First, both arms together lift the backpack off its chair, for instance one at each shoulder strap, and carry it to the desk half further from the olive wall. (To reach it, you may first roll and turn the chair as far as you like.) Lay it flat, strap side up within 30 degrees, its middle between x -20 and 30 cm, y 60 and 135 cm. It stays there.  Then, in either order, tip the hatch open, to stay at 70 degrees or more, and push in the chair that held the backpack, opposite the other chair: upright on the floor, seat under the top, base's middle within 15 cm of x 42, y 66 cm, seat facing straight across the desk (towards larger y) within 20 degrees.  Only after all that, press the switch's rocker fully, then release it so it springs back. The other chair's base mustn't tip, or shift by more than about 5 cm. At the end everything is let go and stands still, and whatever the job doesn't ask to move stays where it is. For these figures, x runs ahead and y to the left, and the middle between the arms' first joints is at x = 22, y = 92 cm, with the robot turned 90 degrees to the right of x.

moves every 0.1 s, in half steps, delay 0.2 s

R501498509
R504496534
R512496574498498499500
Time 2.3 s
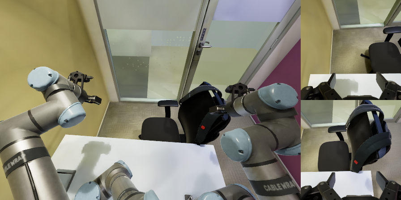C546 R591631348502588548600502493087 L420628363501587549600502494088

R523496621496496499500
R541506669496494499500
R567522710494492498500
R596546740496492499500
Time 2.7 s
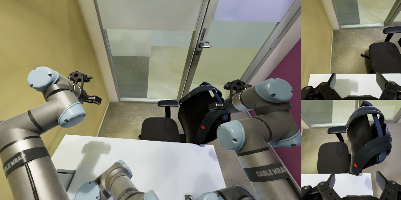C546 R592630356502588547600501493087 L420628363501587549600502494088

R585544693496494499500
R610566699498494499500
R631586696498494499500
R609572653
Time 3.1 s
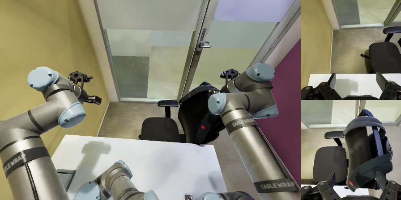C546 R601634381502589546600500496087 L420628363501587549600502494088

R628590654500494500500
R633598641
R634600629502494501500
R613586601
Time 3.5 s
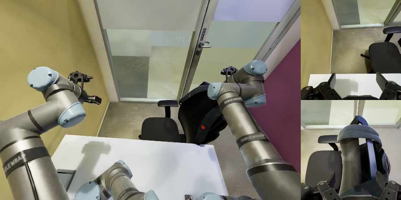C546 R615643401501589545600500498087 L420628363501587549600502494088

R580562568
R549538539
R526520521
R513508510
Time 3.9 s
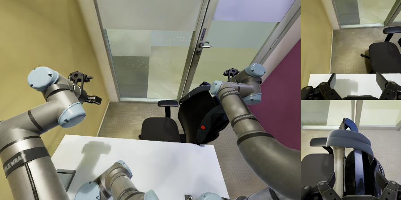C546 R628654414500589545600500500087 L420628363501587549600502494088

R507502505
R503500503
hold
hold
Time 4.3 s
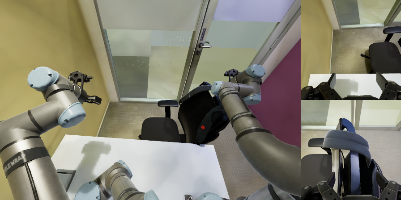C546 R631656416500589545600500501087 L420628363501587549600502494088

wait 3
R500512500498500499460
R500524500498500499460
R500536500500500500460
R500542500
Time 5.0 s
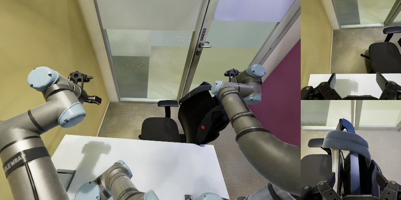C546 R631656416499589546600500501087 L420628363501587549600502494088

R500546500500500500468
R500548500498500499483
R500550500
R500548500
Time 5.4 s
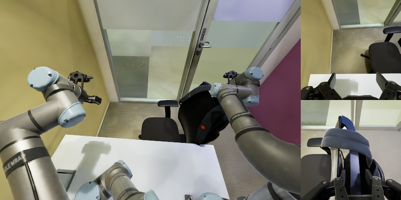C546 R631660416500589546600500501047 L420628363501587549600502494088

R500550500
R500550500
R500552500
R500548500
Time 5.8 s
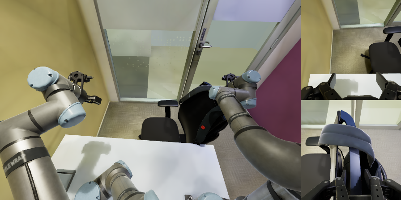C546 R631665417499589545600500501044 L420628363501587549600502494088

R500536500500498500486
R500526500500498500486
R500516500500498500486
R501510498
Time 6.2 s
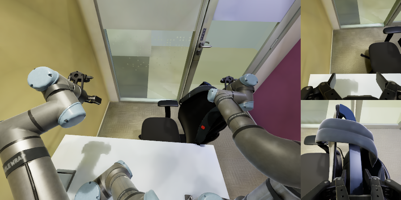C546 R631670417499589545600500501044 L420628363501587549600502494088

R501506498
R501506498
R501504498
hold
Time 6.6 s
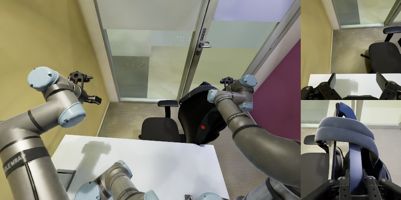C546 R631671417499589546600500502030 L420628363501587549600502494088

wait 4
R499500504
R498500506500498500500
R495500513500494500500
R493498519500492500500
R487496527500486500500
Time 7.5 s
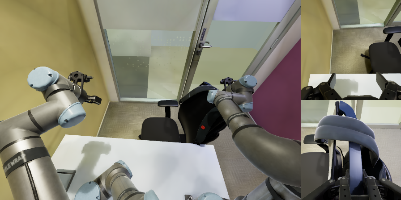C546 R631672417499589545600500502030 L420628363501587549600502494088

R484496535500484500500
R480498539500480500500
R478498545500478500500
R474498548500476500500
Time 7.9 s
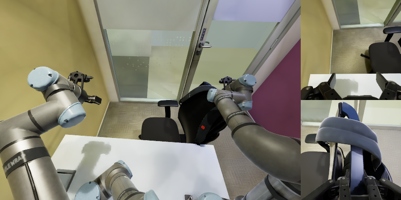C546 R630672419497589545600500506030 L420628363501587549600502494088

R473498547500476500500
R473496547500476500500
R473496545502478501500
R473496545502476501500
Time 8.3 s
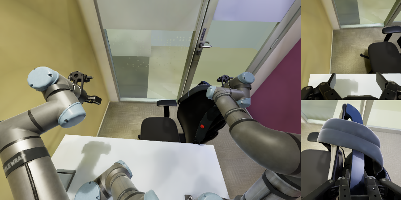C546 R628672424493589544599500515030 L420628363501587549600502494088

R472496545502476501500
R472496545500476500500
R469496546500476500500
R469496546500476500500
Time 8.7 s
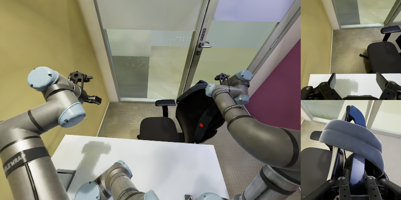C546 R625672429489589544597500525030 L420628363501587549600502494088

R470496544500478500500
R469496541502480501500
R469496541502482501500
R466496542502482501500
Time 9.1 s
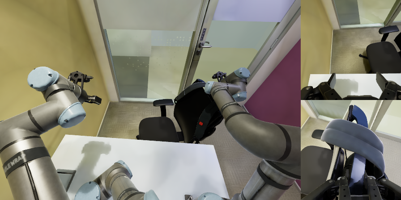C546 R622672434485589542594500533031 L420628363501587549600502494088

R464496542502484501500
R464498542500484500500
R464498542500484500500
R464498542500484500500 L500500500
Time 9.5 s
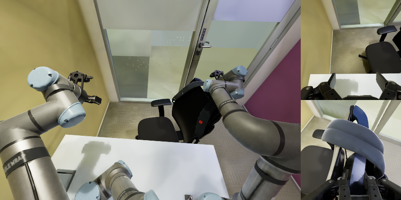C546 R619672439482589541592500540031 L420628363501587549600502494088

R462498541500486500500 L501502503
R462496541500486500500 L501502503
R461498538500486500500 L503504503502500501500
R461498538500486500500 L502506505
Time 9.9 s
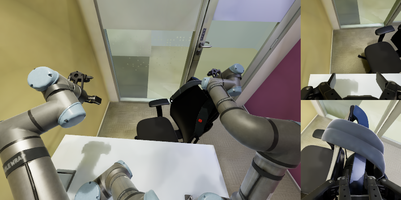C546 R615672444479589540589500545031 L420628363501587549600502494088

R461498538502486501500 L500506504
R459498538502486501500 L502506505503502499500
R459498538502486501500 L504508506
R458498535500486500500 L505508509504504500500
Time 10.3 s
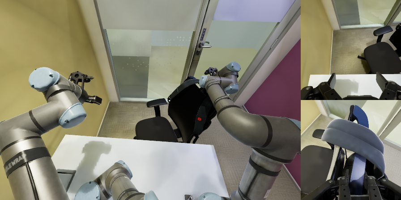C546 R611672448477589539587500550031 L421629363501587550600502494088

R458498535500486500500 L504510510
R458498535500486500500 L504510510504504500500
R458498535500486500500 L504510510504504500500
R456498534500486500500 L506512511506504500500
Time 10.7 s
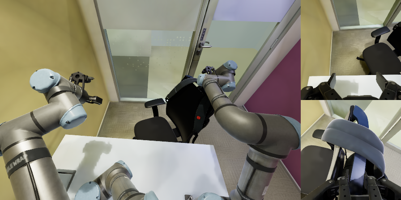C546 R607672452475589538584500555031 L421630364502586551600502493088

R455498532500486500500 L506512513506504500500
R455498532500486500500 L507514514507504498500
R453498531500486500500 L507514514507504498500
R453498531500486500500 L509516516507504498500
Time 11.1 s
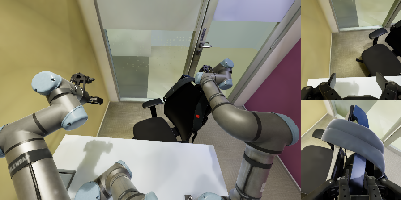C546 R603672456473589536581500559031 L422631366502585553600502491088

R453498531500486500500 L509516516507504498500
R454498529502486501500 L509516516508504501500
R452498528502486501500 L510518517508504501500
R452498528502486501500 L510518519509504499500
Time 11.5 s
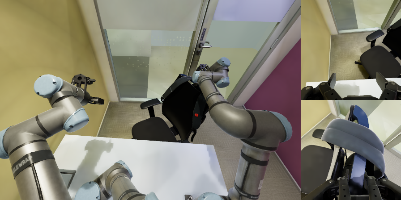C546 R598672460472589535577500563031 L422633367504583555599502490088

R450498528500486500500 L510520519509506499500
R450498528500486500500 L510520519509506499500
R451498526500486500500 L510520519509506499500
R452498524500486500500 L511520522509506499500
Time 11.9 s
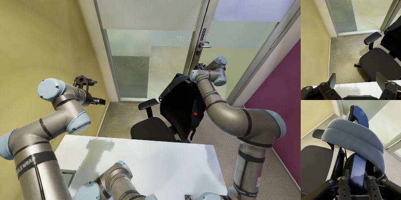C546 R593672463470589533574500567031 L424635370505581558599503488088

R450498523500486500500 L511520522509506499500
R450498523500486500500 L513522522511506500500
R448498522500486500500 L512524524511506500500
R448498522500486500500 L512524524511506500500
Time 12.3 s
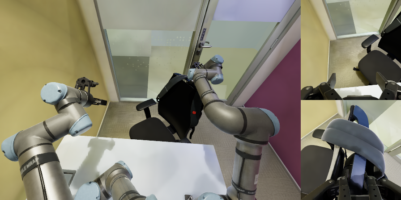C546 R588672466468589532570500571031 L425637372506579561599503486088

R449498521500488500500 L512524524511506500500
R449498521499488502500 L512524524510506497500
R450498519500488500500 L512526524510506497500
R448498518502488501500 L513526527512506498500
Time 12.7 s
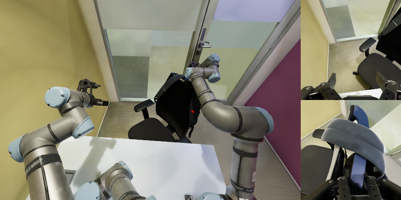C546 R582672468467589530566500575031 L426640375508576564599504484088

R448498518502486501500 L513528527512508498500
R446498517502486501500 L513528527512508498500
R448498518500486500500 L513526527511508500500
R447498515500486500500 L513528527511508500500
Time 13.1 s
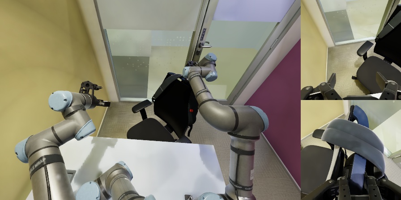C546 R577672470465589528563500578031 L427643378510573567598504481088

R447498515500488500500 L513528527511508500500
R445498513500488500500 L515528527512508498500
R445498513500488500500 L515528527513506499500
R445498513500488500500 L515528527513506499500
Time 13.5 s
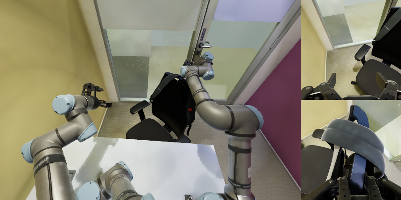C546 R571672472464589526559500581031 L429646381512570570597505478088

R446498511500488500500 L515528527513506499500
R446498511500488500500 L515528527512508498500
R447498509500486500500 L515530527512508498500
R445498508499486502500 L515530527512508498500
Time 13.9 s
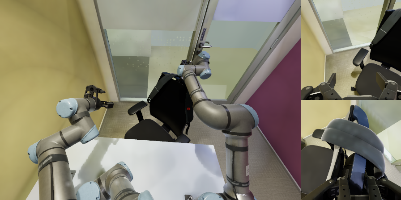C546 R565672474463589525555500584031 L431649384514566574597506476088

R445498508499486502500 L514530529513508499500
R443498508499488502500 L514530529513508499500
R446498506500488500500 L515528527513508499500
R444498506502488501500 L515528527512508498500
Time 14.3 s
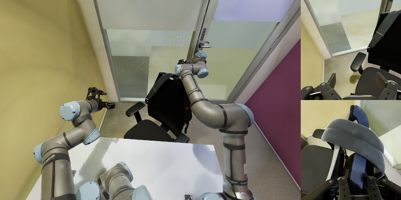C546 R560672475461589522550500586031 L432652388517562577596507473088

R445498504502488501500 L515528527512508498500
R445498504502488501500 L515528527512508498500
R445498504500488500500 L514530529513508499500
R444498501500488500500 L516530530513508499500
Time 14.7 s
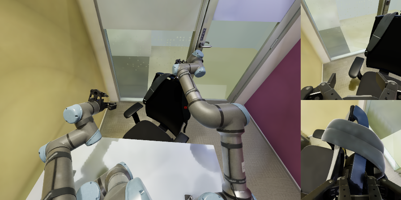C546 R554672475460589521546500589031 L434655391520558579595508470088

R445498502500488500500 L517530528513506499500
R444498499500488500500 L517528528511506500500
R444498499500488500500 L515528527511506500500
R445498498500488500500 L515528527511508500500
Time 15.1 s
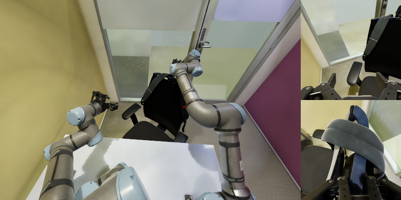C546 R548672476459589519542500591031 L435658395523553582594509468088

R445498498500488500500 L515528527512508498500
R443498497500488500500 L515528527512508498500
R445498498500488500500 L515526527512508498500
R446498496500488500500 L515526527512506498500
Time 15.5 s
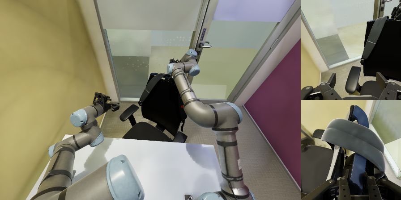C546 R542672476458589517538500592031 L437662398525549583593511466088

R444498495502488501500 L515524527512506498500
R445498493502488501500 L515524527512506498500
R445498493502488501500 L515524527511506500500
R445498491500488500500 L515524527511506500500
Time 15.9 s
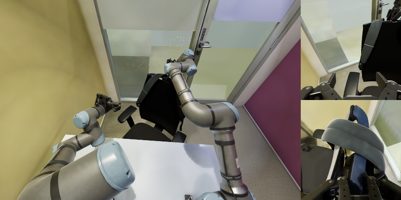C546 R536672475458589515534500594031 L439664401528545585592512464088

R445498491500488500500 L516524526511506500500
R446498489500490500500 L516524526511506500500
R446498489500490500500 L514522525509506499500
R446498489500490500500 L514522525509506499500
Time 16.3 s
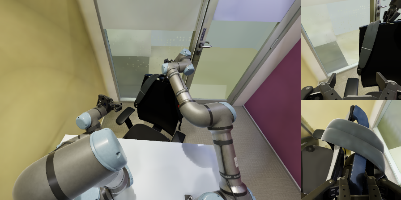C546 R530672474457589513530500596031 L440667405530541586591514462088

R447498488500490500500 L514520525509506499500
R447498488500488500500 L513518527509506499500
R447498488500488500500 L513518527509506499500
R448498486500488500500 L511516526509506499500
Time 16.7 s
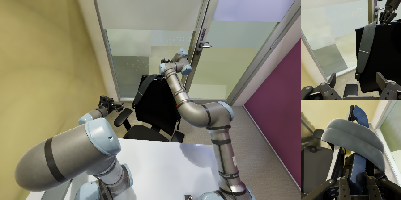C546 R524672473457589511526500597031 L442670408532538587591515460088

R448498486500490500500 L511514526509506499500
R446498483500490500500 L512514524509506499500
R446498483502490501500 L512512524507504498500
R447496481502490501500 L512512524507504498500
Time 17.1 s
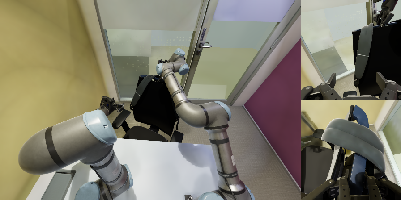C546 R518672471456589509522500598031 L443672411534534587590516459088

R449498482500490500500 L512512524507504498500
R500500500500500500500 L500500500500500500500
R500500500 L500500500
R505500504 L498498495
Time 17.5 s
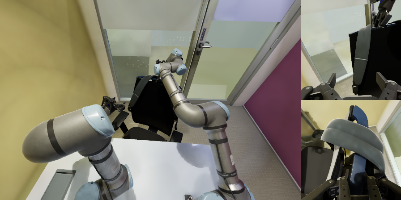C546 R514672470456589508519500598031 L445673413536532588589517458088

R507498505 L499498497
R507498505
R505498504
R503498503
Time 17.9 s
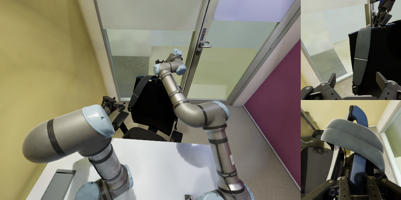C546 R513673470456589508519500598031 L445673413535532588589517458088

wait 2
R500500500
R496500499500498500500
R491500494
R487500490
R476500484500494500500
R465500480500492500500
R456500474500490500500
R452498474500490500500
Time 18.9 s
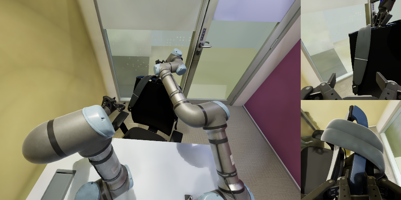C546 R513673470456589508519500598031 L445673413535533588589517458088

R452498474500490500500
R452498474500490500500
R450498474500490500500
R452498474500490500500
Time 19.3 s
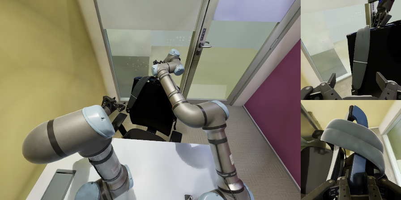C546 R508673467455589507515500599031 L445673413535533588589517458088

R450498474500490500500
R449498476500488500500
R449498476500488500500
R449498476500488500500
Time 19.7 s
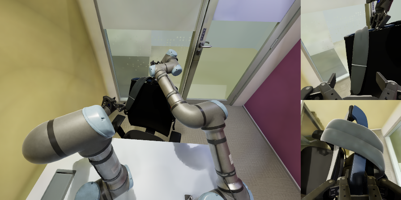C546 R503673464455589505511500599031 L445673413535533588589517458088

R449498476500488500500
R451498478500488500500
R451498478500488500500
R452498479500488500500
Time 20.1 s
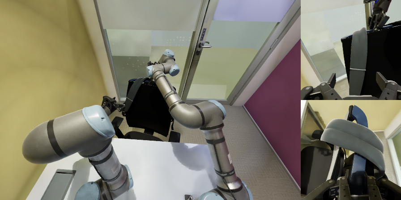C546 R497673462455589503507500600031 L445673413535533588589517458088

R454498482500488500500
R457498483500488500500
R459498484500490500500
R463498485500490500500
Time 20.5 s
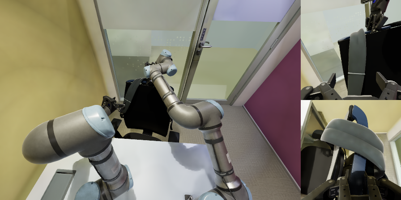C546 R492673460455589501502500600031 L445673413535533588589517458088

R467498487500492500500
R468498487500492500500
R472498489500492500500
R474498490500494500500
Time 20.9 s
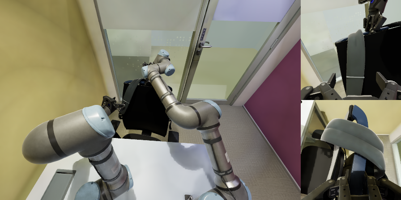C546 R489673458455589499498500600031 L445673413535533588589517458088

R476498490500494500500
R478498491
R480498492502494501500
R481498493
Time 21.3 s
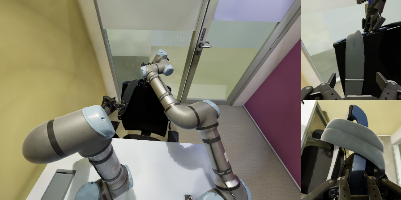C546 R486673457455589498496500600031 L445673413535533588589517458088

R483498495
R483498495
R485498494500496500500
R485498494
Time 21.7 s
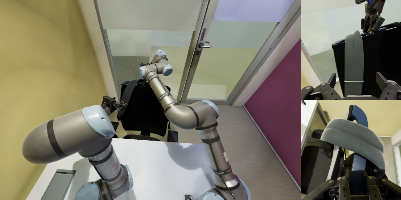C546 R484673457455589498494500600031 L445673413535533588589517458088

R487498495
R487498495
R487498495
R487498495499496502500
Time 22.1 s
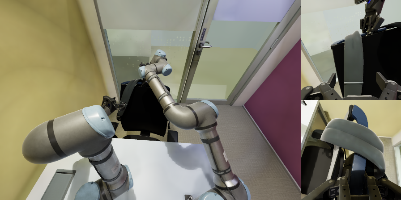C546 R483673456455589497493500600031 L445673413535533588589517458088

R487498495
R487498495
R487498495
R487498495
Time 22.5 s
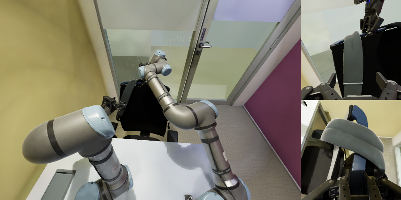C546 R482673456455589497493500600031 L445673413535533588589517458088

R487498495500496500500
R487498495
R489498496
R491498496
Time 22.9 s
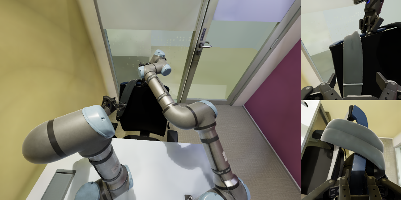C546 R482673456455589496492500600031 L445673413535533588589517458088

R493498497
R494498498
R496498499
hold
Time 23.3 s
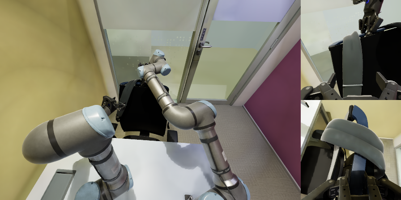C546 R481673455455589495491500600031 L445673413535533588589517458088

R498498499500500500513
R500498500500500500513
R500498500500500500513
R500498500502500501513
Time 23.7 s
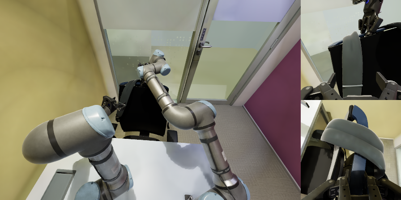C546 R480673455455589495490501600031 L445673413535533588589517458088

R502500501500500500505
hold
hold
hold
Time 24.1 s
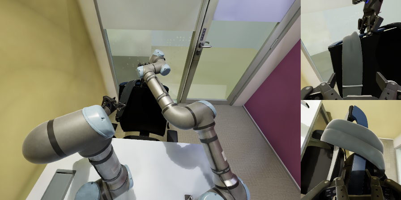C546 R480673455455589495490500600043 L445673413535533588589517458088

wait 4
R523458503
R543414504
R560392485506510507500
R553408480505512509500
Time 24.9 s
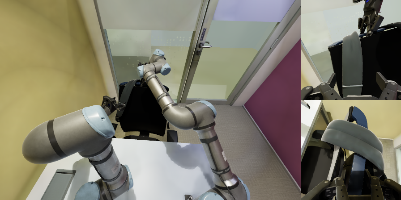C546 R482669455455589496490500600043 L445673413535533588589517458088

R560408457509522514500
R565406440515530523540
R573406426518538526540
R579406415521542530540
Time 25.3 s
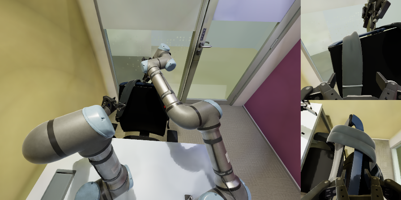C546 R488659454452588500495498600043 L445673413535533588589517458088

R584408408520546532540
R585412405522546532532
R585414405521546534518
R587416405521546534500
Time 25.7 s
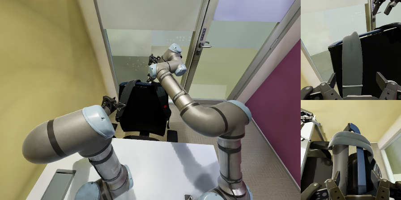C546 R497647445444581515513490599076 L445673413535533588589517458088

R587418405521546534500
R587418405521546534500
R587420405522546532500
R588420408522548532500
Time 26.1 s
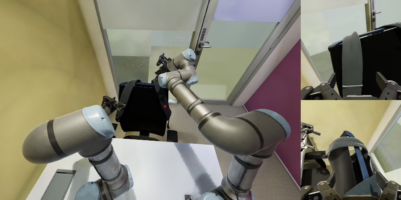C546 R507636434438571534533485593087 L445673413535533588589517458088

R590420409522548532500
R569440430518536526500
R547460452512526518500
R528478472507514509500
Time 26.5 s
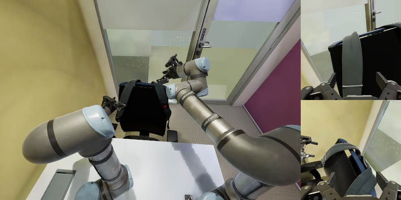C546 R517626423437559551552483583087 L445673413535533588589517458088

R514490486502508505500
R509498493
R505500498
R503502499
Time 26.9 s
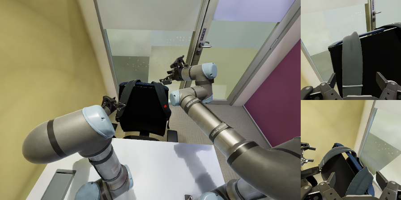C546 R521622419438553558560483578087 L445673413535533588589517458088

hold
hold
hold
hold
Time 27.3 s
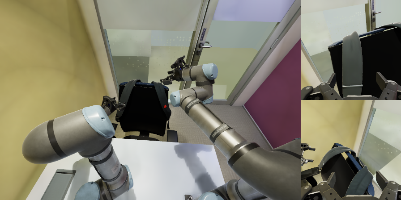C546 R522622418439552559561483578087 L445673413535533588589517458088

hold
R499506502
R497518507502502501500
R496538516504506501500
R494564526506510502500
R492590531507514505500
R493612534508516507500
R496630531509520510500
R499644523510522513500
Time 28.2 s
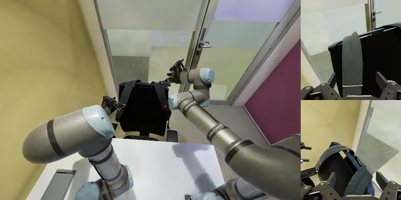C546 R521629421440551562564482575087 L445673413535533588589517458088

R505650515511524515500
R510652502513526516500
R516650487512526518500
R523642475512526520500
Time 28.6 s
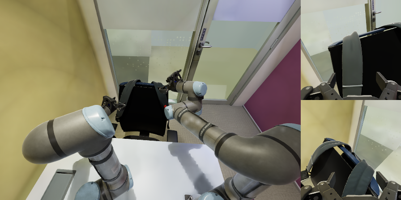C546 R521645424444545569571482568087 L445673413535533588589517458088

R528630462513526520500
R534616453513524522500
R537600446511524522500
R537584444510520519500
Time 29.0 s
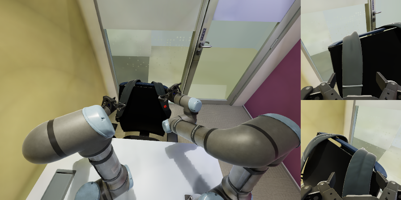C546 R523662422449537578579485559087 L445673413535533588589517458088

R535568445508518518500
R532552452507514514500
R523536464506510511500
R516524476503506508500
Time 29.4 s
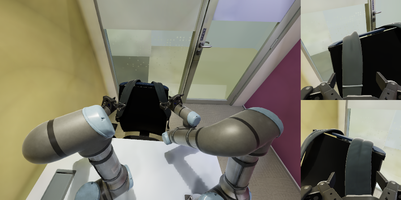C546 R528673416453530583585489552087 L445673413535533588589517458088

R510514485502504505500
R506508491
R502504494
hold
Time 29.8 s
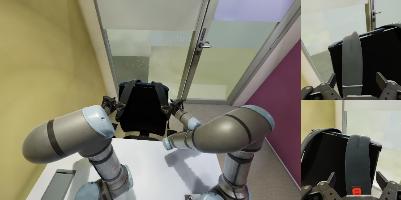C546 R530676413455526585587491548087 L445673413535533588589517458088

hold
hold
hold
hold
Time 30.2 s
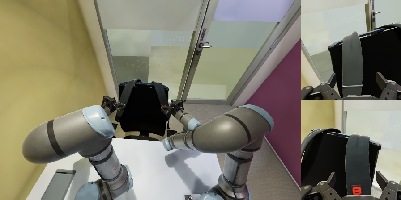C546 R530676412455526586587491548087 L445673413535533588589517458088

hold
R498500506 L503504510502500501500
R498500510 L506506522
R497500514498500499500 L509508532504498501500
R498500516 L512510539
R498500516497498501500 L515510545504496501500
R497500518 L514510546
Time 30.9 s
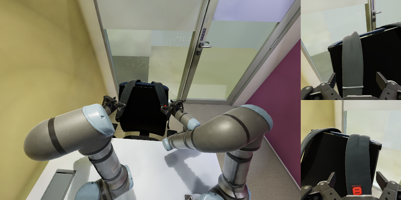C546 R530677413455526586587492548087 L445674415535532588589517458088

R497500514 L511508537
R496500516 L511508537502496501500
R496500516497498501500 L513508537
R495500517 L514510540502496501500
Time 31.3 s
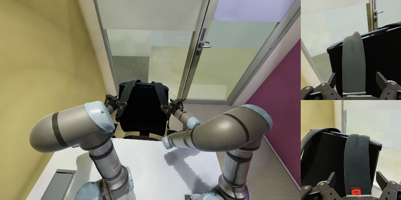C546 R530677415455527585587492548087 L447675420534531589590518460088

R494502519 L513510542
R494502519 L513510542504496501500
R494502519497498501500 L513510542
R493500517 L511508537
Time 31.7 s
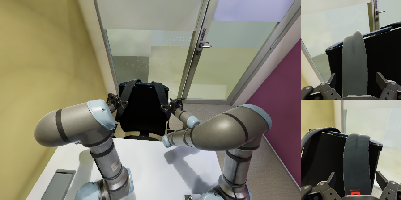C546 R529677417455527585587493549087 L448676425532531590590519461088

R493502519 L512508535
R490502520 L510508530
R490504520 L510508528
R489504522 L509508525
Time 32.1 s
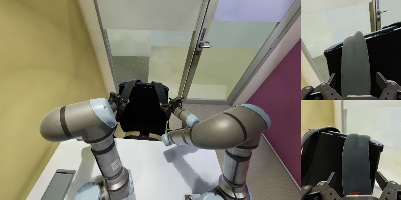C546 R529678419454528585587493549087 L450677429531530590590520462088

R488504519 L508508523
R489504517 L507506520
R489504517 L505506519
R490504515 L506504517
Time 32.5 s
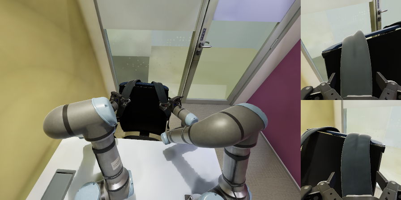C546 R528678421454528584587494549087 L451678432531530590591520462088

R490502513 L505504515
R491502512 L505504515
R493502512 L506504513
R494502510 L504504512
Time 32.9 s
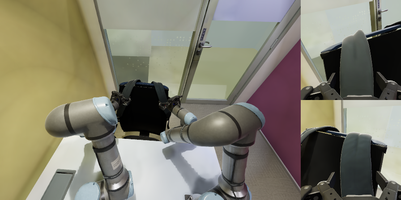C546 R527679423454528584587494549087 L451679434531530590591520462088

R494502510 L504504510
R494502509 L503504510
R494500509 L503504510
R494500509 L503504508
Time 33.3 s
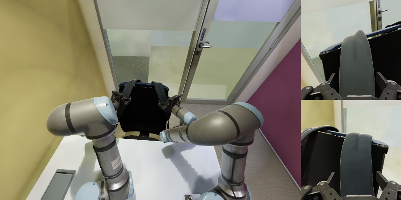C546 R526679424454528584587494549087 L452679436531530590591520462088

R494500509 L503502508
R494500509 L503502508
R494500509 L503502508
R495500507 L503502510
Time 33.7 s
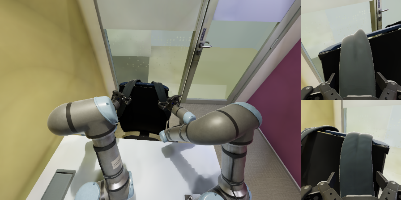C546 R526679425454528584587494549087 L452679436531530590591520462088

R495500507 L503504510
R495502507 L503504510
R495500507 L503504508
R496500505 L502502505
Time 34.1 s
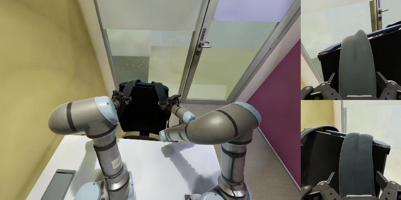C546 R525680426454528584587494549087 L452680437531530590591520462088

R497500503 L503502503
R497500503
hold
R497500501500500500460 L500500500500500500460
R497500501500500500460 L500500500500500500460
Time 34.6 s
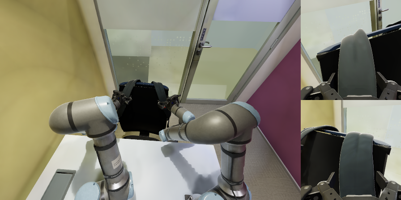C546 R525680426454528584587494549087 L453680438531530590591520462088

R500500500500500500460 L500500500500500500460
R500498500
R500498500500500500460 L500500500500500500460
R500498500500500500460 L500500500500500500460
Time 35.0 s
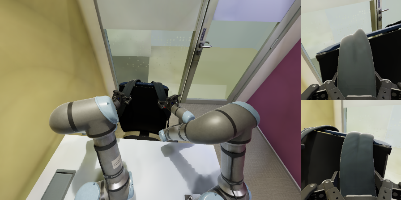C546 R525680426454528584587494549071 L453680438531530590591520463071

R500498500500500500460 L500500500500500500460
R500498500500500500460 L500500500500500500460
R500498500500500500460 L500500500500500500460
hold
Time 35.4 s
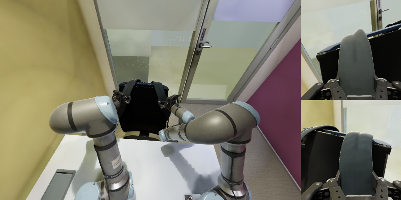C546 R525680427454528584587494549064 L452680438531530590591520463064

L501500498
L501500498
L501500498
L501500498
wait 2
L502500501
R501490503 L501490503
R500480504 L502482505
R502456512 L503458514
R503434519 L505434521
R505406530 L506408533503500499490
R507386537504500501460 L507388542
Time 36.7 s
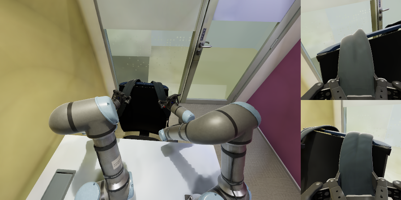C546 R525679427454529584587494549063 L453679439531530590591519463064

R508368544504500500460 L508370550505502498490
R508354550506500500460 L508358557505502498490
R510342556507500498490 L509346564507502498490
R510332562507500498490 L509336568507502498490
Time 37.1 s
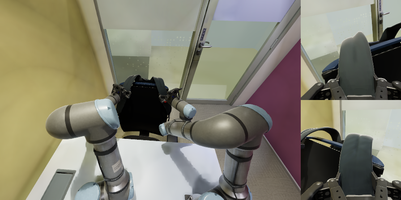C546 R525667432455528585587494549063 L453667443531530590591519462064

R508366546 L509370553
R508362550 L508364555
R509356553 L509358558
R511342560 L511344565
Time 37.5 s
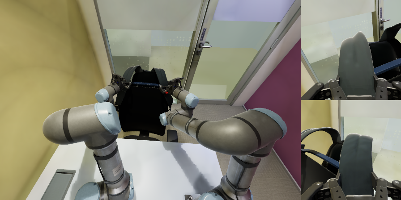C546 R526650439455527585587492548063 L454651451532527591591519462064

R510330566504500500490 L512330572504500500490
R510364551 L510364556
R509360553 L510360556
R509356553 L509354558
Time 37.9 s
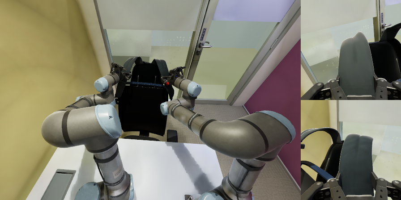C546 R527633446456527586587491548062 L456634458532527591591519462064

R509340558 L510340562504500500490
R510326562504500500490 L511326565
R509364549 L508364550
R508362546 L509362549504500500490
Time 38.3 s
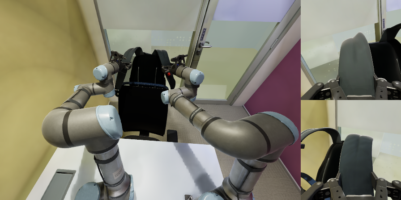C546 R528616453456526586587491548062 L457617465532525591591519462064

R508358546504498500490 L509358549
R509342547506498500490 L509342549506500500490
R509328549506498500490 L509326549
R506364535 L507362537
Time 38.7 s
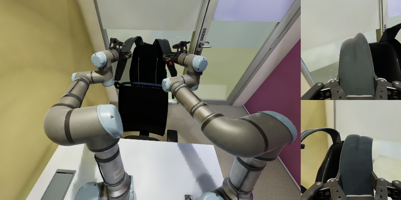C546 R529600460456525586587490547062 L458600472533524591591520463064

R504358527 L505356530
R505352521504500500490 L506352524504500500490
R502336512 L503336514
R501320503505500498490 L502322505
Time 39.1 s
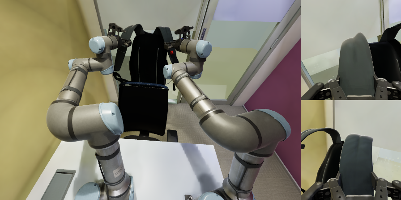C546 R530582465456523587587489548062 L458582477532523592591520463064

R501358498 L502358501
R500354489 L500354489504500500490
R499350480 L498350482
R497360480504500500490 L497358480
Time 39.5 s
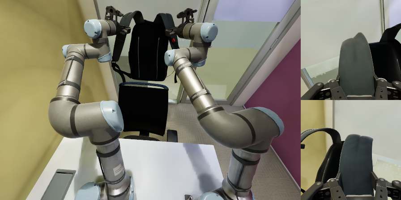C546 R530563466456522587587488547062 L459563478533521592591520463064

R498368478 L497368480
R498406482 L498404484
R501438487 L498438488
R499464491 L498464493
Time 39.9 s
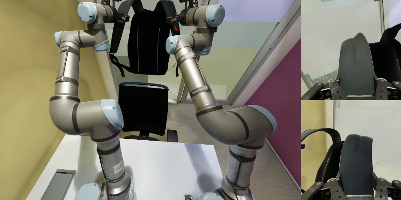C546 R530547464456521587587487547062 L458547477533520592591521463064

R500480496 L500482496
R499490497 L499490497
R501494498 L499494497
R501496498 L499496497
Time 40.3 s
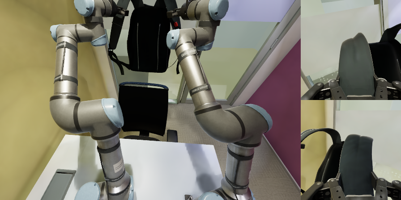C546 R530541463456521587587487547062 L458542476533520592591521463064

L500498500
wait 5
R503500488496500500490 L502500490497500501490
R503498475493500502490 L504500480495502502490
R506498464488502502490 L506500468490502503490
R506498457488502504490 L509498461488502502490
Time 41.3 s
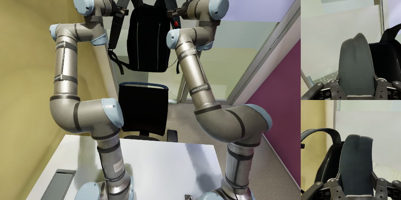C546 R530541463456521587587487547062 L458541475533520592591521463064

R506498453486502503490 L509498456487504501490
R507500451486502503490 L510498454486504503490
R507500449486502503490 L510498454486504503490
R507500449486502503490 L510498452486504503490
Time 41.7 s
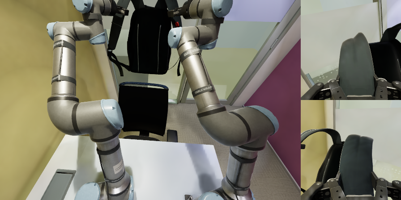C546 R531540458456524587588490547063 L459541472533524591590520462064

R507498449486504503490 L510498452486502503490
R507498449486504503490 L510498452486502503490
R507498449486504503490 L510498452486502503490
R507500451486504503490 L510498454486502503490
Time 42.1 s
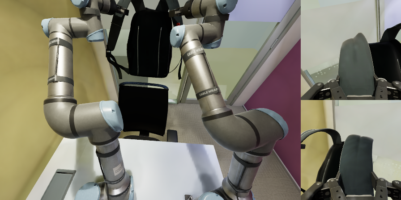C546 R532540452457529586588494547063 L460541467534530589589519459064

R508502452486502503490 L510498454486502503490
R508502452486502503490 L510500452487504501490
R509504450486502503490 L510500452487504501490
R507504449486502503490 L510502452487504501490
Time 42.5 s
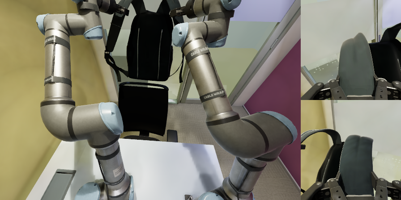C546 R533540446458533584589498545063 L461542462535536587589518457064

R507506449486502503490 L510502452486504503490
R507506449486504503490 L510504452486502503490
R507506449486504503490 L511504451486502503490
R507504451486502503490 L510502452486502503490
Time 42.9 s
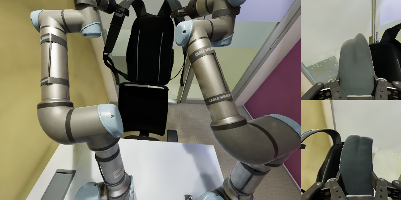C546 R534541440458538582589502545062 L463542456536542584588516455064

R508510452487502501490 L512508453488502502490
R508514454487502501490 L512510453488502502490
R508518454488502502490 L512514453488502502490
R508520454488502502490 L511520455488502502490
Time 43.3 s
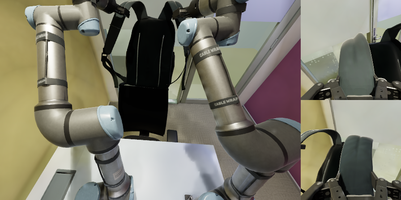C546 R534541435459542581590504544062 L463543451536546581587514454064

R508522454488502502490 L511520455488502502490
R508522454488502502490 L511522455488502502490
R508522454488502502490 L511522455488502502490
R509522456488502502490 L511522455488502502490
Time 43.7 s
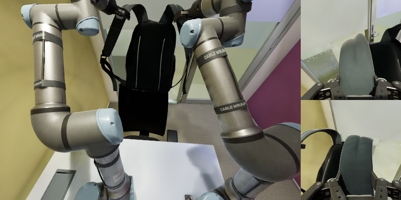C546 R536544429459545579590507543062 L465545446536550579587513452064

R508526458488502502490 L511524457488502502490
R507528460488502502490 L511526457490502503490
R507530460490502503490 L511528457490502503490
R507532462490502503490 L512530459491502501490
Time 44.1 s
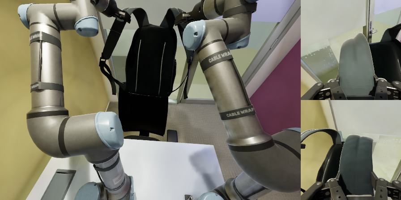C546 R537546424459548578590510541062 L466548442536554576586511451064

R508532462490502503490 L512532459491502501490
R508532462490500503490 L512532459491502501490
R508532462490500503490 L512532459491500501490
R507532462490500503490 L512532459490500503490
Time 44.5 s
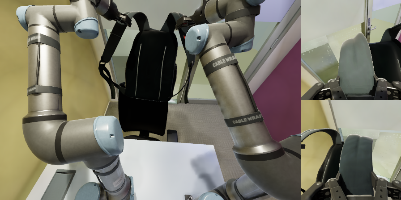C546 R538550419460551576591512540063 L467551437536557574586510450064

R507534462490500503490 L512532459493500502490
R506536464490500503490 L511534461493502502490
R506538464492500503490 L511536461493502502490
R505538465492500503490 L510536463493502502490
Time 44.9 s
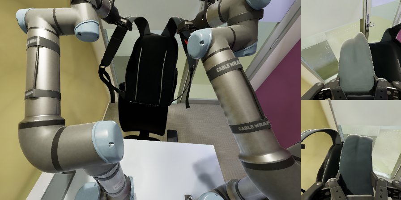C546 R539553415459553574591514540063 L468555433536560572586509450064

R505538465493500502490 L510536463493502502490
R507536466493500502490 L510536463493500502490
R507536466493500502490 L510536463493500502490
R506536468493500502490 L510536463493500502490
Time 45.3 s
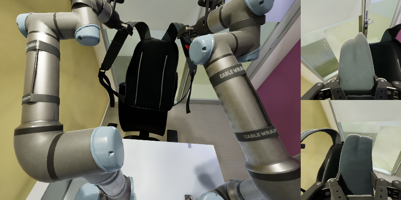C546 R540558411459555573591516539062 L469560429536562570586508449064

R506538468492500503490 L510536465493500502490
R506538468492500503490 L510538465493502502490
R506538468492500503490 L511538466493502502490
R506538468492500503490 L511538466493502502490
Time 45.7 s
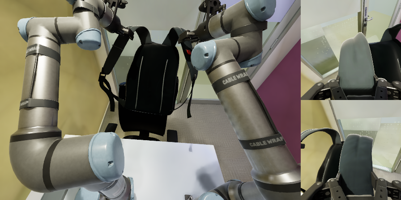C546 R541562407459557571591517538062 L470564425535564568586507449064

R506538468495500502490 L511538466495502502490
R506538468495500502490 L511538466495502502490
R506538468495500502490 L511538466496500500490
R506538468495500502490 L511538466494500500490
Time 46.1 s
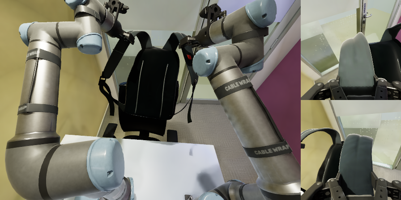C546 R542567403459559570591519538062 L471569422535566566585507448064

R508538469493502502490 L513538467494500500490
R508538469492502503490 L513538467493500502490
R508538469492502503490 L515538467493502502490
R508538469492502503490 L514538469493502502490
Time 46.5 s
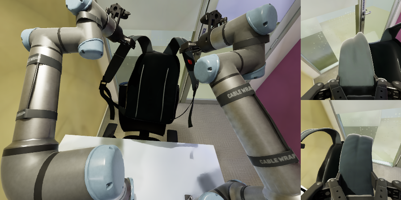C546 R543571399459560569591520537062 L472573418535568565585506448064

R508538469492500503490 L514538469493502502490
R511538468495500502490 L515538467494502500490
R511538468495500502490 L515538467494502500490
R508538469495500502490 L515538467
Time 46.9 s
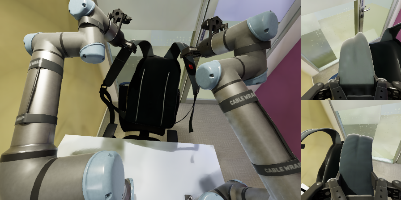C546 R544576395459561567591522535062 L473578415535570563585505447064

R510536470495502502490 L514538469495502502490
R510536470492502503490 L516538470495502502490
R510536470492502503490 L516538470495502502490
R511538468492502503490 L516538470493502502490
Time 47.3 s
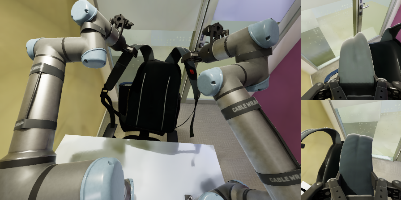C546 R545580392459563566591523535062 L475582411535571561584504447064

R511538468492502503490 L516538470493502502490
R513538468492502503490 L518538471493502502490
R513538468495502502490 L518538471493502502490
R513538468495502502490 L518538471493502502490
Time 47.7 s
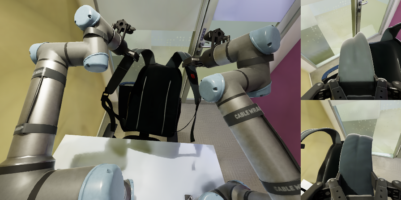C546 R547585388459564565591525533062 L477587408535573559584504446064

R513536468495502502490 L518538471494502500490
R514536469495502502490 L520538471494504500490
R514536469494502504490 L520538471496504500490
R514536469492502503490 L522536472496504500490
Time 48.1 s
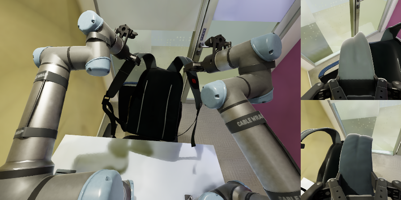C546 R549589384460565564591526532062 L478591405535575557583503445064

R514536469492502503490 L522536472495504502490
R514536469492502503490 L522536472495504502490
R514536469492504503490 L522538472493504502490
R514536469495504502490 L521538474493504502490
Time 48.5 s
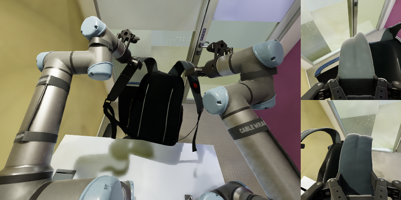C546 R551593381460566563591527530062 L481595402535576555583503444064

R516536470495504502490 L523538475493504502490
R516536470495504502490 L525536475493504502490
R518536471495504502490 L525536475494504500490
R518534471495504502490 L527536476494504500490
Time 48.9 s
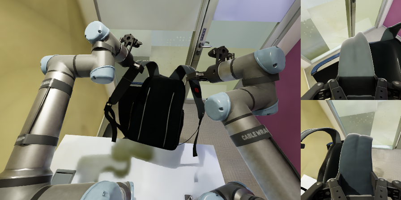C546 R553598377460568562592529528062 L483600400535578552582502442064

R518536471494504504490 L527536476496504500490
R518536471494504504490 L527536476496504500490
R518536471494504504490 L525536475495504502490
R516534470494504504490 L525536475495504502490
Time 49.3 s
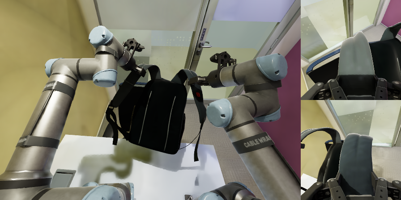C546 R555602374461568562592529526063 L486604397536579550581501441064

R516534470495504502490 L527536476493506502490
R517532468495504502490 L527534476493506502490
R519532469495506502490 L528534479494506500490
R519534469495506502490 L529536477496506500490
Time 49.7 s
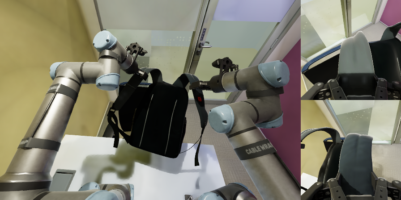C546 R558606370461569561592531523062 L489608395536580548580501440064

R519534469492506503490 L529536477496506500490
R519534469492506503490 L530534478495506502490
R519534469492506503490 L530534478495506502490
R519534469494506504490 L530534479495506502490
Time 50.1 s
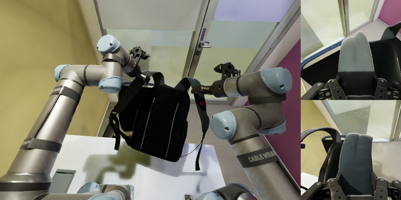C546 R560610366462570560592532521062 L492612393536581546578500438064

R519534469495506502490 L530534479495506502490
R519536469495506502490 L532534480494508500490
R519534469495506502490 L531534482494508500490
R521534469495508502490 L533536483494508500490
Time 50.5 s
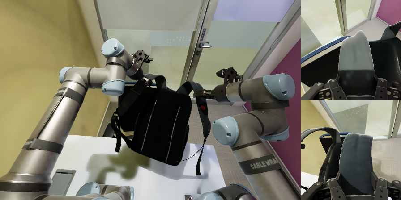C546 R562614363463571560593533518063 L495616391536582543577500436064

R521534468495508502490 L535536482494508500490
R521534468495508502490 L535536482496508500490
R521534468495508502490 L535536482495508502490
R521532469495508502490 L533534481495508502490
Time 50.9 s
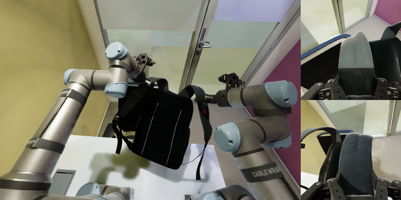C546 R565618359464572560593534515063 L498620389537583541575499434064

R521534469494508504490 L533536483495508502490
R523534470494508504490 L534536484493508502490
R523534470494508504490 L536536484493508502490
R521534469494508504490 L536536484493510502490
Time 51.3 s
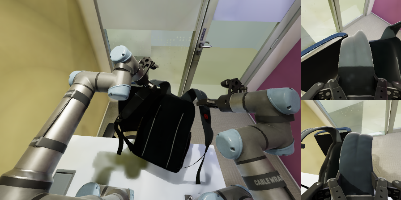C546 R568621355466573560593535511063 L502623387538584538573498431064

R521534469494508504490 L536538484493510502490
R521534469492508503490 L536538486492510503490
R521534469492508503490 L536538486492510503490
R521534469492508503490 L534536485492508503490
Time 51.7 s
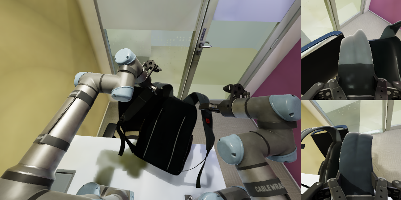C546 R571625352467573559593536507063 L506627386538586535570497429064

R520534471491508505490 L534538485492508503490
R519536473491508507490 L533538487492508503490
R519538473491508507490 L533540487491508505490
R520538476491508507490 L534540490491508505490
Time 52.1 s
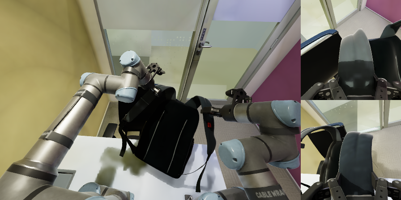C546 R573629348468575558593537503063 L510631385538587531567497426064

R520538476491508507490 L534542490490508504490
R520538476491508507490 L534540490489508506490
R520540476491508507490 L534540490489508506490
R520538476489508506490 L532540491489508506490
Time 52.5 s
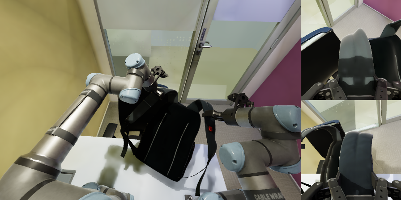C546 R576634345468576557592540499063 L514636384538589527565495424064

R520540478488508508490 L531540493489508506490
R521540480488508508490 L530540495489506506490
R520540482487508510490 L530542495488506508490
R521542485487508510490 L529542497488506508490
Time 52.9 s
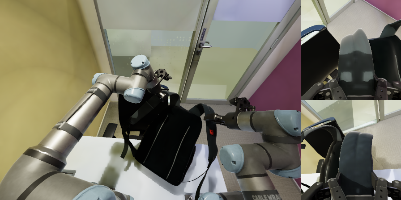C546 R578638343468577555591542494063 L518640383536590522563494422064

R521542485486508509490 L527544498487506510490
R521542485486508509490 L527542498487506510490
R519542484486506509490 L527542498487506510490
R519542486486506507490 L527540498487506510490
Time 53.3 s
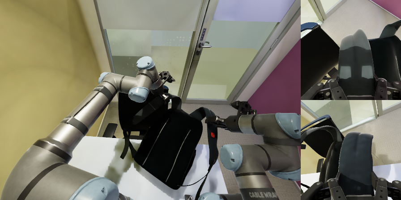C546 R581643341467578553589545489063 L522645383534592517560492421064

R519542486486506509490 L526540500487506510490
R520542488486506509490 L526542500487504510490
R520542488486506509490 L526542500486504509490
R522544489486506509490 L526542500486504509490
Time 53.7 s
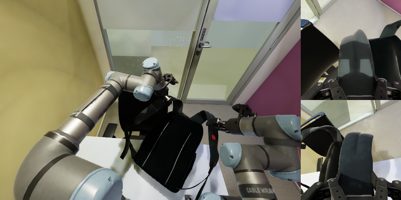C546 R583647339466580550587547485063 L526650382531594511558491419064

R522544489487506512490 L526542500486504509490
R522544489487506512490 L526542500487504510490
R520544488487506512490 L526542500487506510490
R519540490487506510490 L523540501487506510490
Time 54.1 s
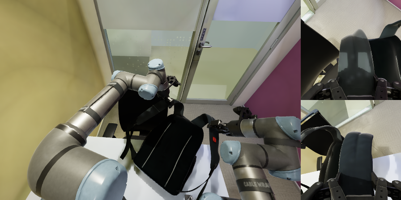C546 R586652338464581546585549480063 L529654382528596506557488419064

R519540490486506509490 L523540501487504510490
R518540492486506509490 L523542501487504510490
R520542493485506511490 L523542501487504512490
R520544493485506511490 L523542501487504512490
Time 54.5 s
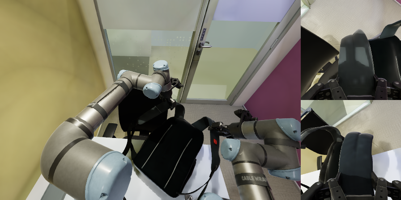C546 R588656337462582543582551476063 L532659383524597500556486418064

R520544493487506512490 L523542501487504512490
R520544493487504512490 L523542501487504512490
R520544493487504512490 L525542501487504512490
R518540492487504512490 L523540501487504510490
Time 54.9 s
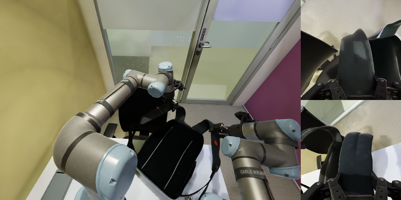C546 R591661336459582540580553471063 L535664383520598495555485418064

R520540493487504512490 L523540501487504510490
R519540495487504512490 L523542501487504510490
R519542495487504512490 L523542501487502510490
R519542495487504512490 L523542501487502512490
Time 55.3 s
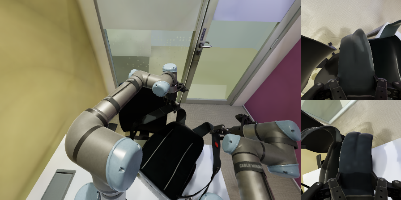C546 R593666335456582536577555467063 L539669383515598490554483417064

R519544495487504512490 L523544501487502512490
R519544495487504512490 L523544501487502512490
R521544495487506512490 L523544503487504512490
R519540495487504512490 L523540503489504511490
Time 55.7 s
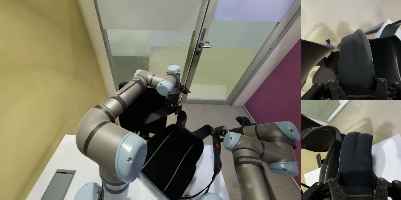C546 R595671335453582533574557464063 L542673383511598485553481418064

R517534496487504510490 L519534501490502509490
R512528496490504509490 L515530500493502508490
R512522498491502507490 L511524500493502508490
R510518497493502506490 L506520500493500506490
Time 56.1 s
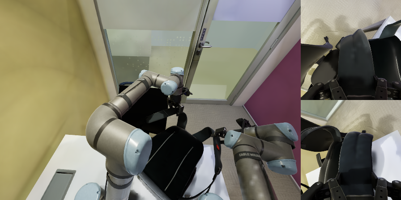C546 R598675335450582530571558460063 L545678384507598480553479418064

R507514498494502504490 L504516500494500504490
R507512498496502505490 L503512499496500505490
R505508498 L501510498
R503506499 L500506500
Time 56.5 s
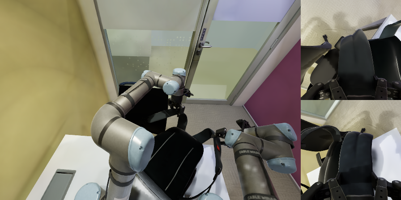C546 R599678334449581528569558458063 L546680384505597478553479418064

R503504499497502501525 L498504499499500502525
R501502498497502501525 L498504499499500502525
R501502498497500501525 L496504500499500502525
R501502498497500501525 L496504500499500502525
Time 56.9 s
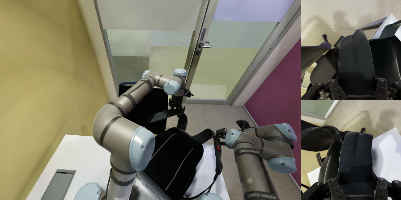C546 R599678334448581528569559457063 L547681384504597477553479418064

R500502500499500502524 L498502499497500501522
R502500501500500500508 L498502499497500501506
hold
hold
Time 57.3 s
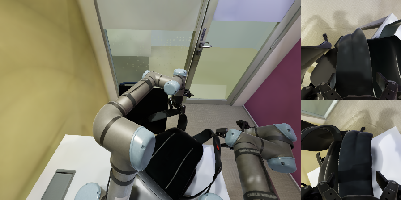C546 R599679334448581527568559457087 L546681384503597477553479418088

hold
hold
hold
hold
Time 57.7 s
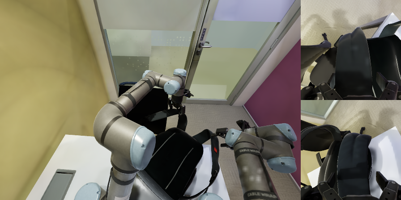C546 R599679334448581527568559457087 L546681384503597476553478418088

hold
R516470491 L499464508
R533440481 L498428516
R536406480 L498394516
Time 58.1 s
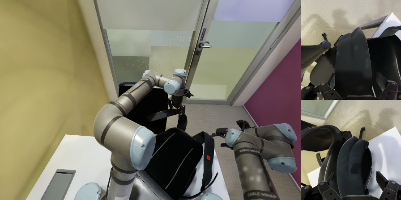C546 R599678334448581527569559457087 L546681384503597476553478418088

R533382481 L497370514
R523366485 L498358510
R513356490 L498352506
R505388493 L497386501
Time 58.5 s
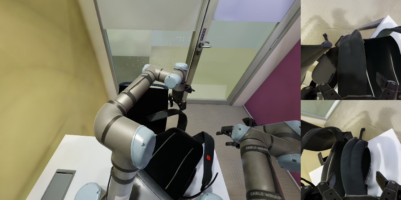C546 R603669333448581528569559457087 L546670386503597476553478418088

R502422494 L498422499
R500456496 L498456499
R501478498 L498480499
R501490498 L498490499
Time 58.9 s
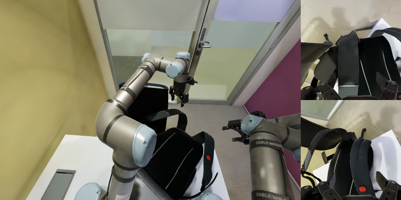C546 R604655332448581528569559457087 L546656386503597476553478418088

R501496498 L500496500
hold
hold
hold
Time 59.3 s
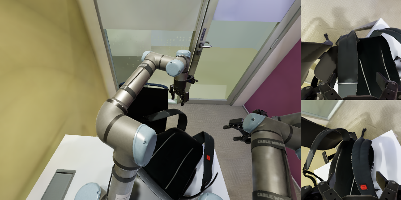C546 R604653332448581528569559457087 L546654386503597476553478418088

hold
L495504513503496499500
L485508548510486497500
L466516601519472497500
L438520661529456497500
L407522717541440495500
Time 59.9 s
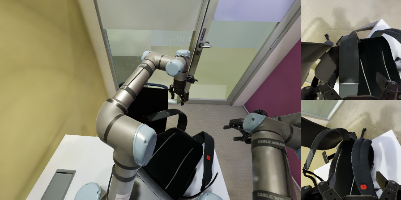C546 R605653331448581527569559457087 L546654388504597477554479419088

L374522762550426494500
L391518715541440495500
L365512731543432494500
L342506736547428491500
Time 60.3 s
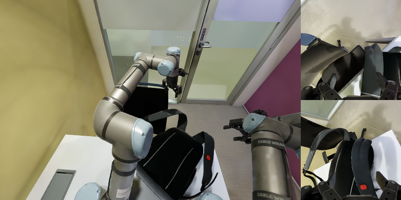C546 R605653331448581527569559457087 L536657411509599494571489430088

L368502686537442493500
L345496696542436491500
L330490691542434491500
L319486686543432489500
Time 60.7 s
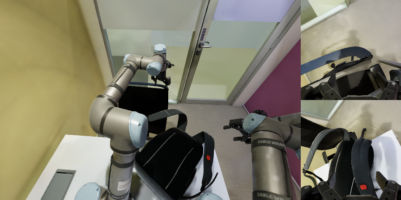C546 R605653331448581527569559457087 L520658438511598515587498451088

L325484665540438490500
L358486624532450491500
L403490582522468494500
L441496545512480496500
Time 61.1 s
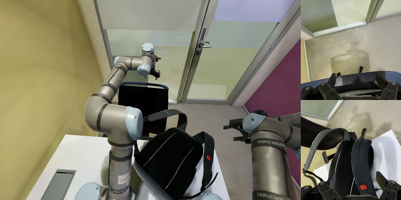C546 R605653331448581527569559457087 L500656460508594534597501476088

L470500522507490498500
L485502511
L492502503
L497502503
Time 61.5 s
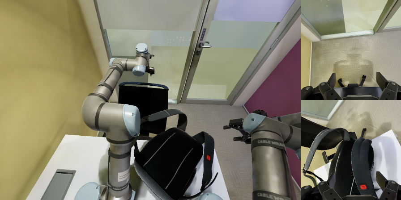C546 R605653331448581527569559457087 L491655468506591542599500486088

hold
hold
hold
hold
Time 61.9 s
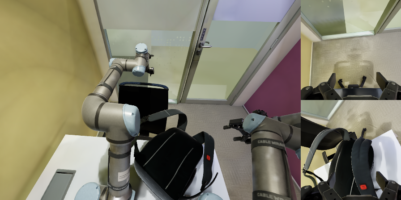C546 R605653331448581527569559457087 L490655468505591542599500487088

L501512498
L501524496
L501536496
L504542495
L504542495500502500500
L504542495
L504542495
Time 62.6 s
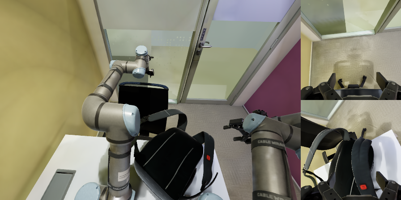C546 R605653331448581527569559457087 L490659468505591542599500487088

L504542495
L504544495
L504542495500504500500
L505538493
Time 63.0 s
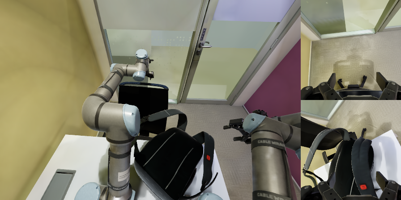C546 R605653331448581527569559457087 L490665467505591542599500487088

L503534493
L502526490
L501518487
L500510485
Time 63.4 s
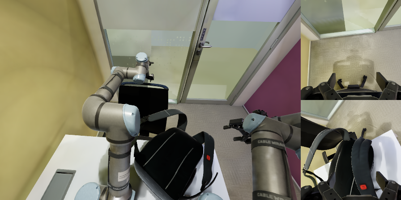C546 R605653331448581527569559457087 L491670467506591542599500486088

L500502485
L499496487
L501494487
L500492489
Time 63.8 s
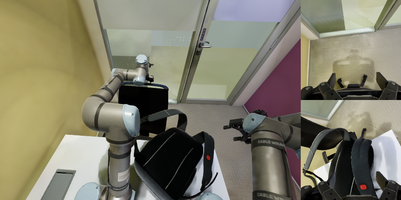C546 R605653331448581527569559457087 L491672465506591541599500485088

L500492489
L498492484
L495492479
L493492469
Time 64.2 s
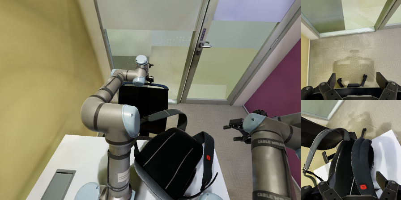C546 R605653331448581527569559457087 L490672464506591541599500485088

L491492462500498500500
L489494457
L488494454
L484494453
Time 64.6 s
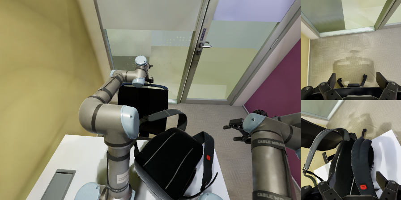C546 R605653331448581527569559457087 L490672461506591541599500485088

L482494452500496500500
L482494452
L482494452
L482494454501496498500
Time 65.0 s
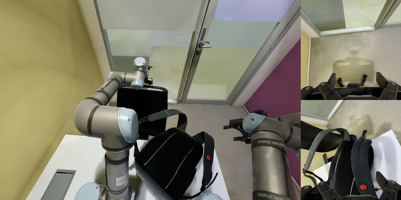C546 R605653331448581527569559457087 L488672456505591541599500486088

L479494455
L477494454503494499500
L475494455
L475494455502494501500
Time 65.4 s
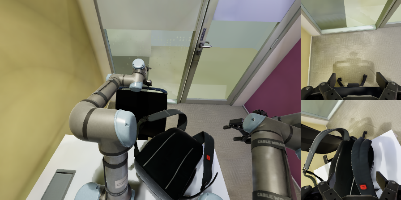C546 R605653331448581527569559457087 L485672450505591541599500488088

L475494455500494500500
L475494460500494500500
L475494464500494500500
L479496470
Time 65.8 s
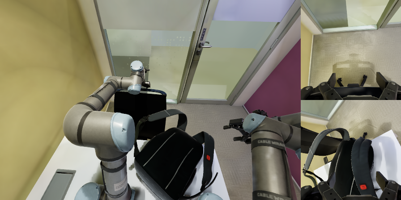C546 R605653331448581527569559457087 L483672445504591542600500490088

L483496478
L489448485
L493402486
L484370459
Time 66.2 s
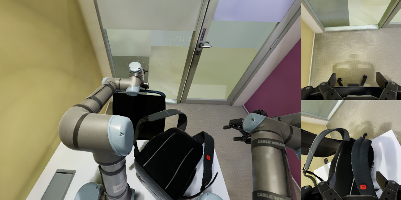C546 R605653331448581527569559457087 L480672442503591542600500492088

L475350432
L463354397
L469388410
L464398395
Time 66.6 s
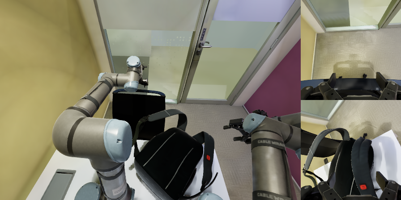C546 R605653331448581527569559457087 L478660438503591541600500493088

L462404384
L457396369
L465416394
L476440424
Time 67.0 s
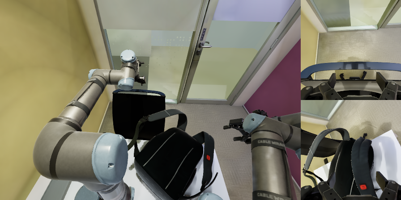C546 R605653331448581527569559457087 L474646425503591542600500493088

L486464454
L494480476
L498490488
L498492493
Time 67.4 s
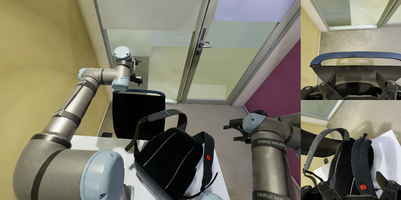C546 R605653331448581527569559457087 L470639415503591542600500493088

L500496496
hold
hold
hold
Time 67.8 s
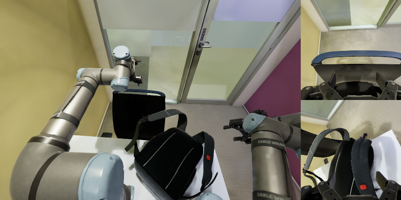C546 R605653331448581527569559457087 L470637414503591542600500493088

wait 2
L484510507499496502500
L442534516500488506500
L373570527497478512500
L288616530494464519500
L309604525495468517500
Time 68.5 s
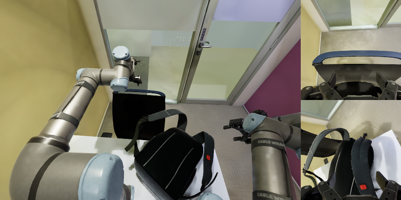C546 R605653331448581527569559457087 L468638414502591542600501494088

L244638510490458524500
L302606501493468519500
L230644475488456525500
L289612472490466520500
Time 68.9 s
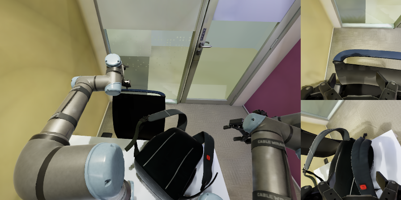C546 R605653331448581527569559457087 L444651418489591540599509508088

L213652431483454526500
L277618437488464519500
L209656382481450525500
L276620398484460519500
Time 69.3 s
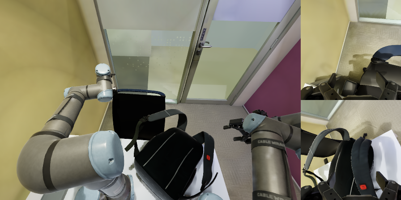C546 R605653331448581527569559457087 L415667414475591533595518523088

L333590416488470515500
L288618358481458520500
L337592384485466516500
L275632297477450521500
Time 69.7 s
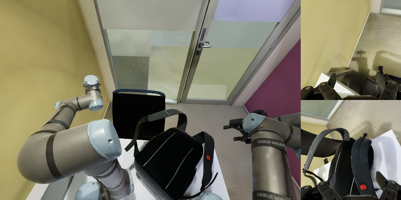C546 R605653331448581527569559457087 L387681403462590522588528537088

L326604332481460516500
L371578365484470513500
L350598298477458515500
L388576337480468512500
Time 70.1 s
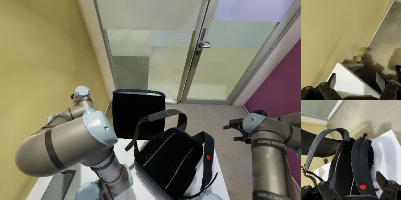C546 R605653331448581527569559457087 L364694385453588508578538549088

L362604247471452514500
L399582294476462512500
L399594223469450513500
L431570283477460510500
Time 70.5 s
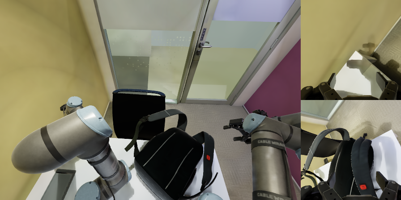C546 R605653331448581527569559457087 L348705363448585492568546557088

L444576228470452510500
L466556293476462506500
L484556253472456506500
L507552238468454505500
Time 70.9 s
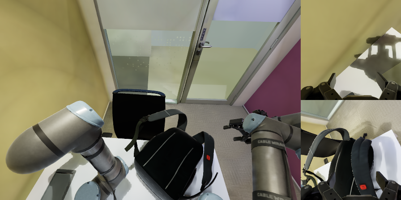C546 R605653331448581527569559457087 L338714334447581474554556563088

L513540288475462503500
L529534292475462503500
L537526321478466500500
L535518357483474500500
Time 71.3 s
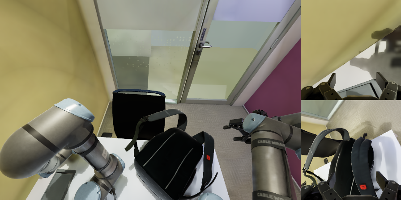C546 R605653331448581527569559457087 L337720305452575456542564564088

L529512400487482499500
L520506439492488499500
L511504468496494500500
L504502484
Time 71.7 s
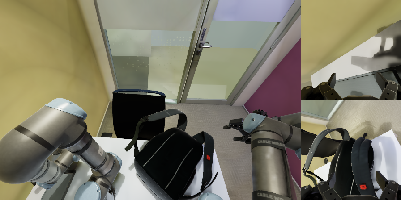C546 R605653331448581527569559457087 L340723287457572445534569564088

L501502492
hold
hold
hold
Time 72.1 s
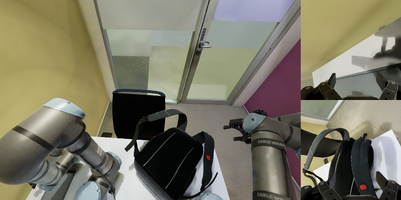C546 R605653331448581527569559457087 L341723284458571443533570563088

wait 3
L501504503
L503510503
L504514506
L504518506
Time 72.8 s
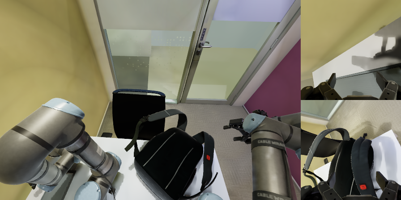C546 R605653331448581527569559457087 L341723284458571443533570563088

L506520507
L506520507
L506520507
L507520505
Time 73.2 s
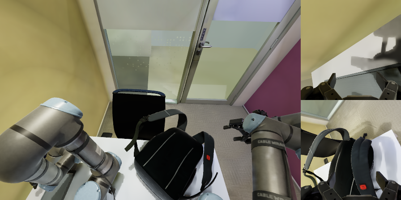C546 R605653331448581527569559457087 L342725285458571443533570563088

L505518504
L503516503
L502512501
L502510501
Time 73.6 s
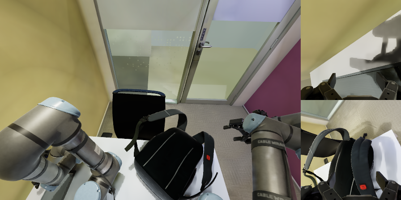C546 R605653331448581527569559457087 L343728285458571443533570563088

L500508500
L500506500
L500506500
L502506501
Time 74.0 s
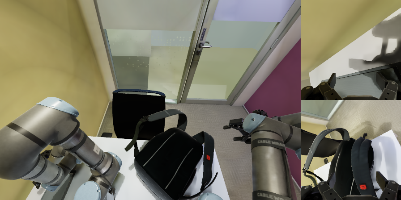C546 R605653331448581527569559457087 L343729285458571443533570563088

L502506501
L502506501
L502506501
L502506501
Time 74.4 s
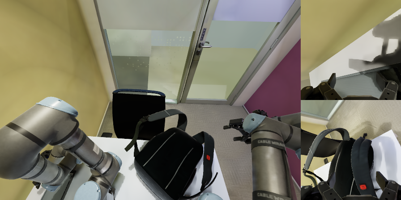C546 R605653331448581527569559457087 L342729285458570443532571563088

L504506501
L504506501
L504506501
L500500500
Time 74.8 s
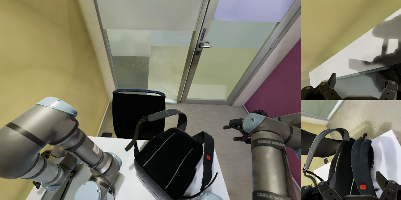C546 R605653331448581527569559457087 L342729285458570443532571563088

hold
L500498500
L500496500
L500494500
L499492502
L497492501
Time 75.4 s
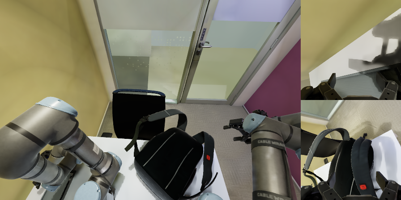C546 R605653331448581527569559457087 L342729285458571443533570563088

L497486503
L497480503
L533456513498502499500
L570434524496506499500
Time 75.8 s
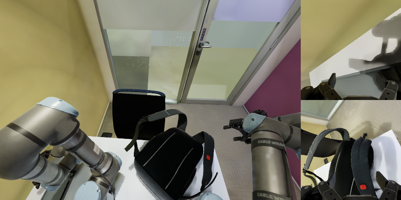C546 R605653331448581527569559457087 L343729285459571443533570563088

L605416533495508496500
L629404538494510493500
L643398542494512493500
L612422532496508494500
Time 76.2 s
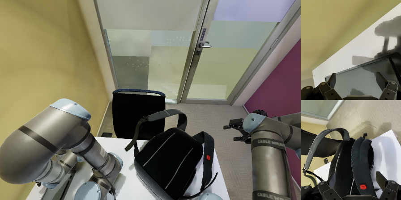C546 R605653331448581527569559457087 L349722288458570443535571562088

L615420531496508494500
L580442521497506497500
L556458516
L533474509
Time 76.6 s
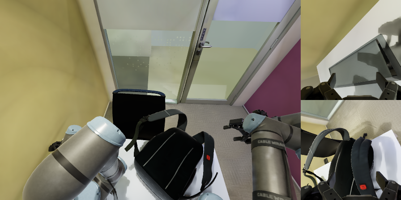C546 R605653331448581527569559457087 L364712292458571443539571559088

L516486504
L507492503
L501494503
L499496502
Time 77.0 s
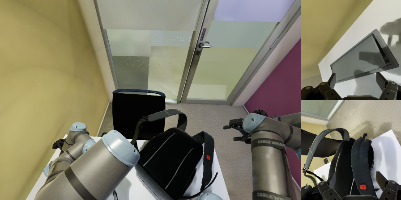C546 R605653331448581527569559457087 L369708293458570443541571557088

hold
hold
hold
hold
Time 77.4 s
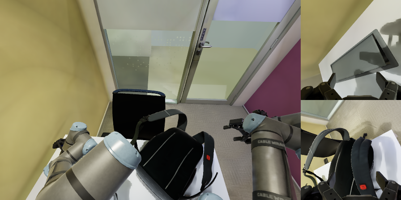C546 R605653331448581527569559457087 L369707294458570443541571557088

L500514500
L500526500
L500538500
L500546500
L500540500
L502542501
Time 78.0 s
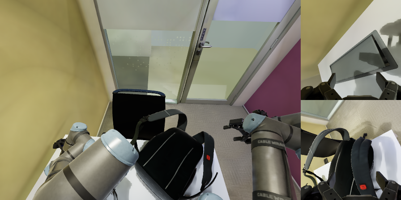C546 R605653331448581527569559457087 L369709294457570443540571558088

L503544499
L503548499
L503550499
L503542499
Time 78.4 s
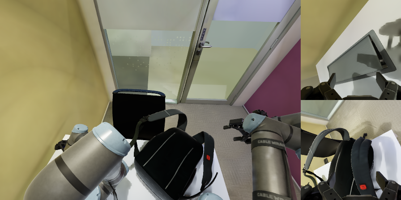C546 R605653331448581527569559457087 L369714294457570443540571558088

L502544501
L502544501
L502548501
L502550501
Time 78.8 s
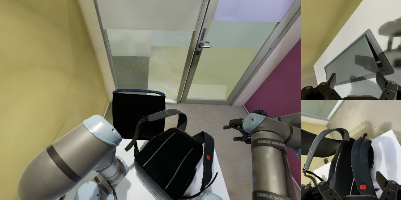C546 R605653331448581527569559457087 L368719294457570443540571558088

L503542499
L501536498
L501532496
L500524494
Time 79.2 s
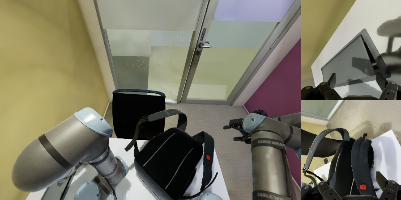C546 R605653331448581527569559457087 L368725295457570443540571558088

L499520491
L497514490
L496510488
L494506487
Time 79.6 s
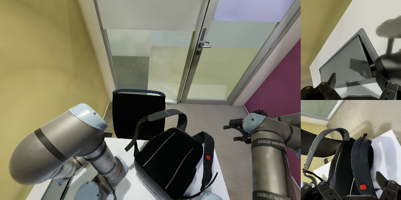C546 R605653331448581527569559457087 L368728294457570443540571558088

L495504485
L494502487
L494500487
L496496490
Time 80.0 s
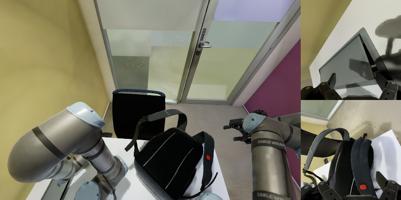C546 R605653331448581527569559457087 L367728293457570443540571558088

L497490492
L496484494
L495478496
L491472496
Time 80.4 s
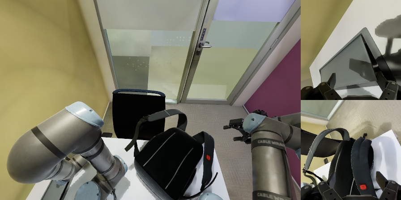C546 R605653331448581527569559457087 L366728292457570443540571558088

L484466496
L481462494
L477458493
L476458490
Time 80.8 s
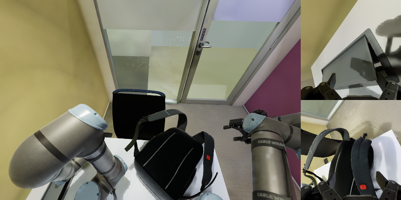C546 R605653331448581527569559457087 L365725292457570443541571558088

L474460490
L471462486
L469464486
L465468484
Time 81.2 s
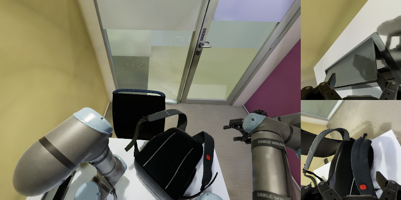C546 R605653331448581527569559457087 L362720291458570443541571558088

L463470485
L461474489
L458478492
L467484496
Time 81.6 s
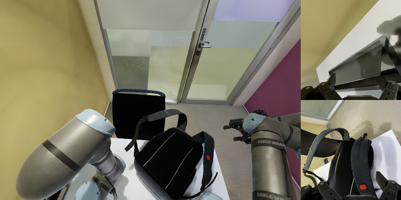C546 R605653331448581527569559457087 L358716289458570443541571557088

L467486497
L464490499
L472494500
L468496500
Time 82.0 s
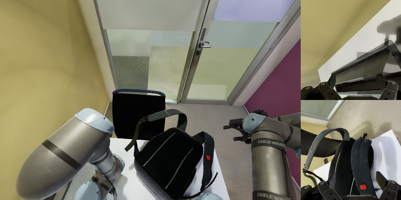C546 R605653331448581527569559457087 L354713288457570443540571557088

L463498500
L470498501
L484480507
L501462513
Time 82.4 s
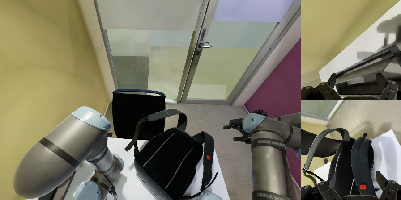C546 R605653331448581527569559457087 L350713288457570443540571557088

L522424526
L535390536
L526362532500508500500
L513342527500516500500
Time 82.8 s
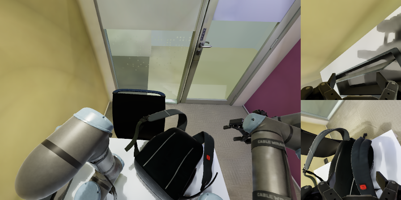C546 R605653331448581527569559457087 L349707291458570443541571557088

L491332516498524499500
L473328509498530499500
L460328503498534499500
L451328498500536500500
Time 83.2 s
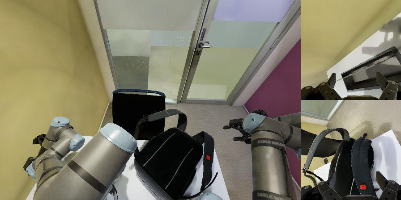C546 R605653331448581527569559457087 L350691293455570445543571555088

L446328496500536500500
L444328495500536500500
L442328494498538499500
L442328494498538499500
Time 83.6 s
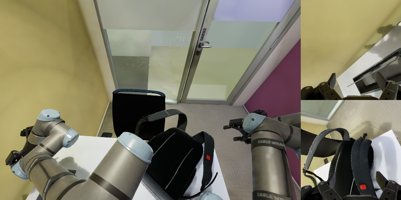C546 R605653331448581527569559457087 L345670294447570452551571548088

L439328495498538499500
L439328495500538500500
L439328495500538500500
L439330495500538500500
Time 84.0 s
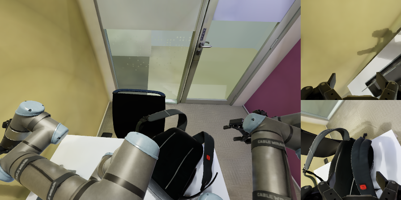C546 R605653331448581527569559457087 L337650293441570461558571540088

L448350495500534500500
L457370496498530499500
L471410497498520499500
L481442499500514500500
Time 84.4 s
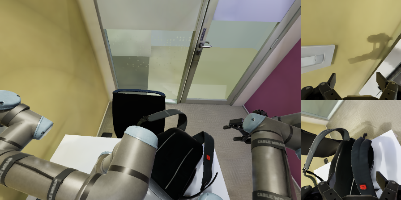C546 R605653331448581527569559457087 L330630293435570470563571531088

L489470500500508500500
L496488500
L497496501
hold
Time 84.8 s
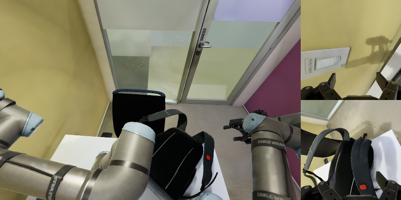C546 R605653331448581527569559457087 L327621292433570475565571526088

hold
hold
hold
hold
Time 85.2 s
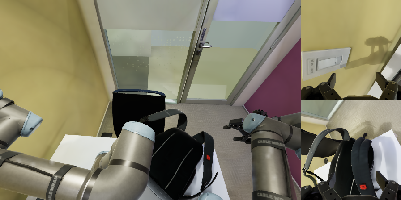C546 R605653331448581527569559457087 L327620292433570475565571525088

L498502499
L496502499
L494502500
L494500500
L491500501
L491500501
L493498502
L494498500
L494498500
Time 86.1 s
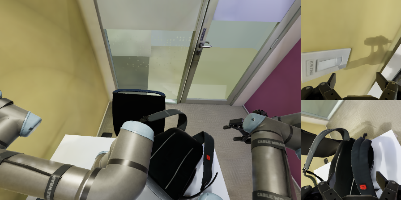C546 R605653331448581527569559457087 L326621292433570475566571525088

L494498500
L491498501
L491498501
L491500501
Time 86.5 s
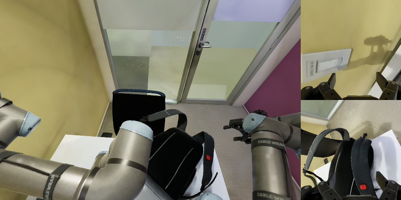C546 R605653331448581527569559457087 L325621292433570475566571525088

L493500502
L494500500
L493498502
L493498502
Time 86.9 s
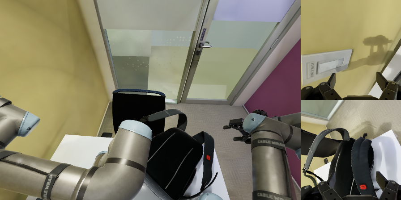C546 R605653331448581527569559457087 L324621293433570475566571525088

L491498501
L491498501
L491498501
L494498500
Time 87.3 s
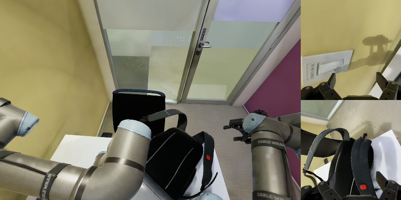C546 R605653331448581527569559457087 L323621293433570475566571525088

L494498500
L494498500
L491498501
L491498501
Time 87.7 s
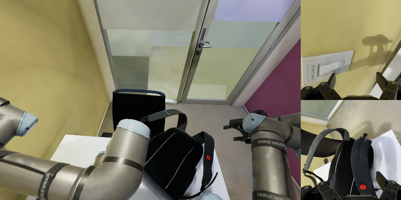C546 R605653331448581527569559457087 L323621293433570475566571525088

L491498501
L491500501
L494500500
L494498500
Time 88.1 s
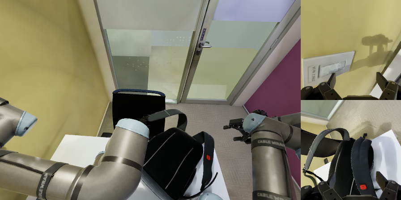C546 R605653331448581527569559457087 L322621293433570475566571525088

L494498500
L494498500
L494498500
L494498500
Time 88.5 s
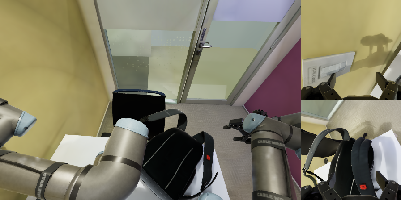C546 R605653331448581527569559457087 L321621293433570475566571525088

L494498500
L496498500
L496498500
L496498500
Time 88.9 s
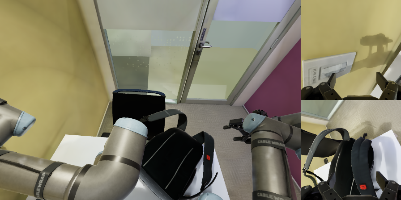C546 R605653331448581527569559457087 L320621293433570475566571525088

L496498500
L496498500
hold
hold
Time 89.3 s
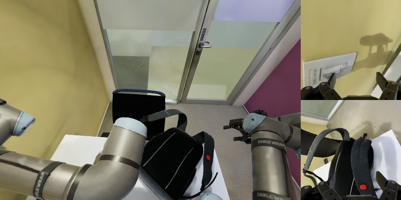C546 R605653331448581527569559457087 L320621293433570475566571525088

L498500499
hold
L498500499
L497500501
hold
L497500501
L497500501
L497500501
L496500500
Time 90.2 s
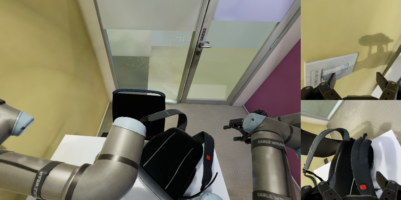C546 R605653331448581527569559457087 L319621293433570475565571525088

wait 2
L500500500
hold
L502500501
L504500500
L506500500
L507500498
L507502498
L518494498
L529488497
L562466495
L593446494
L618430491
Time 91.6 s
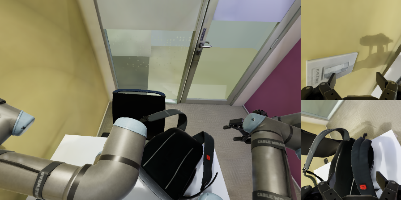C546 R605653331448581527569559457087 L320620293433570475565571525088

L635418491
L609436492
L578454494
L545474496
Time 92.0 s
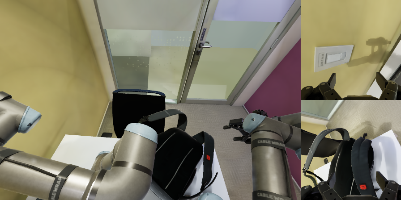C546 R605653331448581527569559457087 L332612292433570475566571525088

L523488496
L512494498
L507498498
L504498500
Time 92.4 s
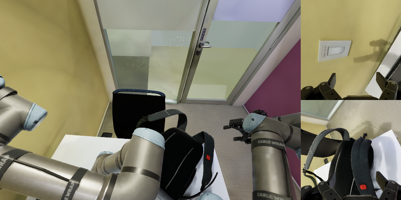C546 R605653331448581527569559457087 L339608291433570475566571525088

hold
hold
hold
hold
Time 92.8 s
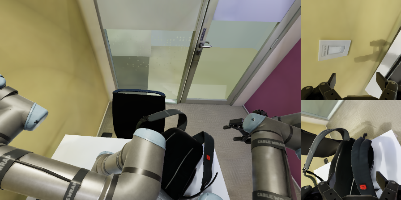C546 R605653331448581527569559457087 L340608291433570475565571525088

hold
hold
hold
hold
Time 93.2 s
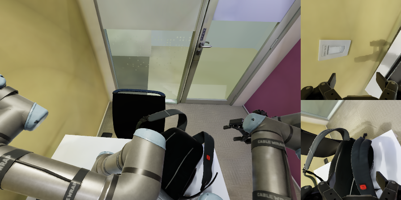C546 R605653331448581527569559457087 L340608291433570475565571525088

hold
hold
hold
hold
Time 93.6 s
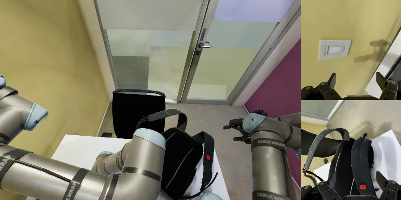C546 R605653331448581527569559457087 L340608291433570475565571525088

hold
hold
hold
hold
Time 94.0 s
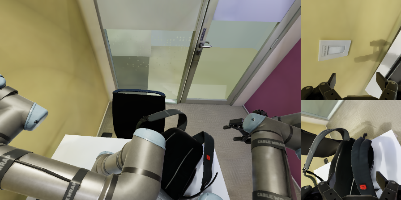C546 R605653331448581527569559457087 L340608291433570475565571525088

done
